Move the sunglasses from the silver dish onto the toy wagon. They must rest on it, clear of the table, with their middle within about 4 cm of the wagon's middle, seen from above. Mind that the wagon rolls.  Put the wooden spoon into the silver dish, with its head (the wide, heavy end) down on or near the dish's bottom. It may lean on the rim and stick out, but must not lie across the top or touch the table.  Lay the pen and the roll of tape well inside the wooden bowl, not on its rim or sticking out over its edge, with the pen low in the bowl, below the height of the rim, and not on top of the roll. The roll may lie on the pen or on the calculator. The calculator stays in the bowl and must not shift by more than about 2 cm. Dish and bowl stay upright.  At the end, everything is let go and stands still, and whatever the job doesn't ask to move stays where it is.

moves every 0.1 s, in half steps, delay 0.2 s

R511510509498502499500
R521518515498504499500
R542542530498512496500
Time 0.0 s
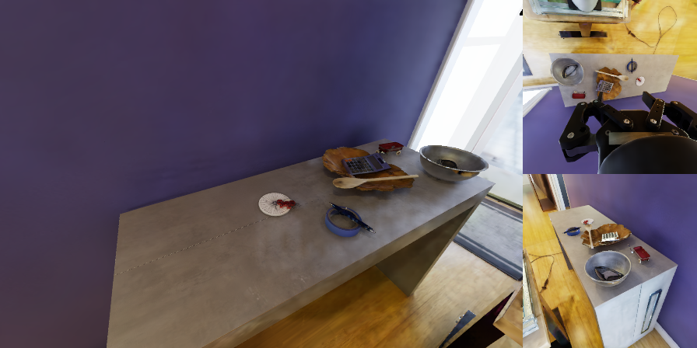C534 R632492387472596494416472454087e704439283

R559560544498516493500
R576594558496524489500
R587616565496530486500
R588638566494538482500
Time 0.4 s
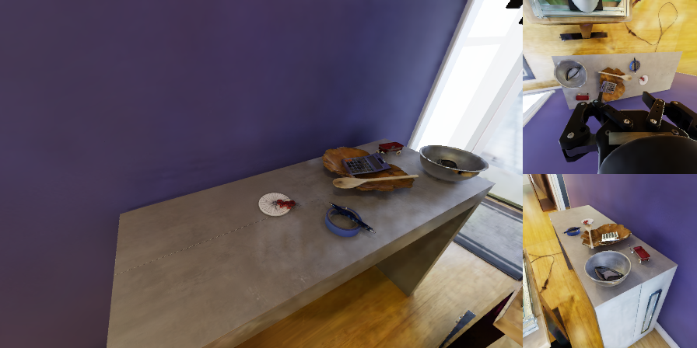C534 R637497390473596494413473459087e703439284

R585650563493544481500
R581658559494550479495
R576662556494552479495
R573664553494554479494
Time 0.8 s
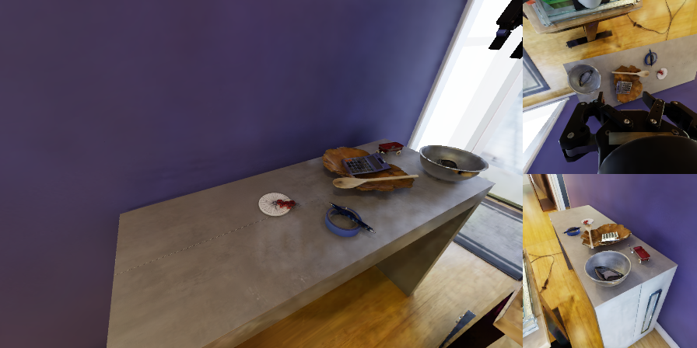C534 R649517399478597496405478477087e698436288

R571666549495554478500
R567668548495554478500
R564670545497554479500
R558674543497550479500
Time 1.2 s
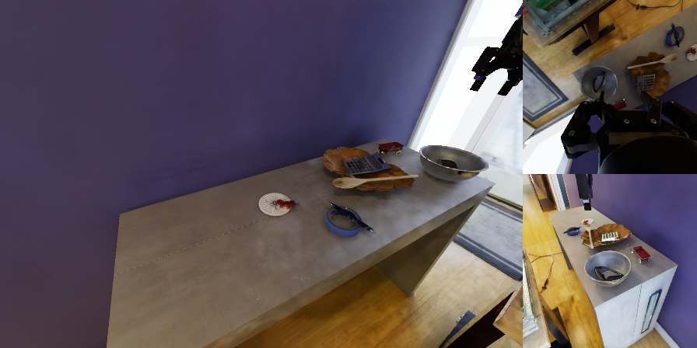C534 R660541407486599498401486503081e691432298

R555676543498548480500
R550674539498542483500
R545670537498538483500
R534650531497526487500
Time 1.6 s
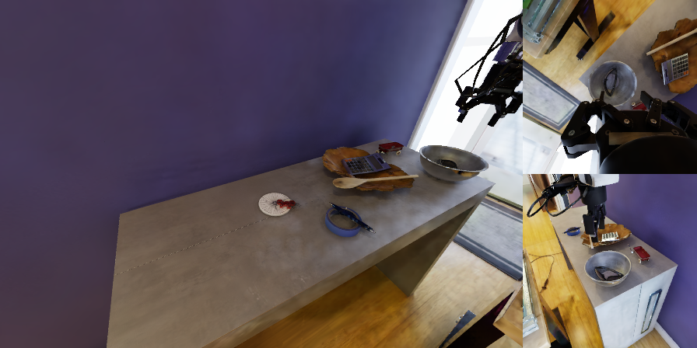C534 R668566412493600500404494528081e685431317

R525630526498516490500
R514594524499508494500
R505564522500506497500
R499536520
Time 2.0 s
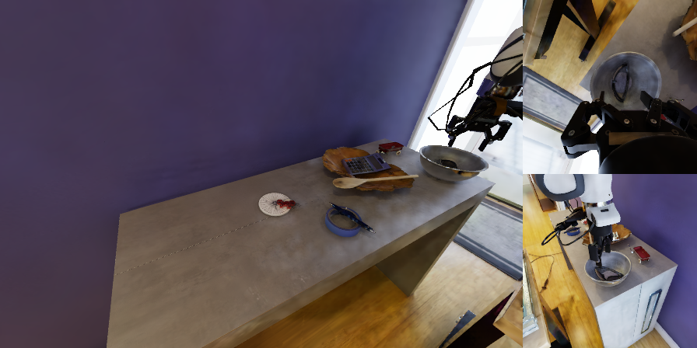C534 R674587415499600500408500539081e679434338

R496516517
R496504515
R497498513
R497498510
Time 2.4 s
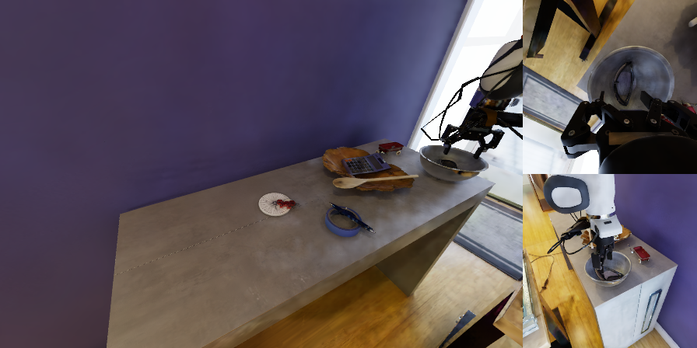C534 R675594416501600499408501540081e677438346

R498500509
R499502504
hold
hold
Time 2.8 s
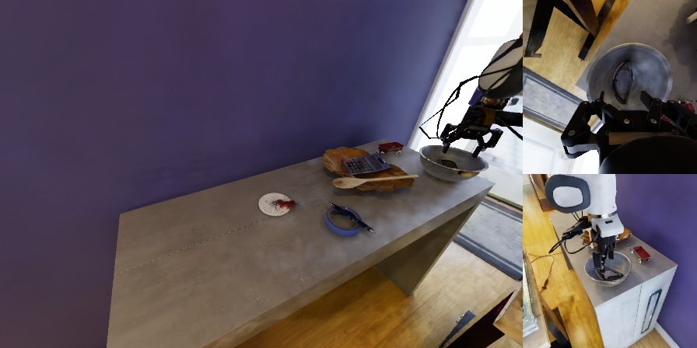C534 R674593417500600500409500541081e677438346

hold
hold
hold
hold
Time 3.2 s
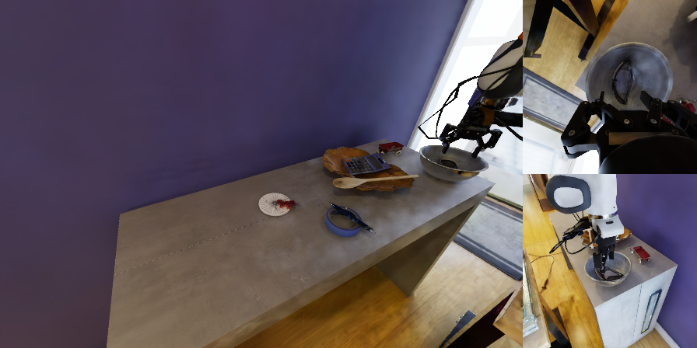C534 R674594417500600500409500541081e677438347

hold
R491510498500502500500
R483524496500504500500
R483538496500506500500
R484550497500506500500
R490558499
R496560502
R499556504
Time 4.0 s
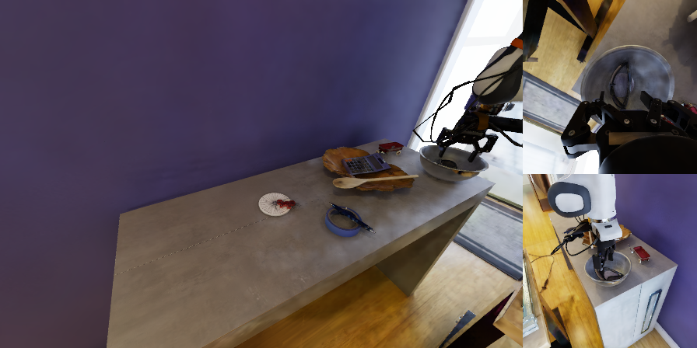C534 R672597417500600499410500543081e676439349

R503550505
R503536505
R505526507
R503514505
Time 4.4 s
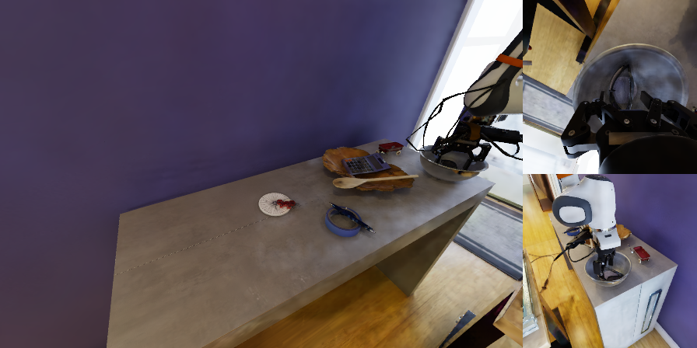C534 R671606416500600499411500545081e674444357

R503506505
R503502505
R502500504
R503500503503496500460
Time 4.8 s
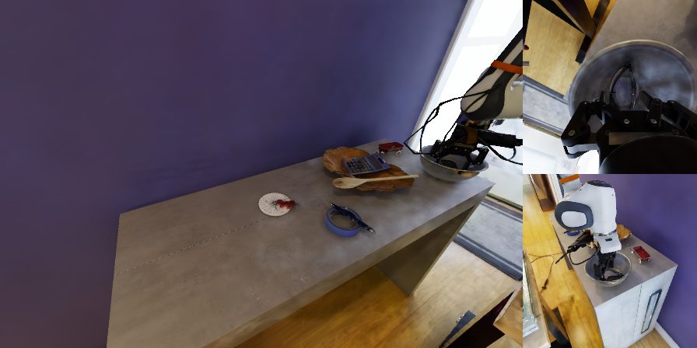C534 R671608416500600499411501546081e673446360

R503500503502496501460
R503500500500496500460
R503500500500498500460
R501500498500498500460
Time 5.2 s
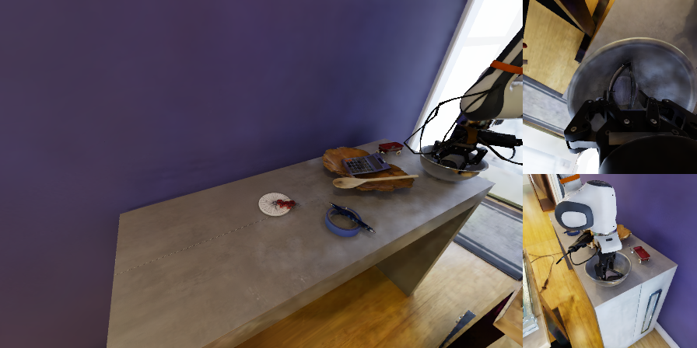C534 R672608417500600499411500545065e674446360

R501500498500500500460
R501500498500500500460
R501500498500500500460
hold
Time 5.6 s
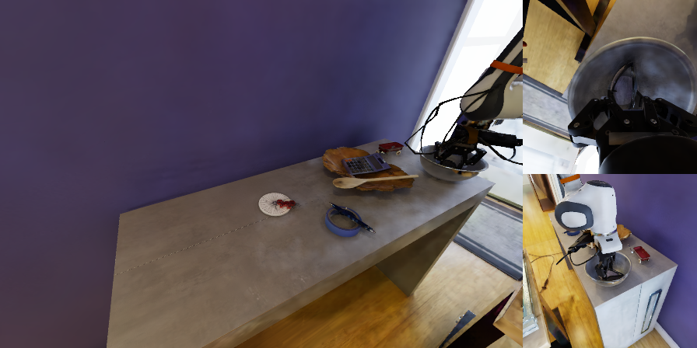C534 R672608417500600500410500544054e674446360

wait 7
R500484497
R500468497
R500450497
R500432497
R498418493
R496412489
R491404492497506500490
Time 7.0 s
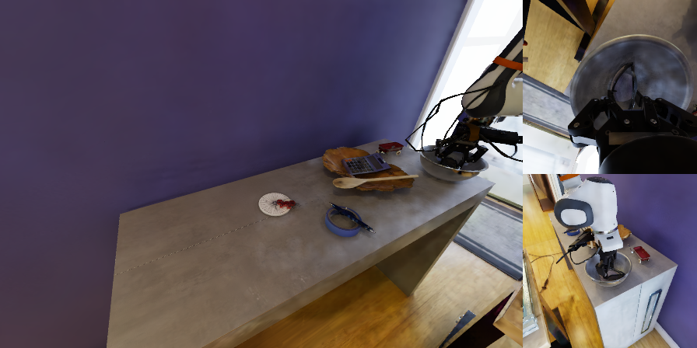C534 R672605418499600501410499544054e674444358

R485398496496514499490
R465394523494532498490
R446394549494546498490
R425406586494562495490
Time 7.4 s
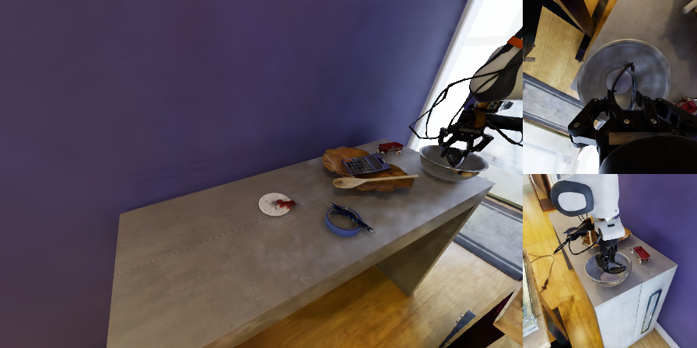C534 R672595420499600500412499547054e676439349

R412422612492574494490
R406450628489580491490
R406474641488584490490
R411504642487580487490
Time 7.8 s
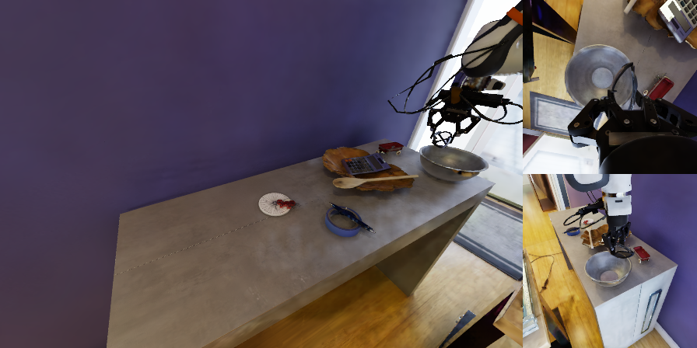C534 R661581431497600499429498570053e674438345

R413526641489574488490
R426542620491558489490
R438550602492544491490
R460548573492528491490
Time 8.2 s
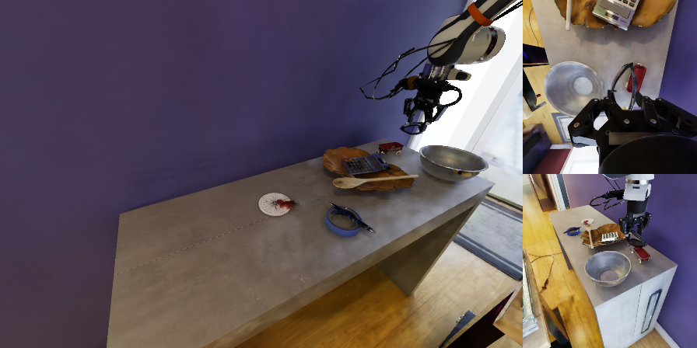C534 R648579449498600497459502591053e668444356

R475538549494518492490
R487520528495512493490
R493504515497508495490
R495492509495508496490
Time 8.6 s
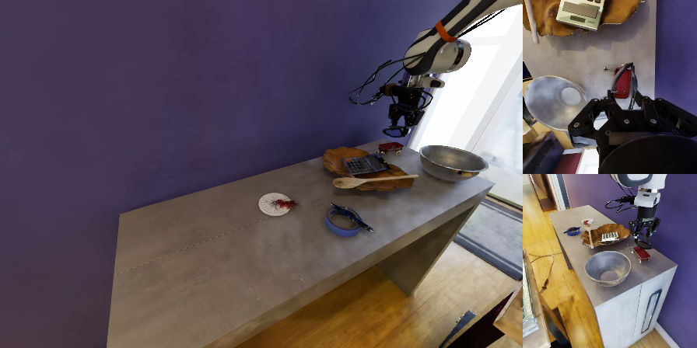C534 R642587459500600495470505595053e662453366

R495486506495506496490
R495486503495506496490
R496488502497506495490
R496492502498506496490
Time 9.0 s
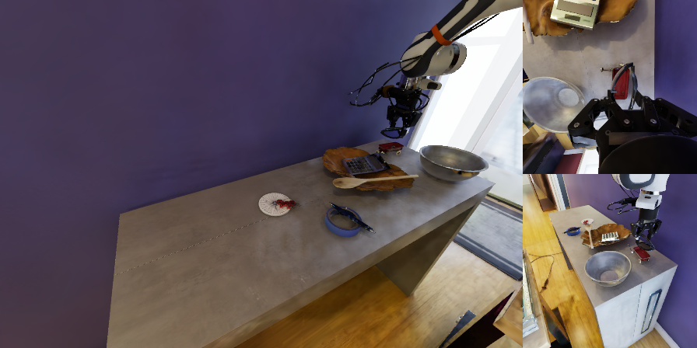C534 R642588460500600494471505596053e661455367

R497496500
hold
hold
R504502501
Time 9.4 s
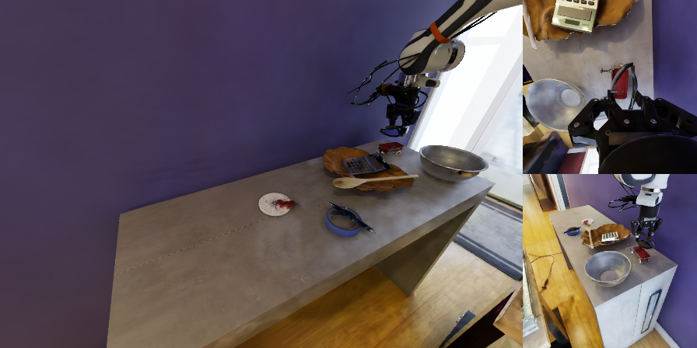C534 R641587461501600493473507596053e660455367

R504500501
hold
hold
hold
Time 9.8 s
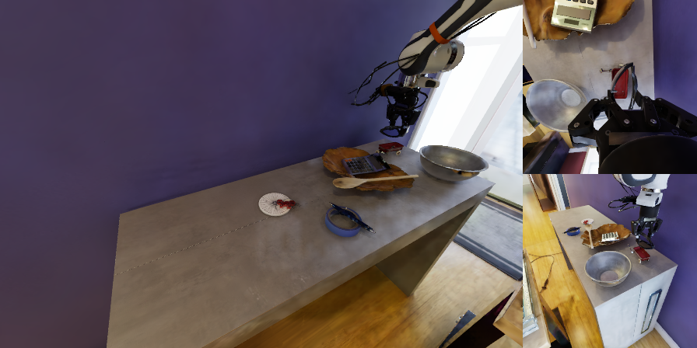C534 R641587461501600493474507596053e660456367

R498512493
R497526487
R496542486500502500490
R496552489
R495554493
R495552496
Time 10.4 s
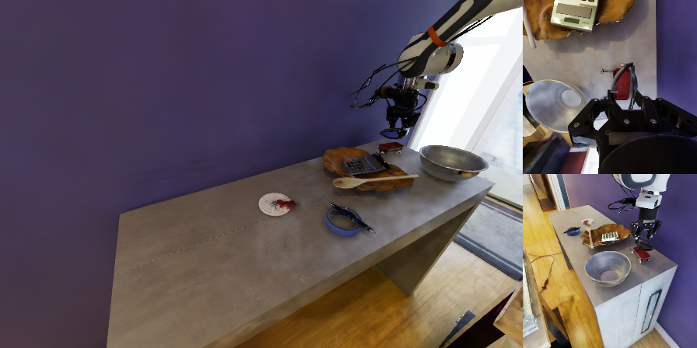C534 R641589460502600492474508596053e659456368

R493540499
R490530499
R489516501505502504490
R487508503503502505490
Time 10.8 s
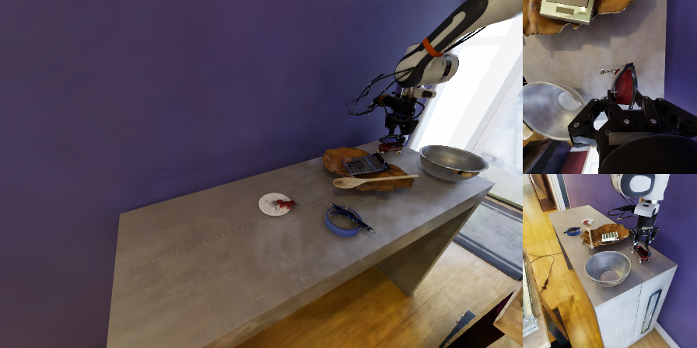C534 R642597459503600491474509596053e658460370

R487504503503502505524
R489502504503502505524
R489502504503502505524
R489502504503502505518
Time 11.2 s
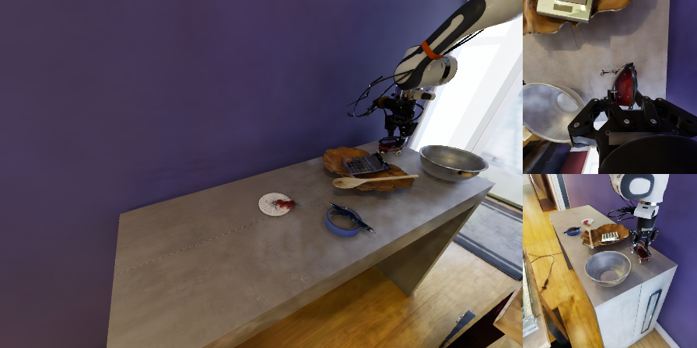C534 R642598458504600491474509596056e658460371

R490504502505502504509
R496504499
R500504497
R502504494
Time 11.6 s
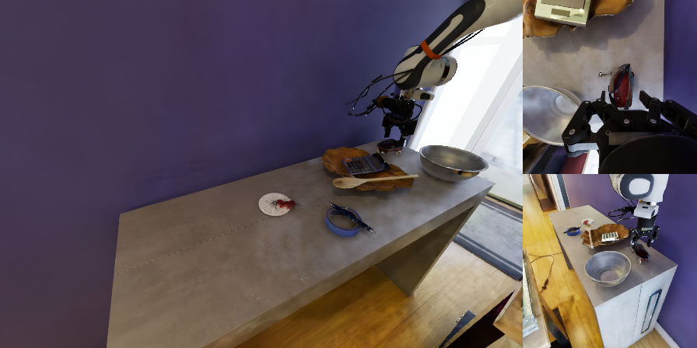C534 R640598459502600493475507597077e658460371

R504502495
R503500497
hold
R501496498
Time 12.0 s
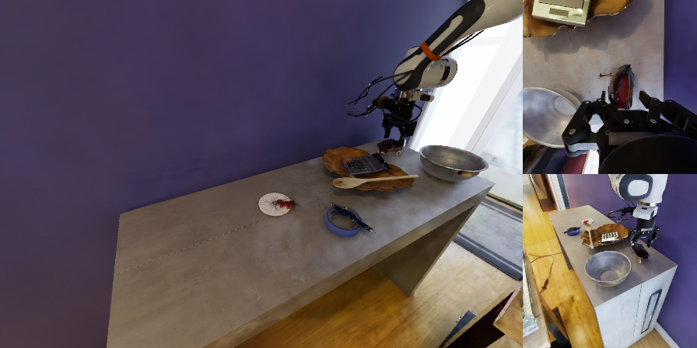C534 R640599459502600494475507597077e658460371

R501496498
R501496498
R500496497
R500496497
R500496497
R501496498
R501496498
R501496498
R501496498
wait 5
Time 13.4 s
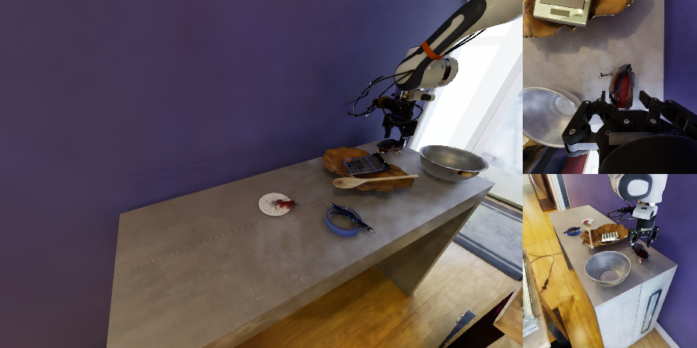C534 R641598459501600494475506597077e658460371

R499480502
R499460504
R499436504
R502420501
R491414474
R480414449
R457426404498500496489
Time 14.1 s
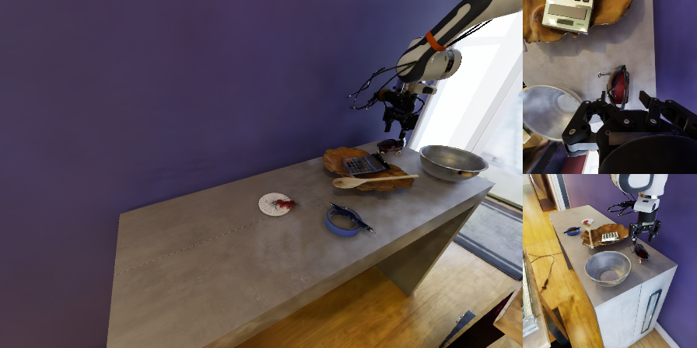C534 R639590460500600495475505597077e659456367

R438440368499504494489
R426456339501506493482
R421466330504506495490
R424478329507508495482
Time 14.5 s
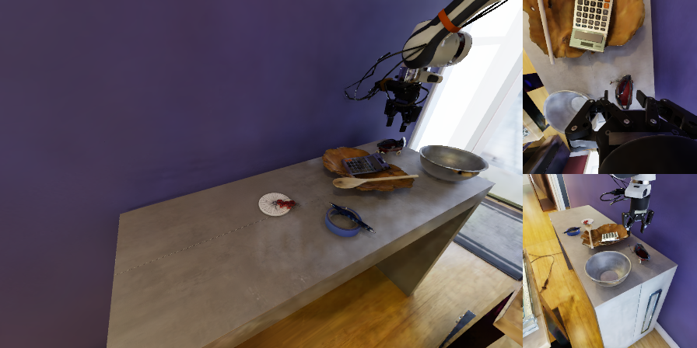C534 R631580449499600494475505597065e660448358

R425486331508508496490
R427496335510508498483
R424504338508508499491
R428518349508508499487
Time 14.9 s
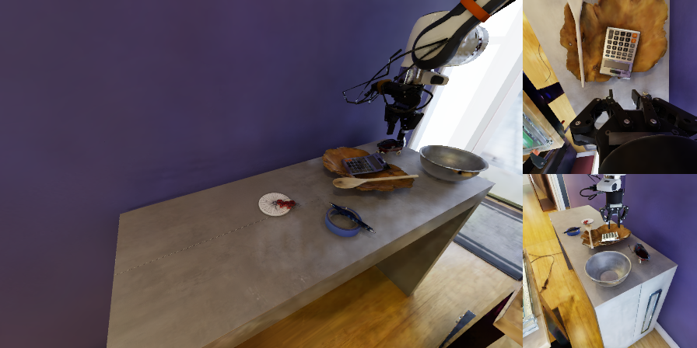C534 R618578424500600495477504597046e661440344

R430528359508508499494
R446540390506506499494
R457550417504504498500
R476546457
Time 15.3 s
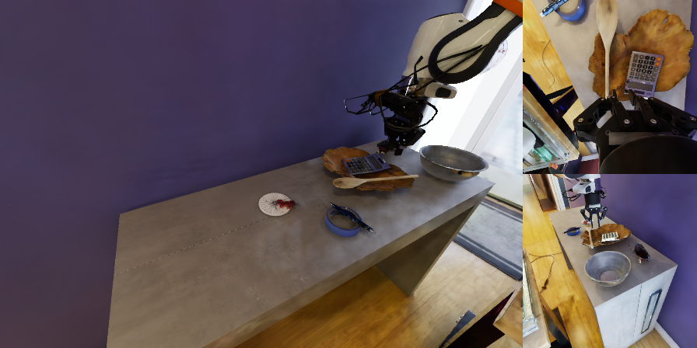C534 R606581401499600498479502598032e661437336

R486542486
R491532505
R491524511
R490516512
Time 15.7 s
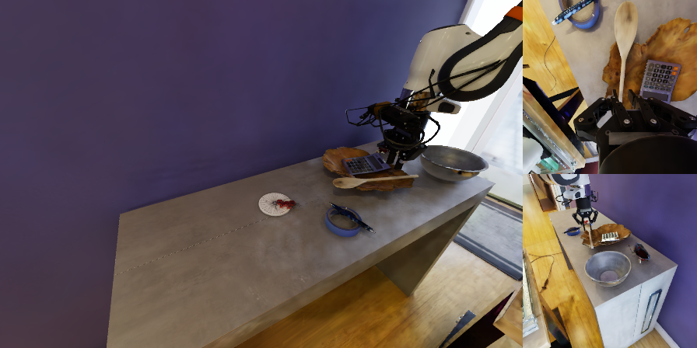C534 R603586391499600499480501598031e659437334

R488512511
R488510511
R488510511
R488510511
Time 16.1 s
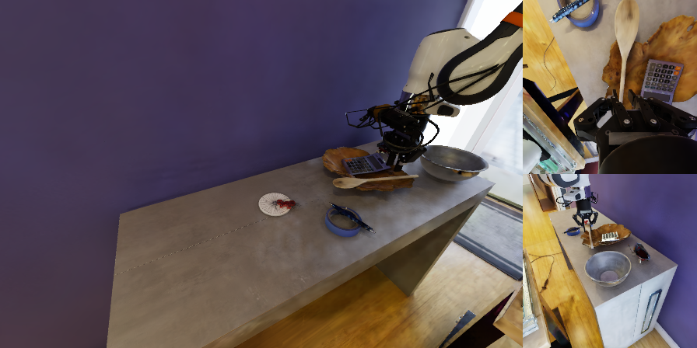C534 R603588391499600499480501598031e658437335

R491508511
R492506509
R496502507
R501500506
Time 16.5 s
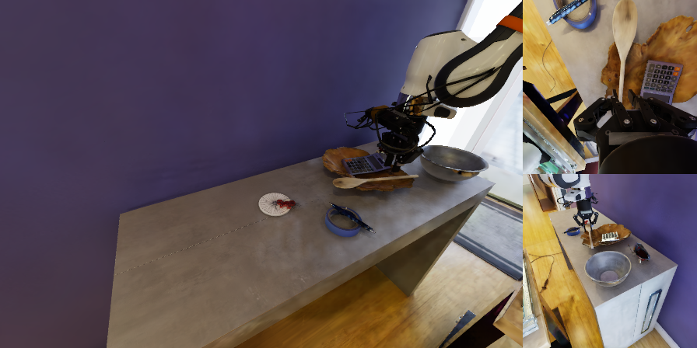C534 R602588391500600499481501598031e657438336

hold
R504496498
R503496497
R503496497
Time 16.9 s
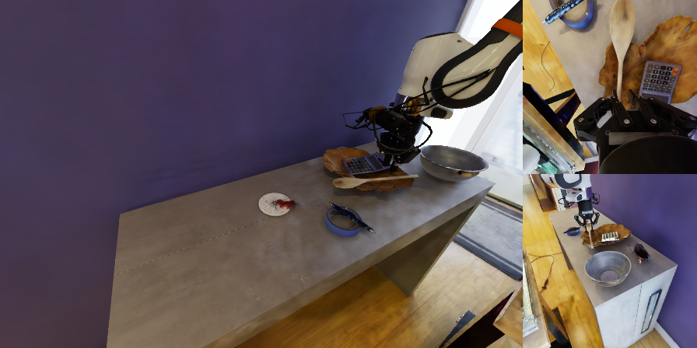C534 R601589393500600500481500598031e656439337

R503496497
R503496497
R503496497
R503496497
R503496497
R504514498
R503530500
R503546500500502500500
R502560501
R500564503
R499562502
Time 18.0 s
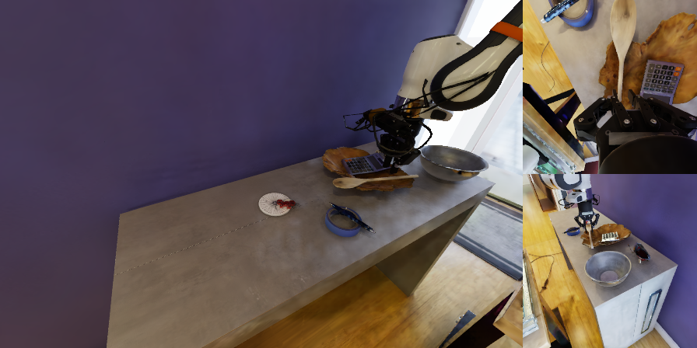C534 R601591393500600500481500598031e655439338

R496550502
R492538504
R491524505
R488516505
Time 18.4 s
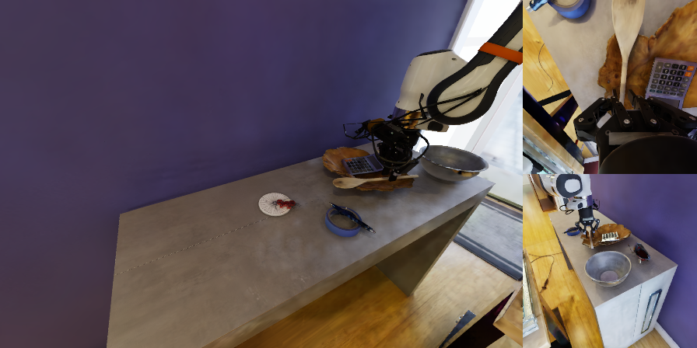C534 R603598392501600500481500598031e651442341

R488512505
R488512505
R489512504499502504469
R490512502499500504469
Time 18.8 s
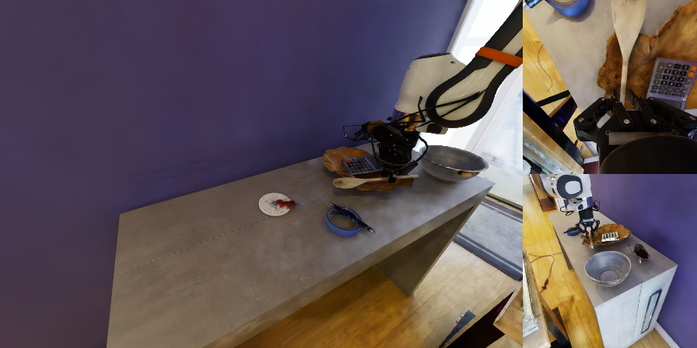C534 R603599392501600500481500598031e650443342

R493510502499498502472
R497506503499498502481
R500502503500498500489
R503502500500498500489
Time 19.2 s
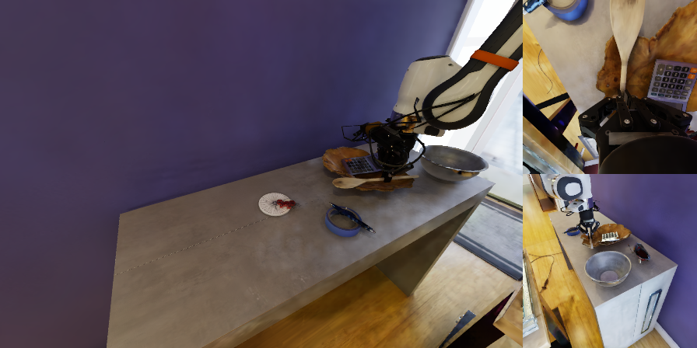C534 R601600393500600500482500598011e649444342

R503502500500500500489
R504502498
R504502498
R504502498
R504502498
R504502498
R504502498
R504502498
R504502498
R504502498
R504502498
R504502498
R504502498
R504502498
R504502498
R504502498
R504502498
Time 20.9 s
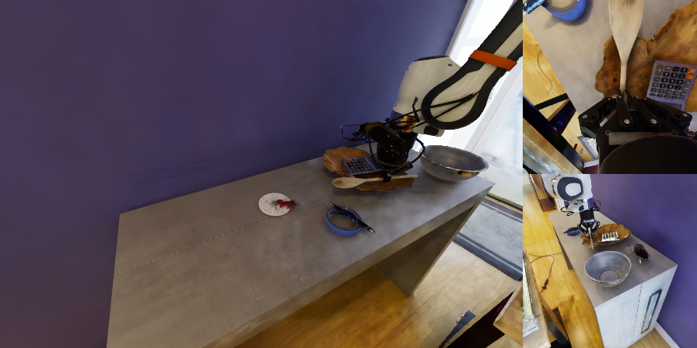C534 R601600393499600500482500598011e649444342

R504502498
R504482498
R504462498
R511434499500500497490
R518404500498502496490
R553378505498506490490
R583360510497510487490
R622360513498516480490
R646366512498520477490
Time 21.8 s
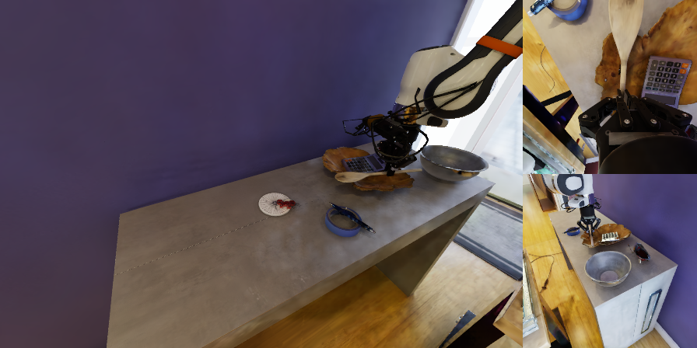C534 R604594395502600499483502599011e654441339

R662380512498524475490
R669392513499526473490
R673404514502528470490
R673412517503528469490
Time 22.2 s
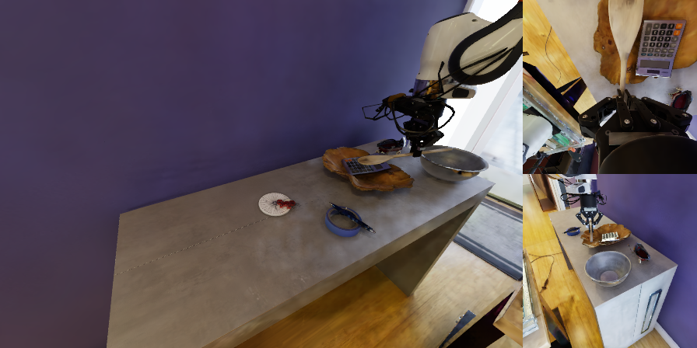C534 R624579399512599495491506599011e668434332

R675420518506528468490
R674426520506528468490
R677434522506528468490
R677440522506526468490
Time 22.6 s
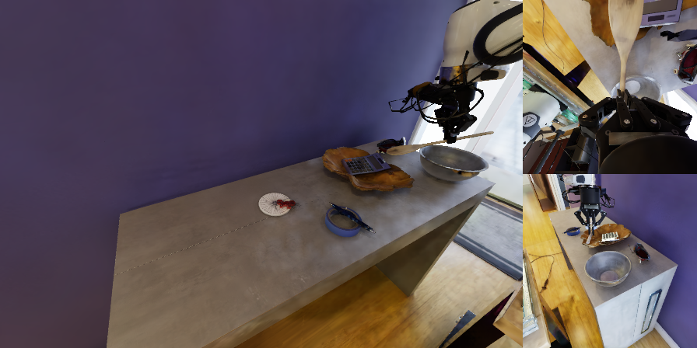C534 R650570403526596491504508600011e678432327

R678452526507524470490
R677462528509524471490
R664480528509520474490
R650496526509518476490
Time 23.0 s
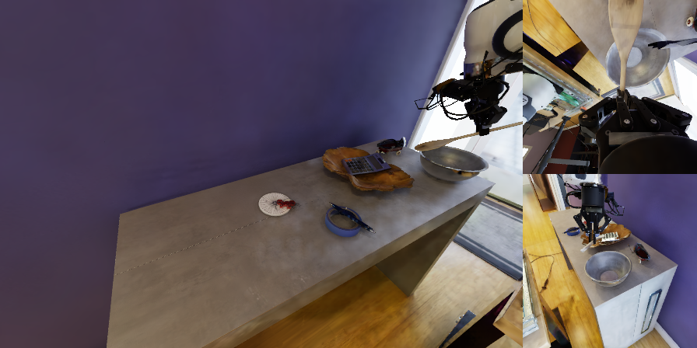C534 R676566406537592488515507599011e682431325

R611518520508512481490
R577534520506508487490
R541534516508504491490
R523526516506504492490
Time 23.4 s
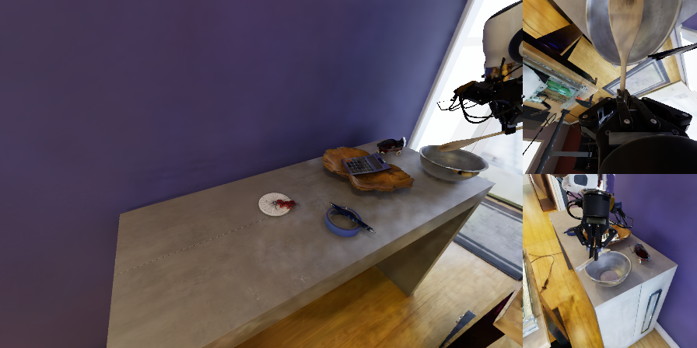C534 R697567408544589486523504597011e684432327

R514510514508502494490
R511496515508502494490
R510488516508502494490
R510482516508504494490
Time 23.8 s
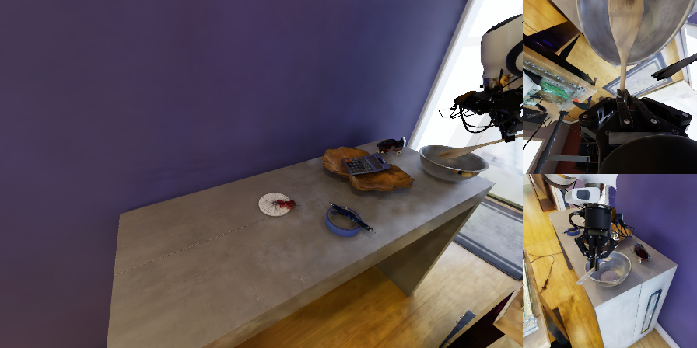C534 R700573408545588485523505597011e682433332

R510482516509504495490
R510482516509504495490
R507482514507502495490
R504484511505502497490
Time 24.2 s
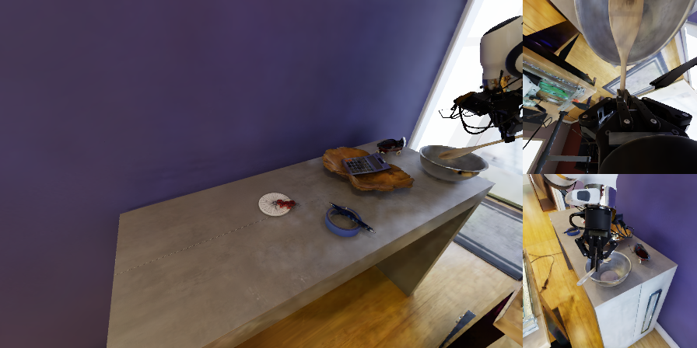C534 R700573409546588486524504597011e681433333

R499488504
R498490499
R498494496
R498496493
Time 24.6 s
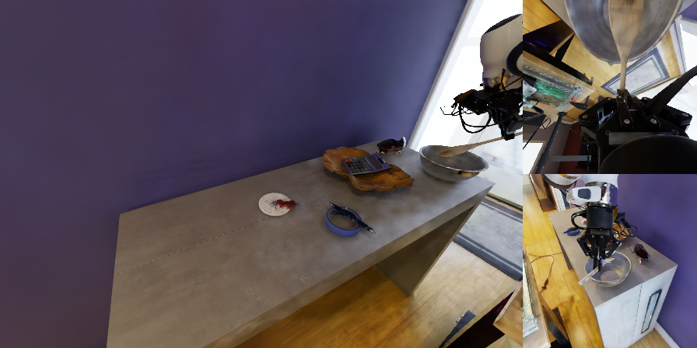C534 R701572411547587488525500597011e682433333

R499498492
R499500492
R501500493
R499502494
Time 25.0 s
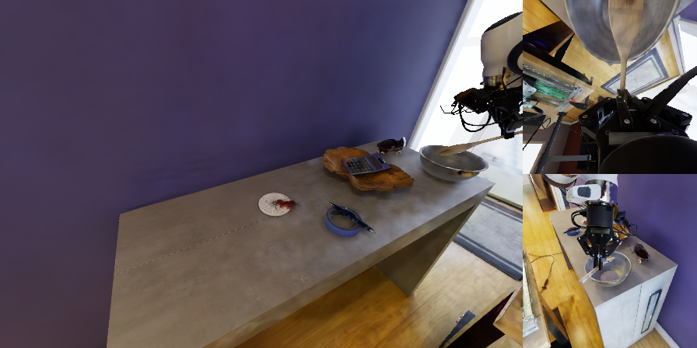C534 R701571411547588488525500597011e682433332

R499502494
hold
hold
hold
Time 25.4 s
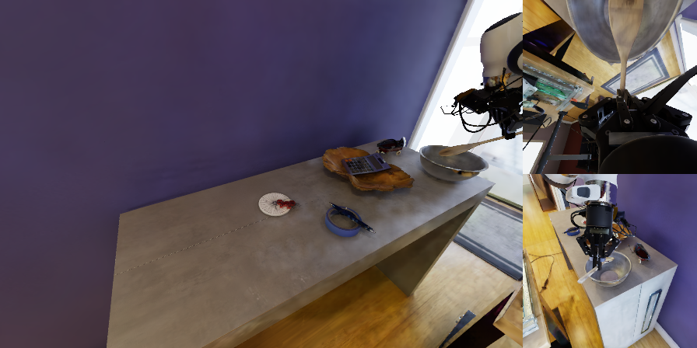C534 R701571411547587488525500597011e682433332

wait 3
R500518500
R498536499
R497556500
R498574506
R499584510
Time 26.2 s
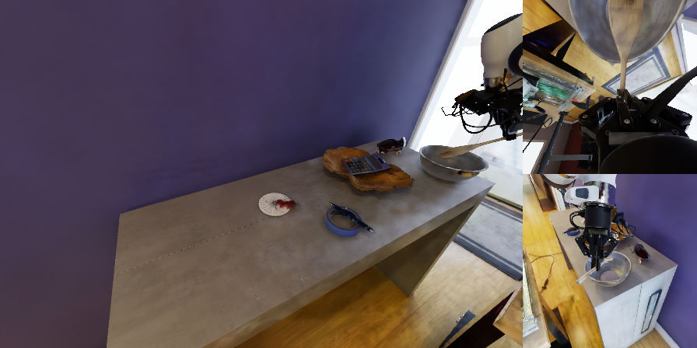C534 R701572409547587487525501597011e682433332

R503586513
R504578514
R504568514
R506552515
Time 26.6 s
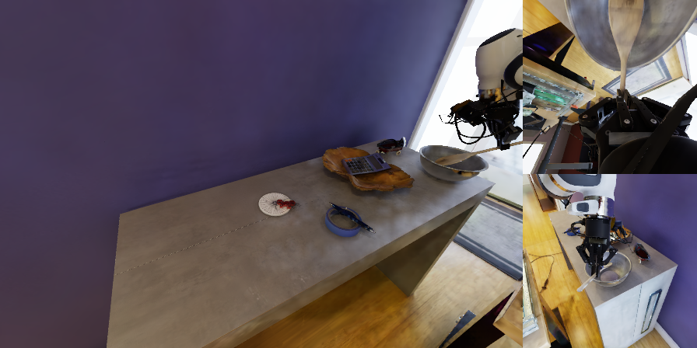C534 R700581408547588487525501597011e679435338

R506540518
R506528521
R505522522
R505518522503498500531
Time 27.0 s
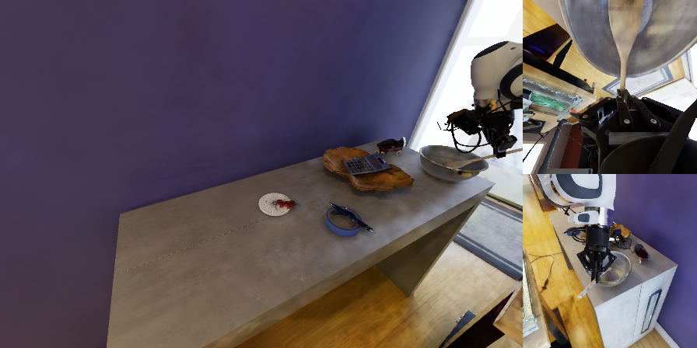C534 R700587407547587487525501597011e676436343

R506518521503498500531
R505518519503498500531
R506518518500498500522
R506516515500498500514
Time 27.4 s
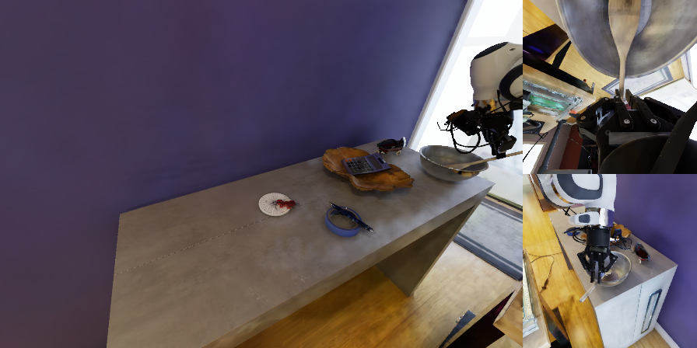C534 R700587408547587487525501597020e676437344

R505512512500500500505
R504508508
R503502503
hold
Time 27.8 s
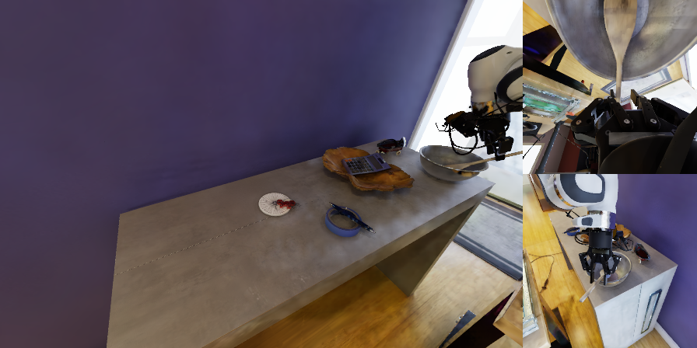C534 R700589410547587488525500597042e675438346

R497496497
R495496496
R495496496
R495496496
R495496496
R495496496
R497496497
R498496496
R498496496
R498496496
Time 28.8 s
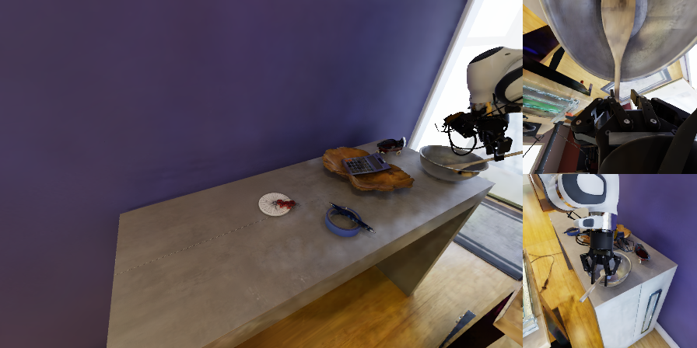C534 R701590410547587488525500597042e674439347

R499498494
R499500494
R499500494
R499500494
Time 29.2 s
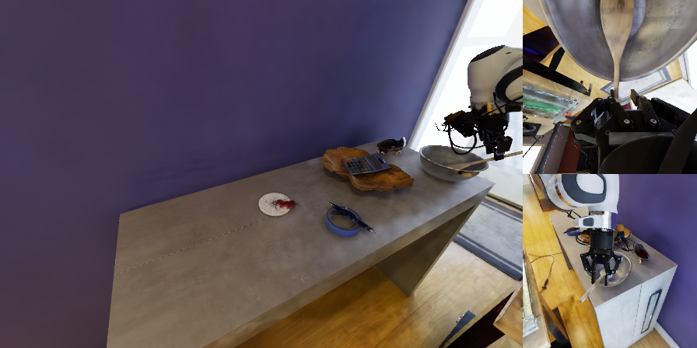C534 R701589411547588488525500597042e674438347

hold
hold
hold
hold
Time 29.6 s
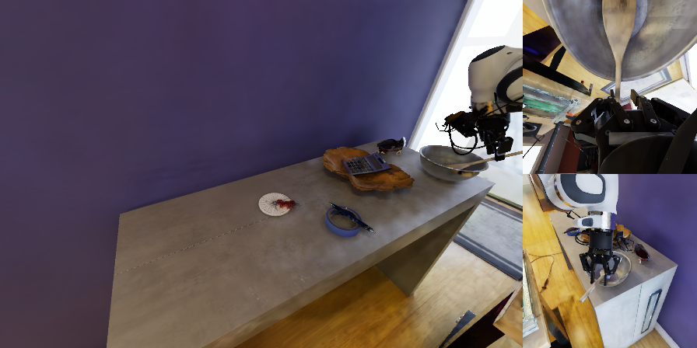C534 R701589410547588488525500597042e675438347

R492484504
R482466506
R472446508
R464430512
R445418509496488502500
R431414505492478504500
R398420488485462508500
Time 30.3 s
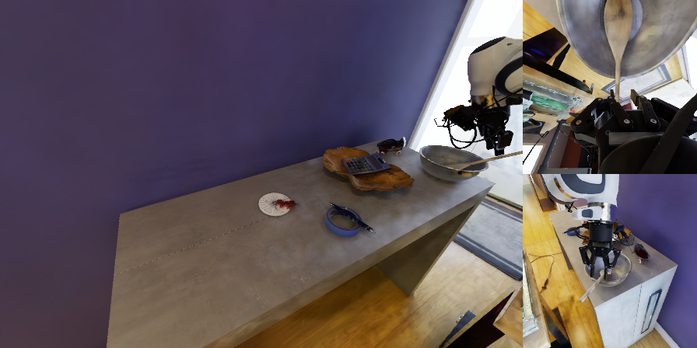C534 R697583410546588488525501597042e676436341

R371428473480450512500
R350444455476438514500
R340458442473430517500
R339472434472424518500
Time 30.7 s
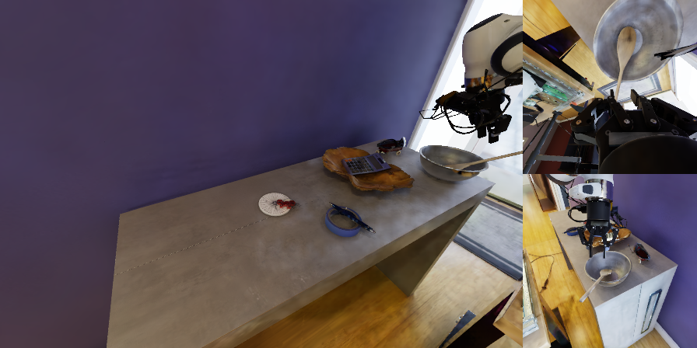C534 R682572409544589490506508599042e679433332

R342482431470418517500
R346490432470414517494
R349496431472412515494
R350502433474410515494
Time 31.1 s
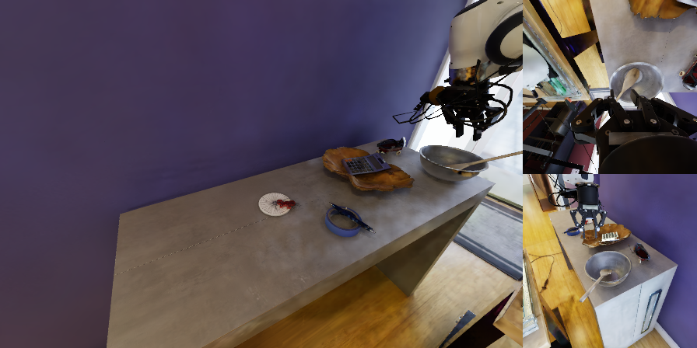C534 R656568401538592494466520592041e679431324

R351506435474408515500
R351512438477408515500
R348516441480408515500
R343522445481408513500
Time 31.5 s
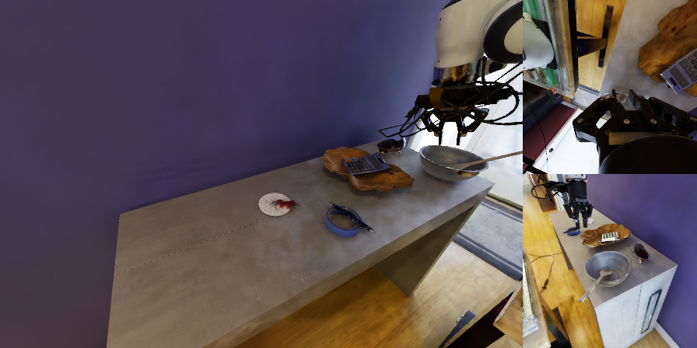C534 R633567389533595498427527563035e677431322

R339530446483406512500
R332540446484406510500
R327548445485408508500
R324558442486412507495
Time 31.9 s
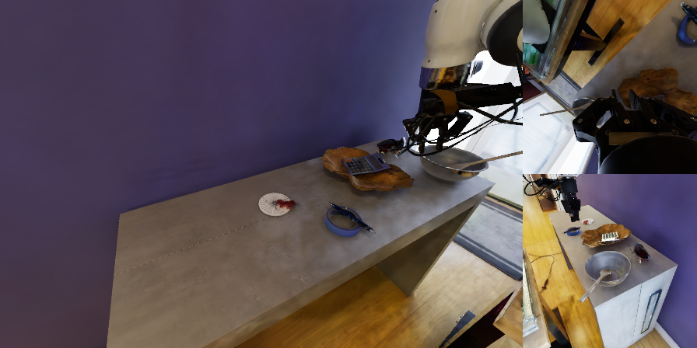C534 R612568379525597503405524519035e673431321

R323564441486414504495
R324574442490420502495
R324584442490426502500
R339594449494440501500
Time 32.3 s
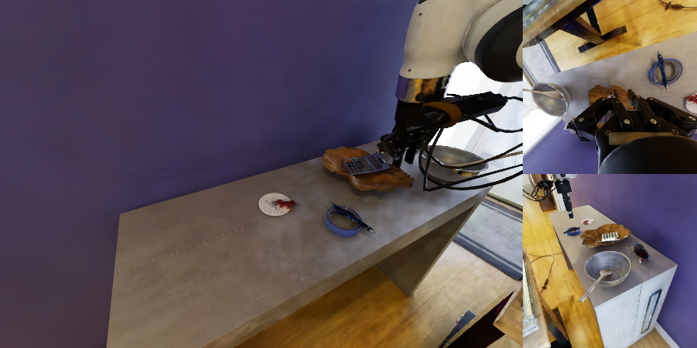C534 R589572368518598508406519473029e663434323

R353602458496452499500
R386604475500470497500
R409604487501482498500
R438588500501492498500
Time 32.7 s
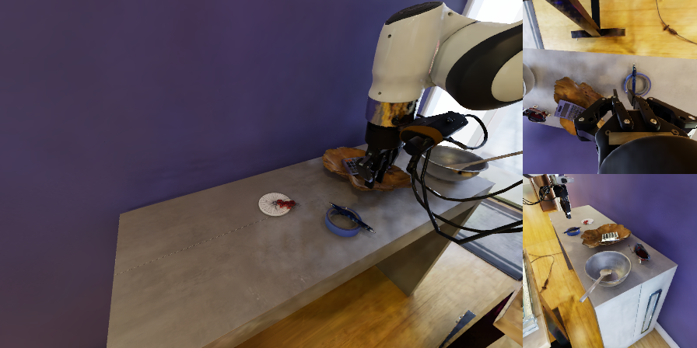C534 R569581358514599508417516446029e648440328

R458572507
R470550511
R475534511
R480526512506498499500
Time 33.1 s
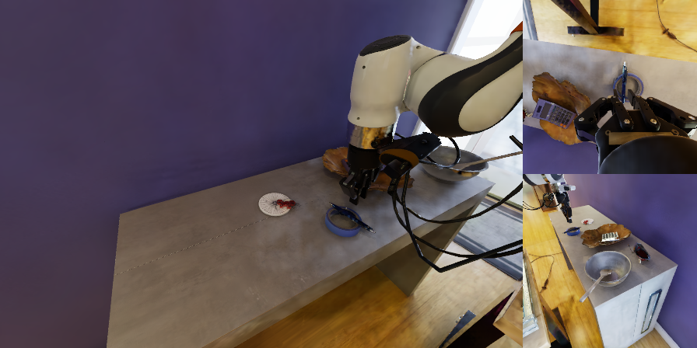C534 R562590355514599507420516442029e639446331

R483522512506498499500
R484524510
R486524507
R489520504
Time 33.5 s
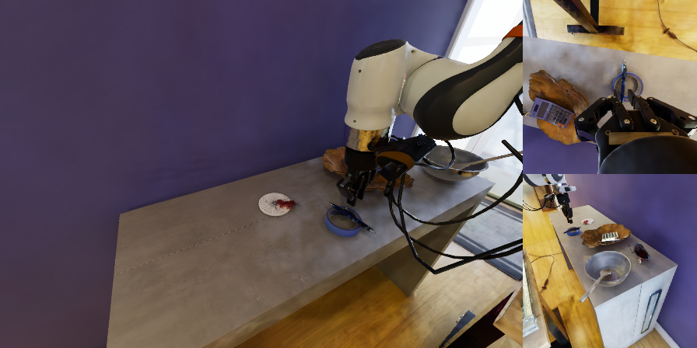C534 R560591356514599508421516441029e637447332

R493512502
R497504500
R500496500
R503492500
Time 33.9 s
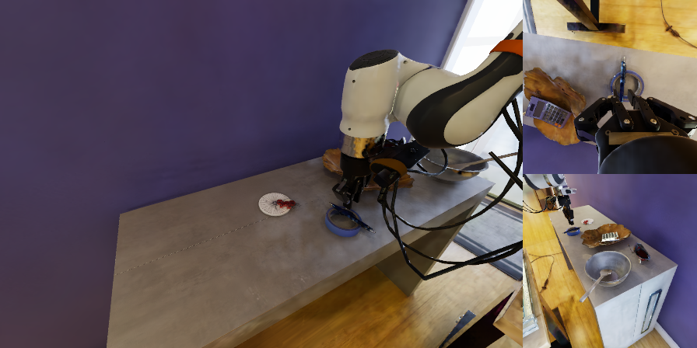C534 R559595357515598509421517441029e634449332

R503492500
R504494498
R506494499
R506494499
R506494499
R506494499
R506494499
R506496499
R507498498
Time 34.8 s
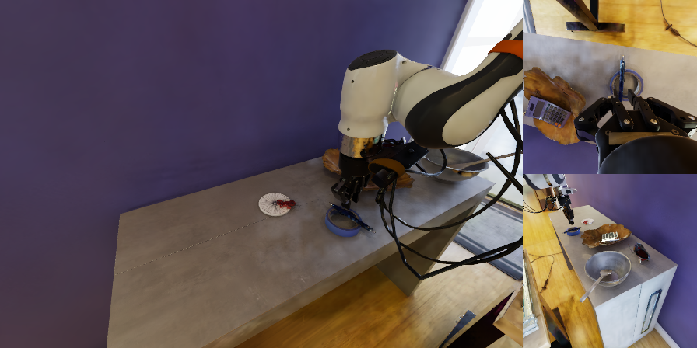C534 R558594357514598510421517441029e634449332

R507500498
R506500499
hold
hold
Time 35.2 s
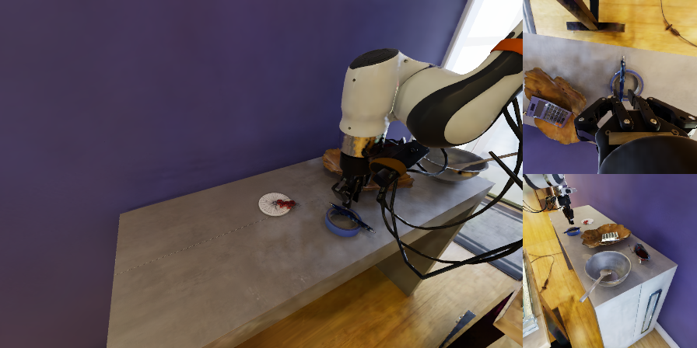C534 R559594357514598510421517441029e635449332

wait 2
R502516501
R505532504
R503550503
R497564503
R493568502
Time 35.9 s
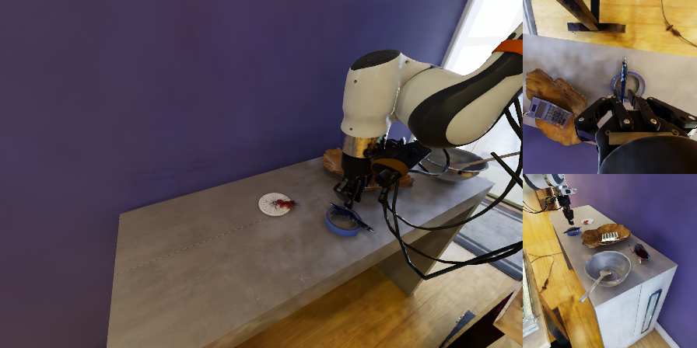C534 R560595357515598510421518442029e635449332

R489566501
R487554500
R483542502
R480530502
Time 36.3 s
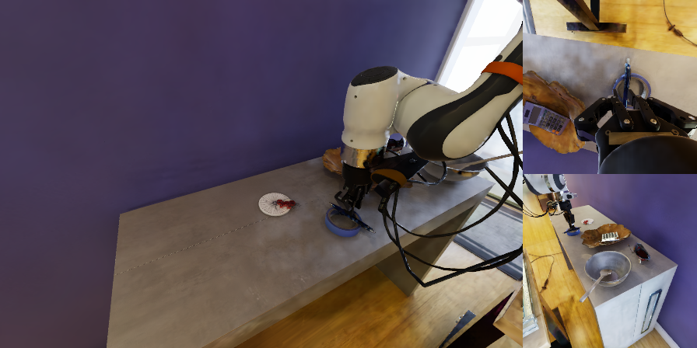C534 R562602357515598509421518441029e632451334

R480526502
R480526502
R480526502
R485524503502500501471
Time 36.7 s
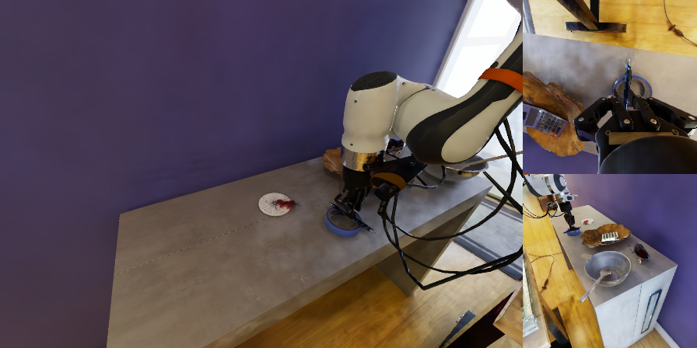C534 R562603357515598509421518441029e631453334

R489518501502500501471
R493508502502500501474
R496498502500500500483
R499494502500500500488
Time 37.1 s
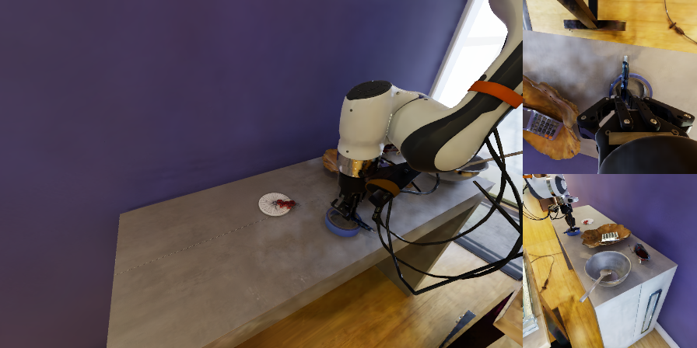C534 R560607357514598510421517441014e628455335

R502492501500500500488
R503492500500500500488
R504494498
R504494498
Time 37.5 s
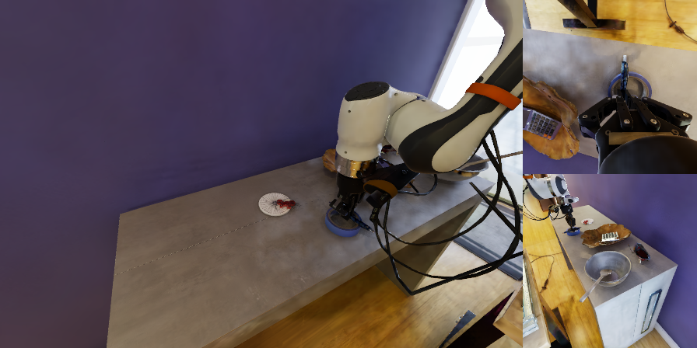C534 R559607357514598510421517441011e628456335

R504494498
R504494498
R504494498
R504494498
R504494498
R504494498
R504494498
R507496498
R507498498
R507498498
hold
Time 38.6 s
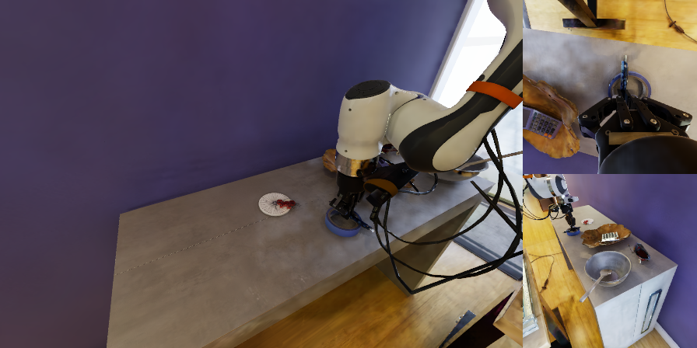C534 R559606357514599510421517442011e628455334

hold
hold
hold
hold
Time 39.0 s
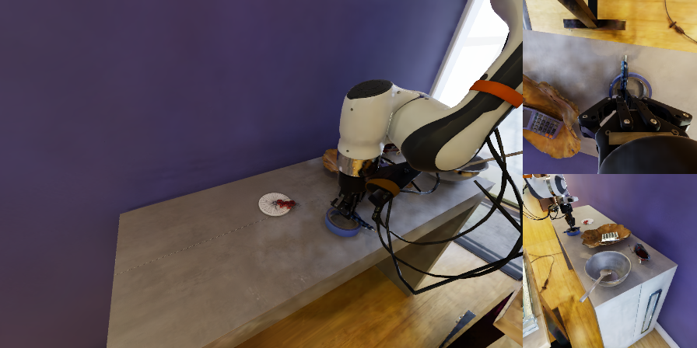C534 R560606357514598510421517441011e629454334

R498482499
R498462499
R505438507497498500490
R511418509497494500490
R539414538492484504490
R564416564489474504490
R591432594485462506490
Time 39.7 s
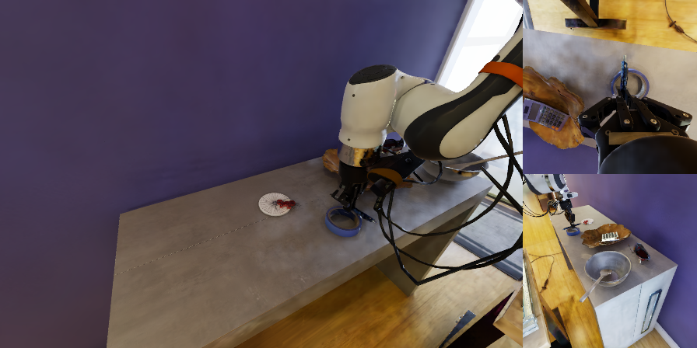C534 R559598359513598511421518441011e633451333

R607444612482454509490
R612462619481448510490
R609474619482446516490
R601490613484448516490
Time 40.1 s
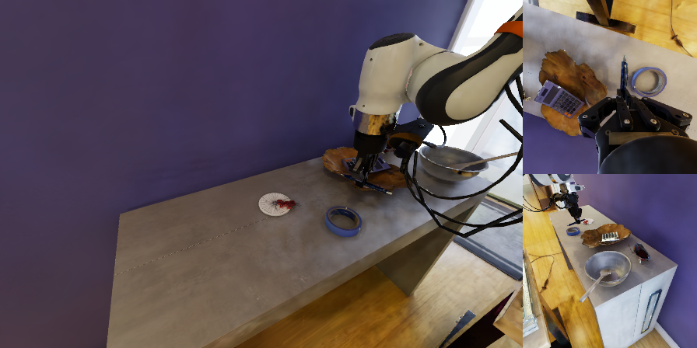C534 R570589371512599508430514429011e643444335

R591502607489452517490
R570516587491464514490
R552526572494472513490
R525532545497482510490
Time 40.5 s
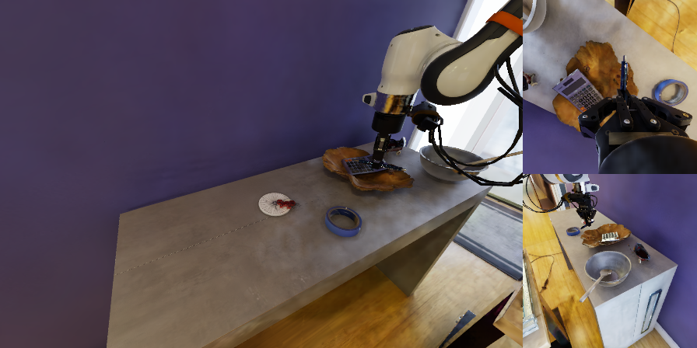C534 R590586392505600501451504413011e654440340

R505538528498488509490
R488534514499494507490
R482528509499496507490
R481520510499496507490
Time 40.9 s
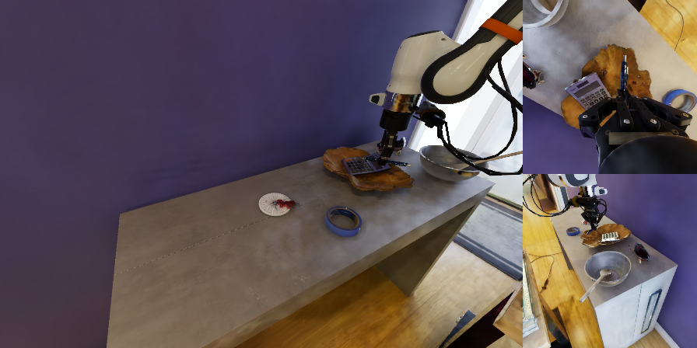C534 R597589399503600500458501409011e657441343

R481514510499496507490
R483512512499498507490
R483512512501498506490
R487512510
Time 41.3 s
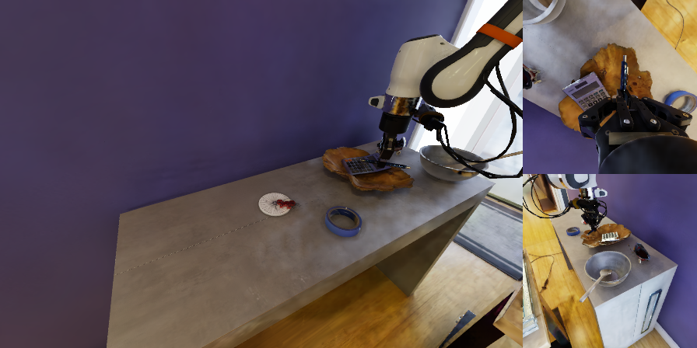C534 R597590398503600500459501409011e656442344

R489510509
R492506506
R493502505
R497498503
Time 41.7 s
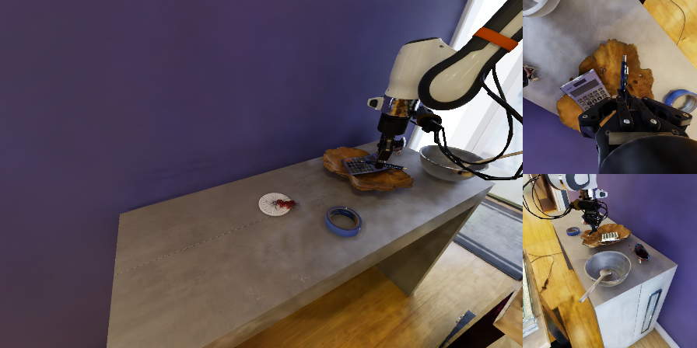C534 R596592399501600500460500408011e655442345

R499498502
hold
hold
hold
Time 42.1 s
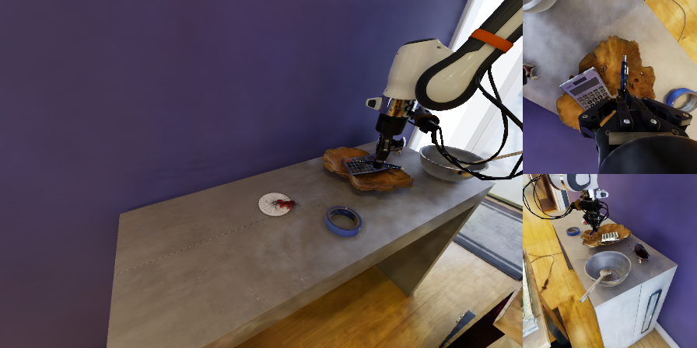C534 R595592400500600500460500408011e655443346

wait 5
R506516499
R509532502498498499490
R509548502
R506562505
R504560508
R501556511
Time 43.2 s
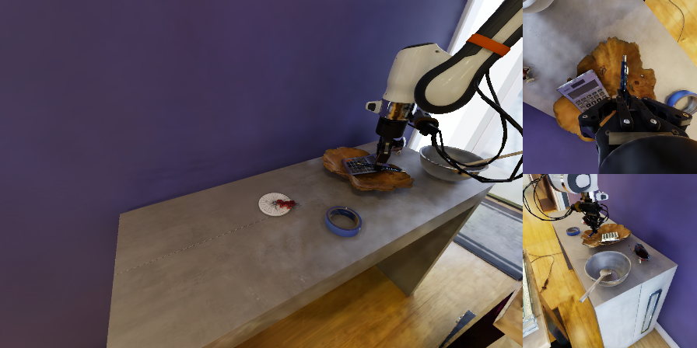C534 R596595399501600499460499408011e654444348

R498542514
R497530516
R496518515504496501490
R497510513504496501490
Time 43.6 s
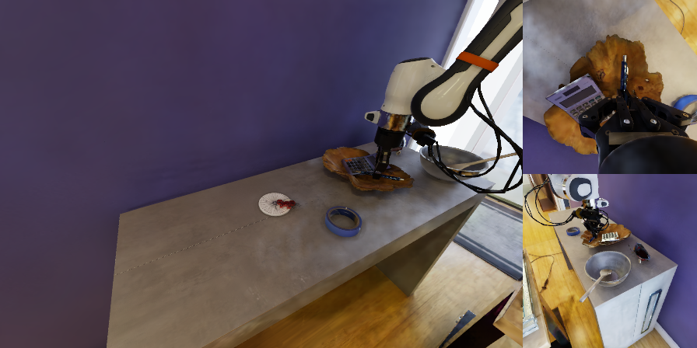C534 R596603398500600497459498409011e651448352

R498506512506496499515
R498504512506496499515
R498504512506496499515
R499504510506498499508
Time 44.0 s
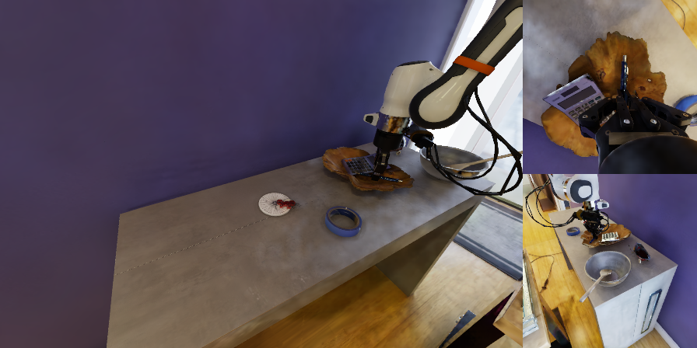C534 R596604399500600498460498409015e650449353

R499504507
R499504504
hold
hold
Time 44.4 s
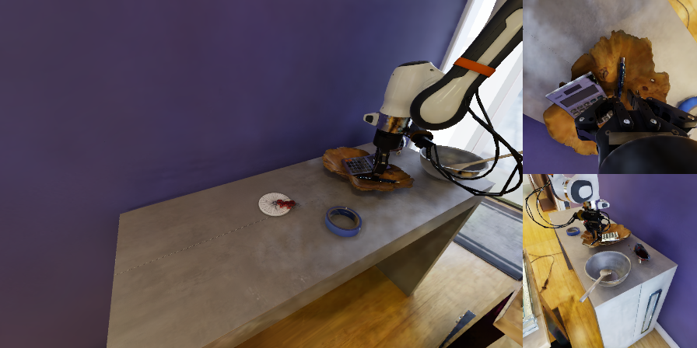C534 R596604400500600499462500408026e650449353

hold
hold
hold
hold
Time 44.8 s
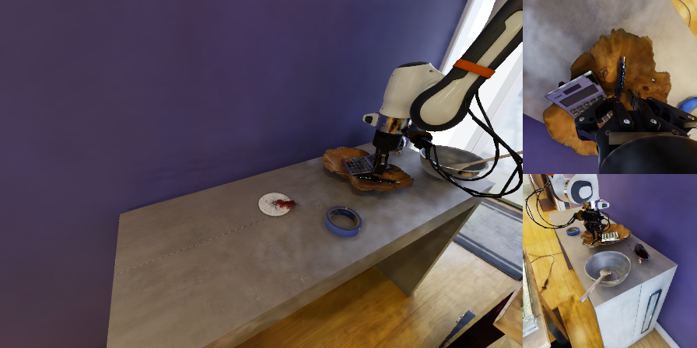C534 R596604400500600500461500408026e649449353

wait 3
R500478500
R500458500
R501432498
R505410494
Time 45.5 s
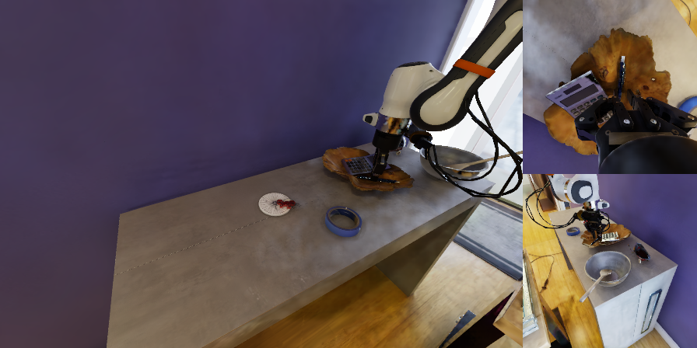C534 R596604401500600500460500408026e649449352

R490400465
R473400439
R445420394494500501505
R426440360493500499505
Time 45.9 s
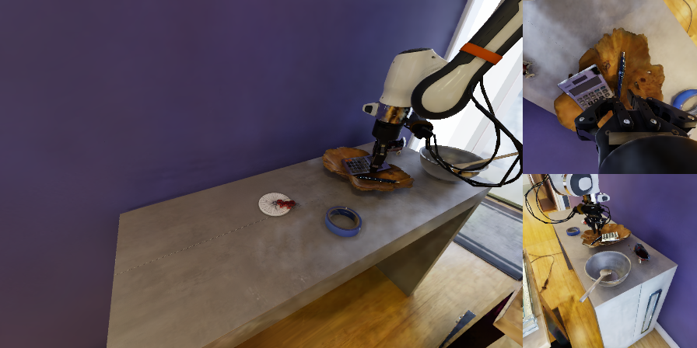C534 R594597402500600502461502408026e652446349

R413462336494500498507
R408478329494502498500
R407492334495502496506
R410502342
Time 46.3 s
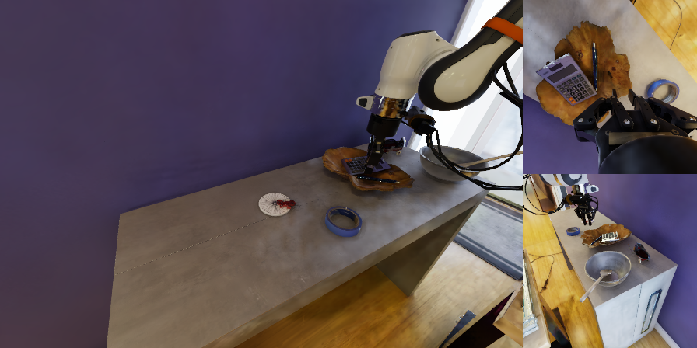C534 R579588385499600501462501408033e652442340

R410514355498502496505
R408528366
R418542390
R428552409
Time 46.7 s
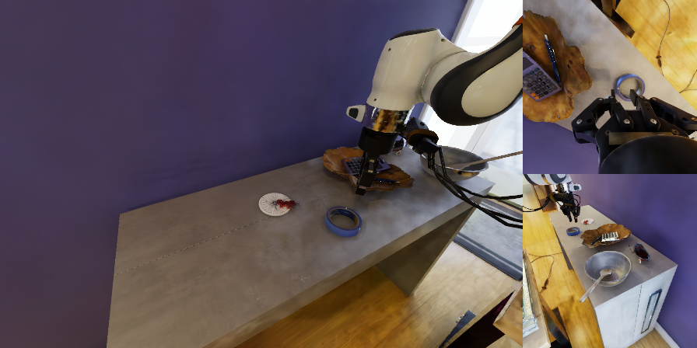C534 R564588360498600501461500408039e646442334

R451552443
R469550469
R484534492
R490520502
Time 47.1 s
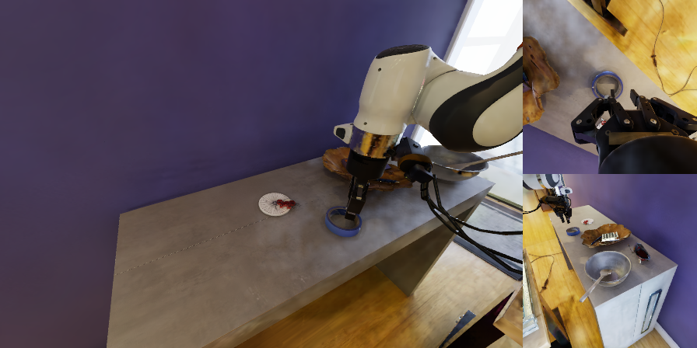C534 R555593346499600500461500408040e638446333

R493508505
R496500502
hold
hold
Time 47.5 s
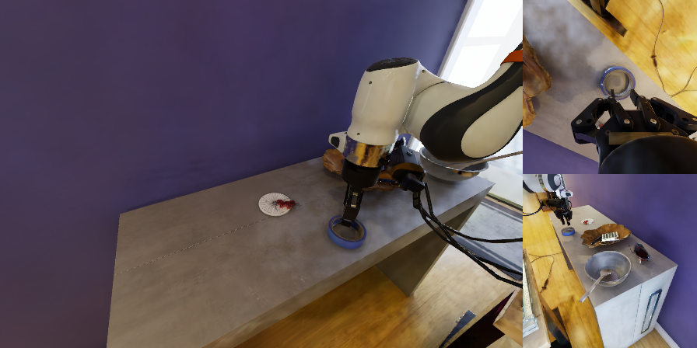C534 R553598345500600500461500408040e635450334

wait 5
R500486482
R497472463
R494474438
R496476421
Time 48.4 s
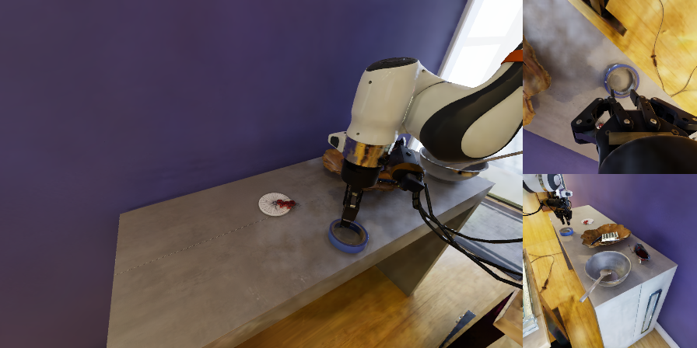C534 R552597345500600500461500408040e634450334

R503494434
R509510458
R514510483
R516510500
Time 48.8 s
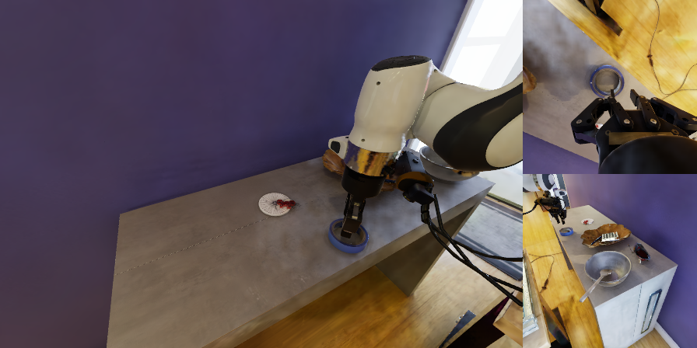C534 R549596334499600500461499408040e634449330

R515506504
R513504503
R510502501
R506500499
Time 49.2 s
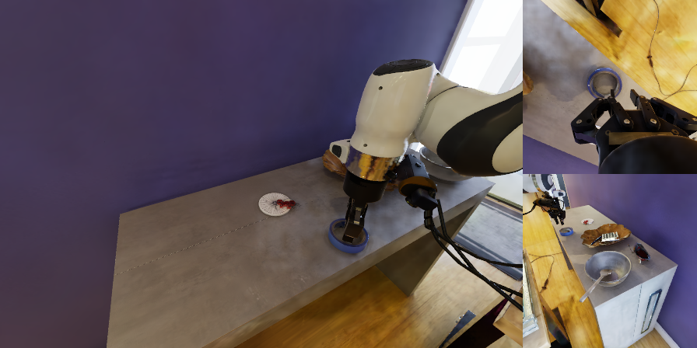C534 R550597333500600500461500408040e633449330

R503498500
hold
hold
hold
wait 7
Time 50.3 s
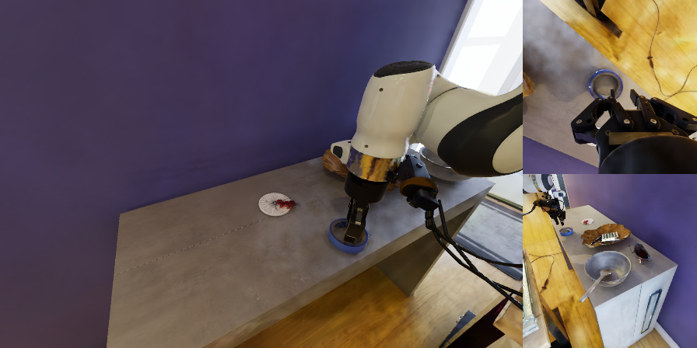C534 R551598333500600500461500408040e633449330

hold
R501516498
R504532495
R501550496
R498564496
R494568498
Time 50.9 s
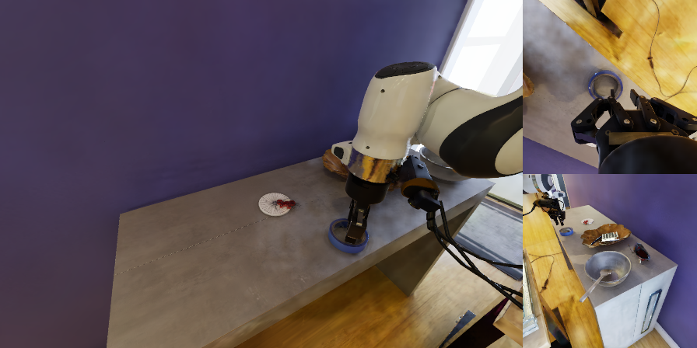C534 R552598333501600500461500408040e633450330

R492568501
R489556501
R483544502
R480532502
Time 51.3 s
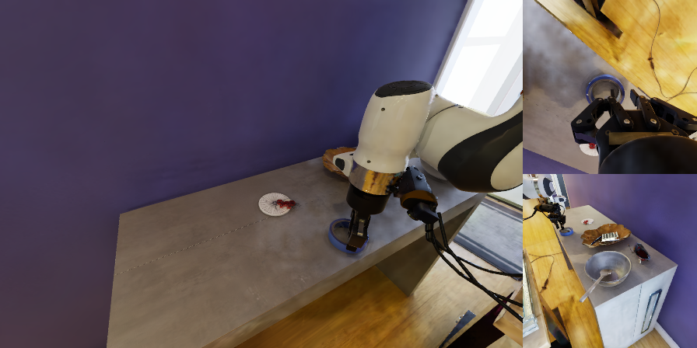C534 R553605332501600499461500408040e630453331

R479524503
R480520502
R482518503
R482518503502500501460
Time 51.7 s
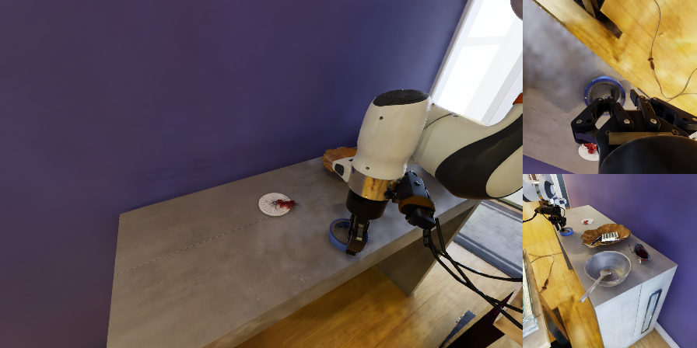C534 R554608332501600499461499408040e628454332

R485518503500500500460
R489514501500500500462
R493508502500500500471
R497502500500500500480
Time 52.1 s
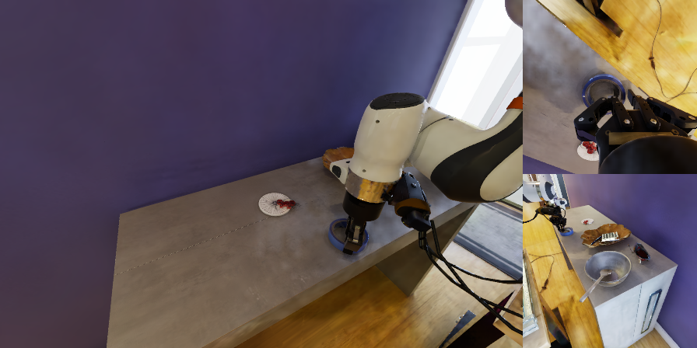C534 R552609333500600500461500408025e627456331

R500498500500500500488
R503498500500500500488
R503498500500500500488
R503498500
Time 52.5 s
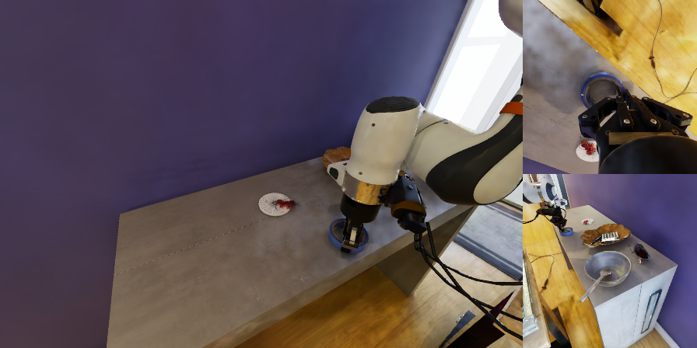C534 R551610333500600500461500408012e626456331

R503498500
R503498500
R503498500
R503498500
R503498500
R503498500
R503498500
R503498500
R503498500
R503498500
R503498500
R503498500
R503498500
R503498500
R503498500
R503498500
R503478500
R503456500
R506428508
R510404516
R529390550501500496490
R547386584502498491490
R565398619503498490490
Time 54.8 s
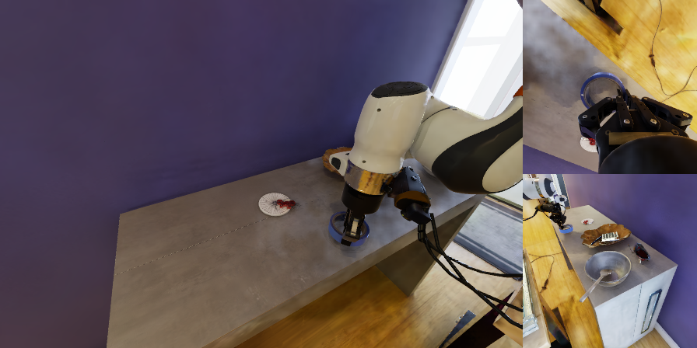C534 R550603334499600501460500408012e630452331

R576412639503496490490
R582432649503496490490
R582444652503496490490
R582458652503496490490
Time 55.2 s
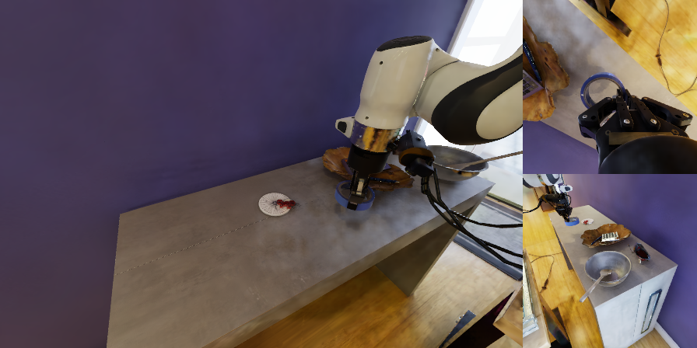C534 R558589352502600505459505409012e641445332

R577466651503496490490
R575476654503494490490
R574484658505494488490
R566498654505492488490
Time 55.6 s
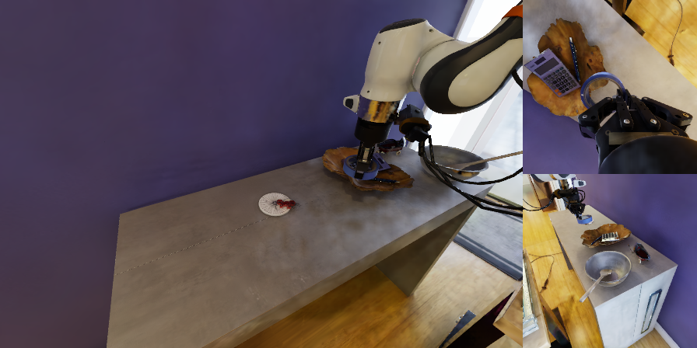C534 R570583376505600508458510410012e648442335

R559510651503492490490
R542532624501492490490
R528550601499494492490
R509556567498494493490
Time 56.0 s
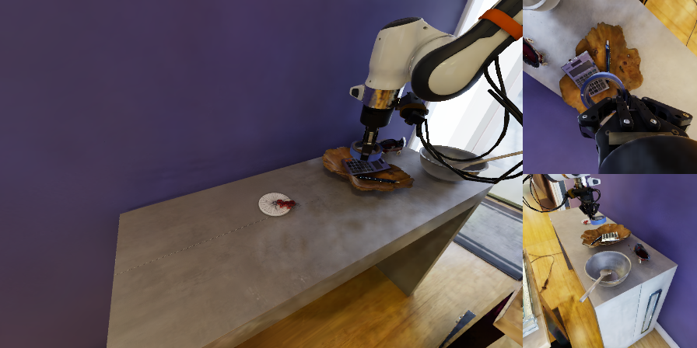C534 R582582398508599511459514410012e650442339

R493554543498492496490
R484538528498492499490
R482524521500492500490
R483512520500492500490
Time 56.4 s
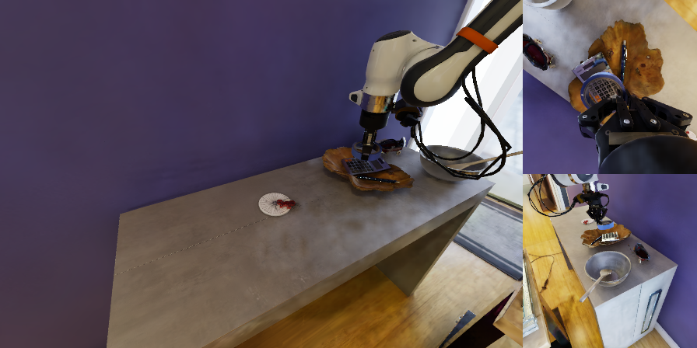C534 R586588407511599511459515410012e648445345

R486508520500494500490
R486506520500494500490
R487506518500494500490
R489508517
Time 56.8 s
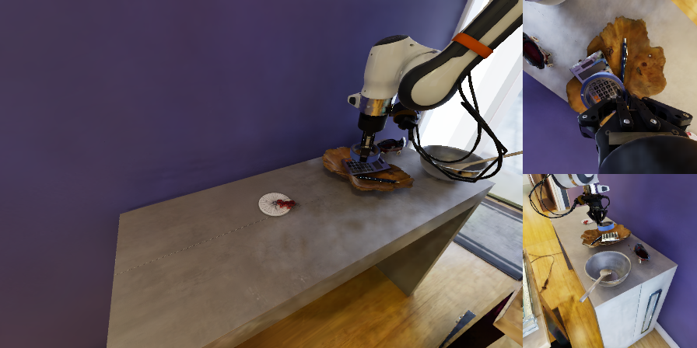C534 R586590407511599511459515410012e647446346

R493508512
R495506506
R497504500
hold
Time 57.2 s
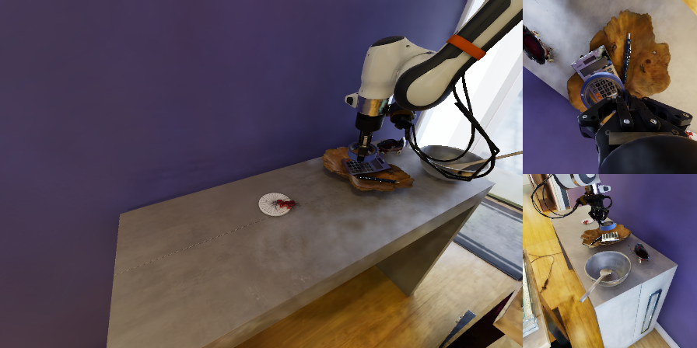C534 R585590409511599512461515409012e646447347

R501498496
R501496496
R503496497
R504496498
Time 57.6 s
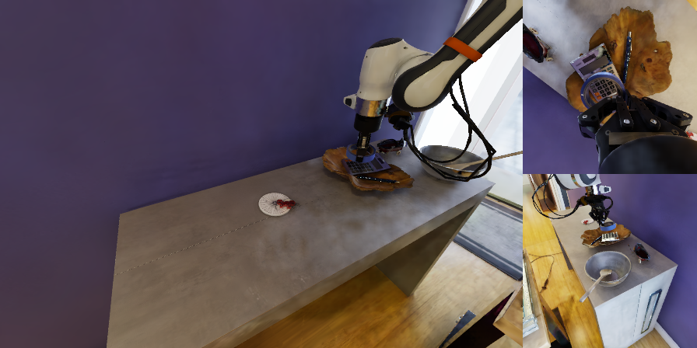C534 R584591409511599511462515409012e646448348

R504496498
R504496498
R503496497
R503496497
R503512497
R504528498
R504542498
R503556497
R500560500
R499558502
R498546506
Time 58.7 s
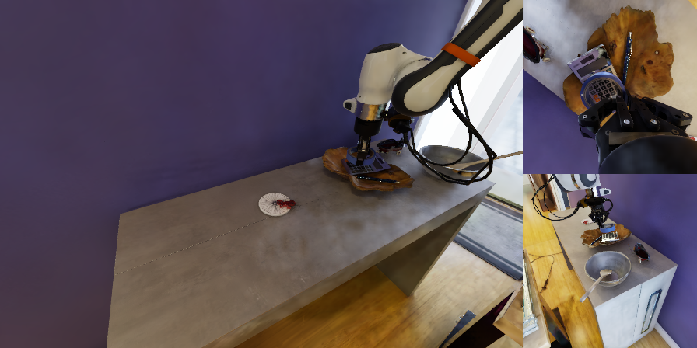C534 R585595409511599511463514408012e645450349

R496534507
R494522510
R492516509
R491512511503504503522
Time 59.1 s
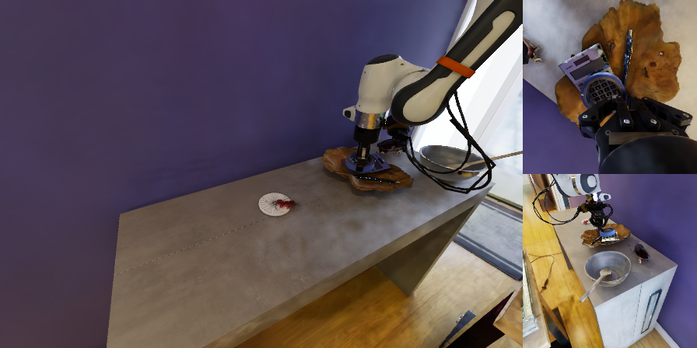C534 R585600408512599510464513408012e643452351

R492512509503504503522
R492512509503504503522
R492512509502504501514
R494512508503504500506
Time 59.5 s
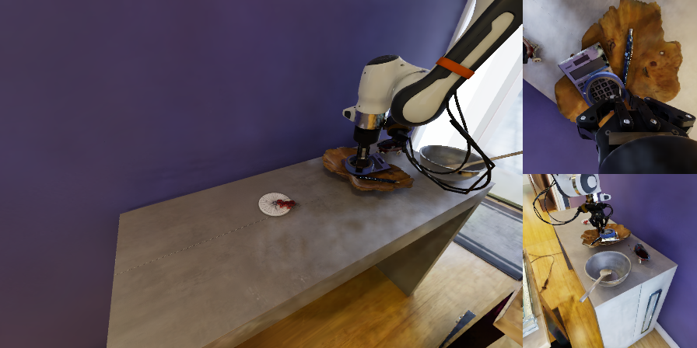C534 R585600408511599510463513408024e642452351

R495510506
R496508502
R498504499
hold
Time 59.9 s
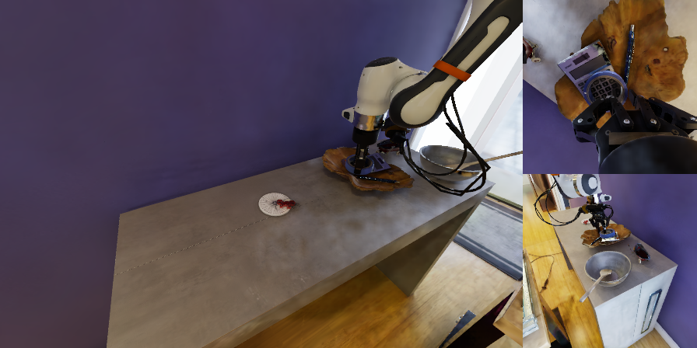C534 R585601409511599511462514409034e642453352

hold
R500496500
R503496500
R503496500
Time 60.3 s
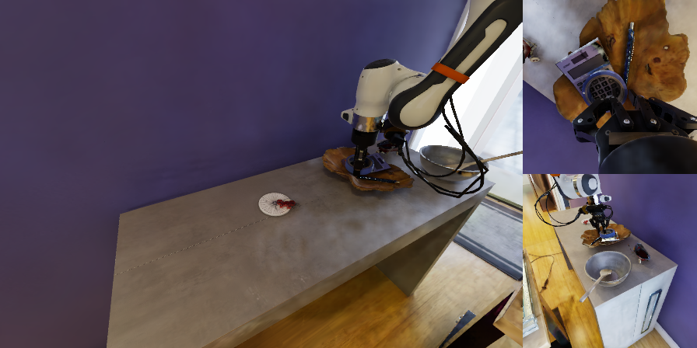C534 R584602409511599511462515409034e641454352

R503496500
R501496498
R501496498
R501496498
R501496498
R501496498
R501496498
R501496498
R501496498
R501496498
R503498497
R503498497
R503500497
R504500495
R502482494
R499464492
R496434489497500500500
R494412485
R498384475491500508500
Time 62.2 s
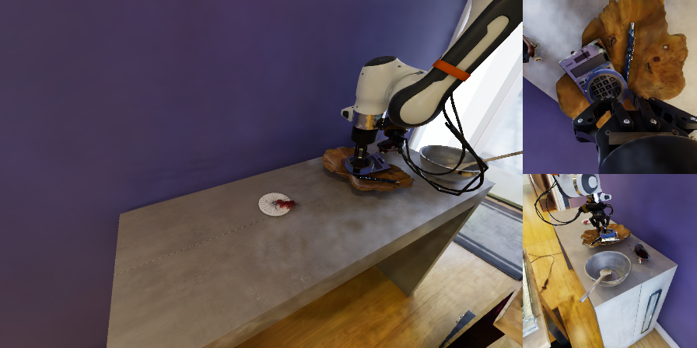C534 R584600410511599512462515409034e642452351

R503364466484500513500
R516358459480498517500
R529358456479498519500
R536384457483498514500
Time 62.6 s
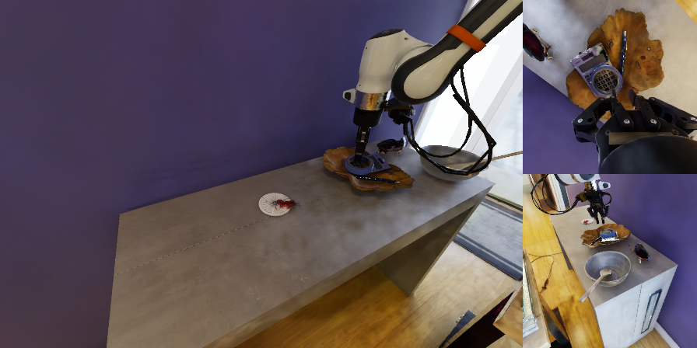C534 R581584408509599509460512409034e649445345

R535410459485498511500
R524448468491496508500
R512478476492496506500
R506498484493498505500
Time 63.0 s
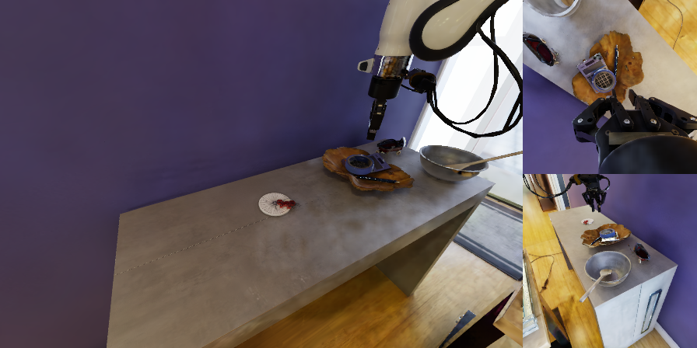C534 R585566404503600503460504409034e659437336

R502506491493498505500
R499506494495498503500
R497504497496498505500
R496502499
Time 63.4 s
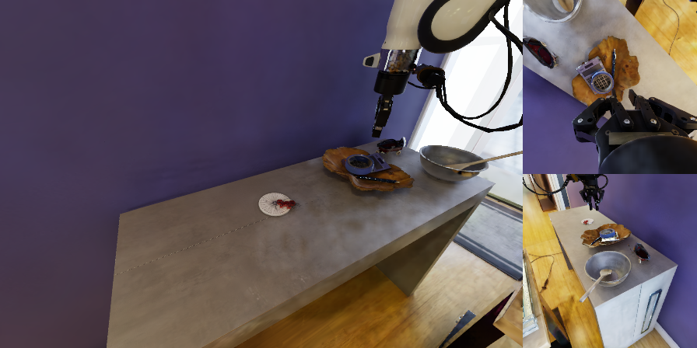C534 R587564401502600501460502408034e662436333

R497502500
hold
hold
hold
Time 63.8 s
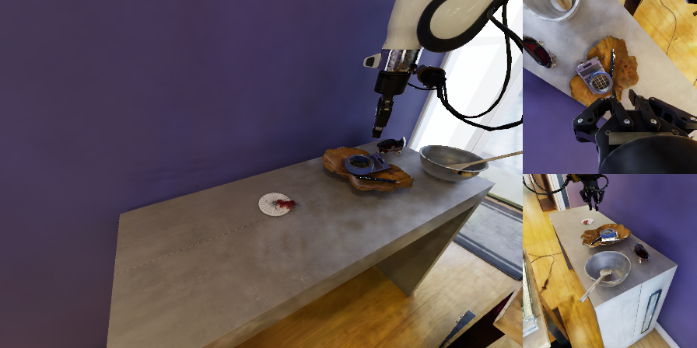C534 R587564401501600500461500408034e662436333

hold
hold
hold
hold
hold
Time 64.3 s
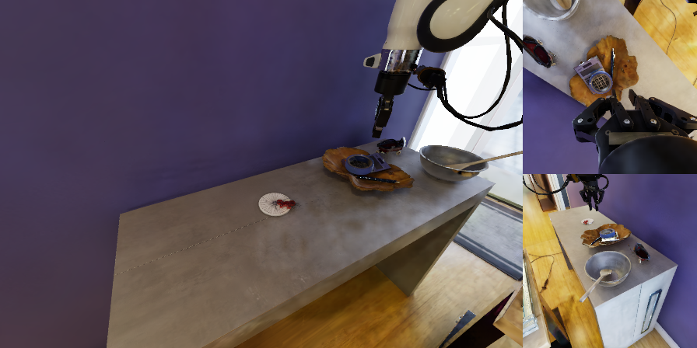C534 R587564401500600500461500408034e662436334

hold
hold
hold
hold
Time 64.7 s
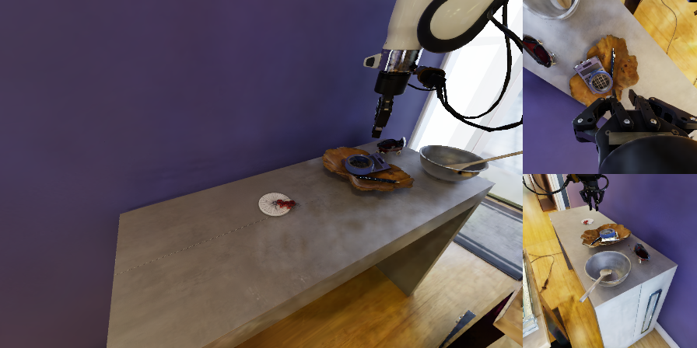C534 R587564401500600500461500408034e662436334

hold
hold
hold
hold
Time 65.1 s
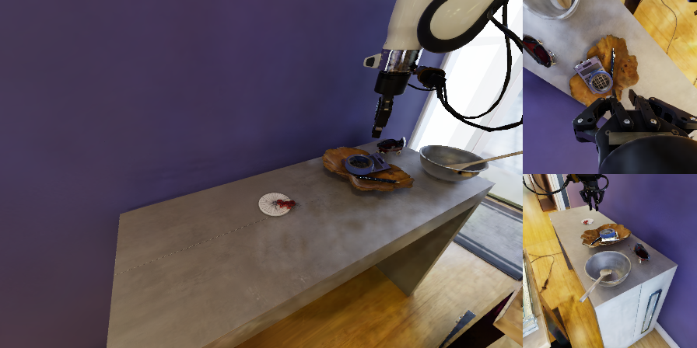C534 R587564401500600500461500408034e662436334

hold
hold
hold
hold
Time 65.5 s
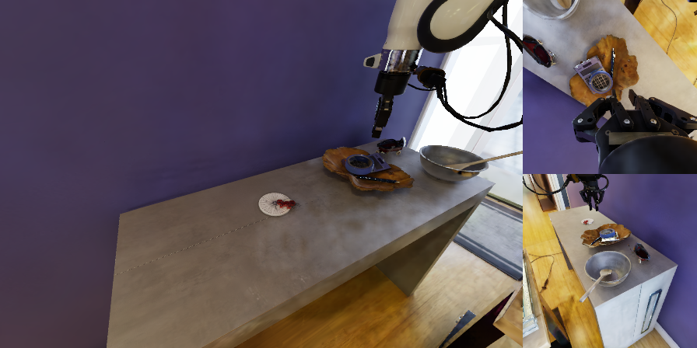C534 R587564401500600500461500408034e662436334

done
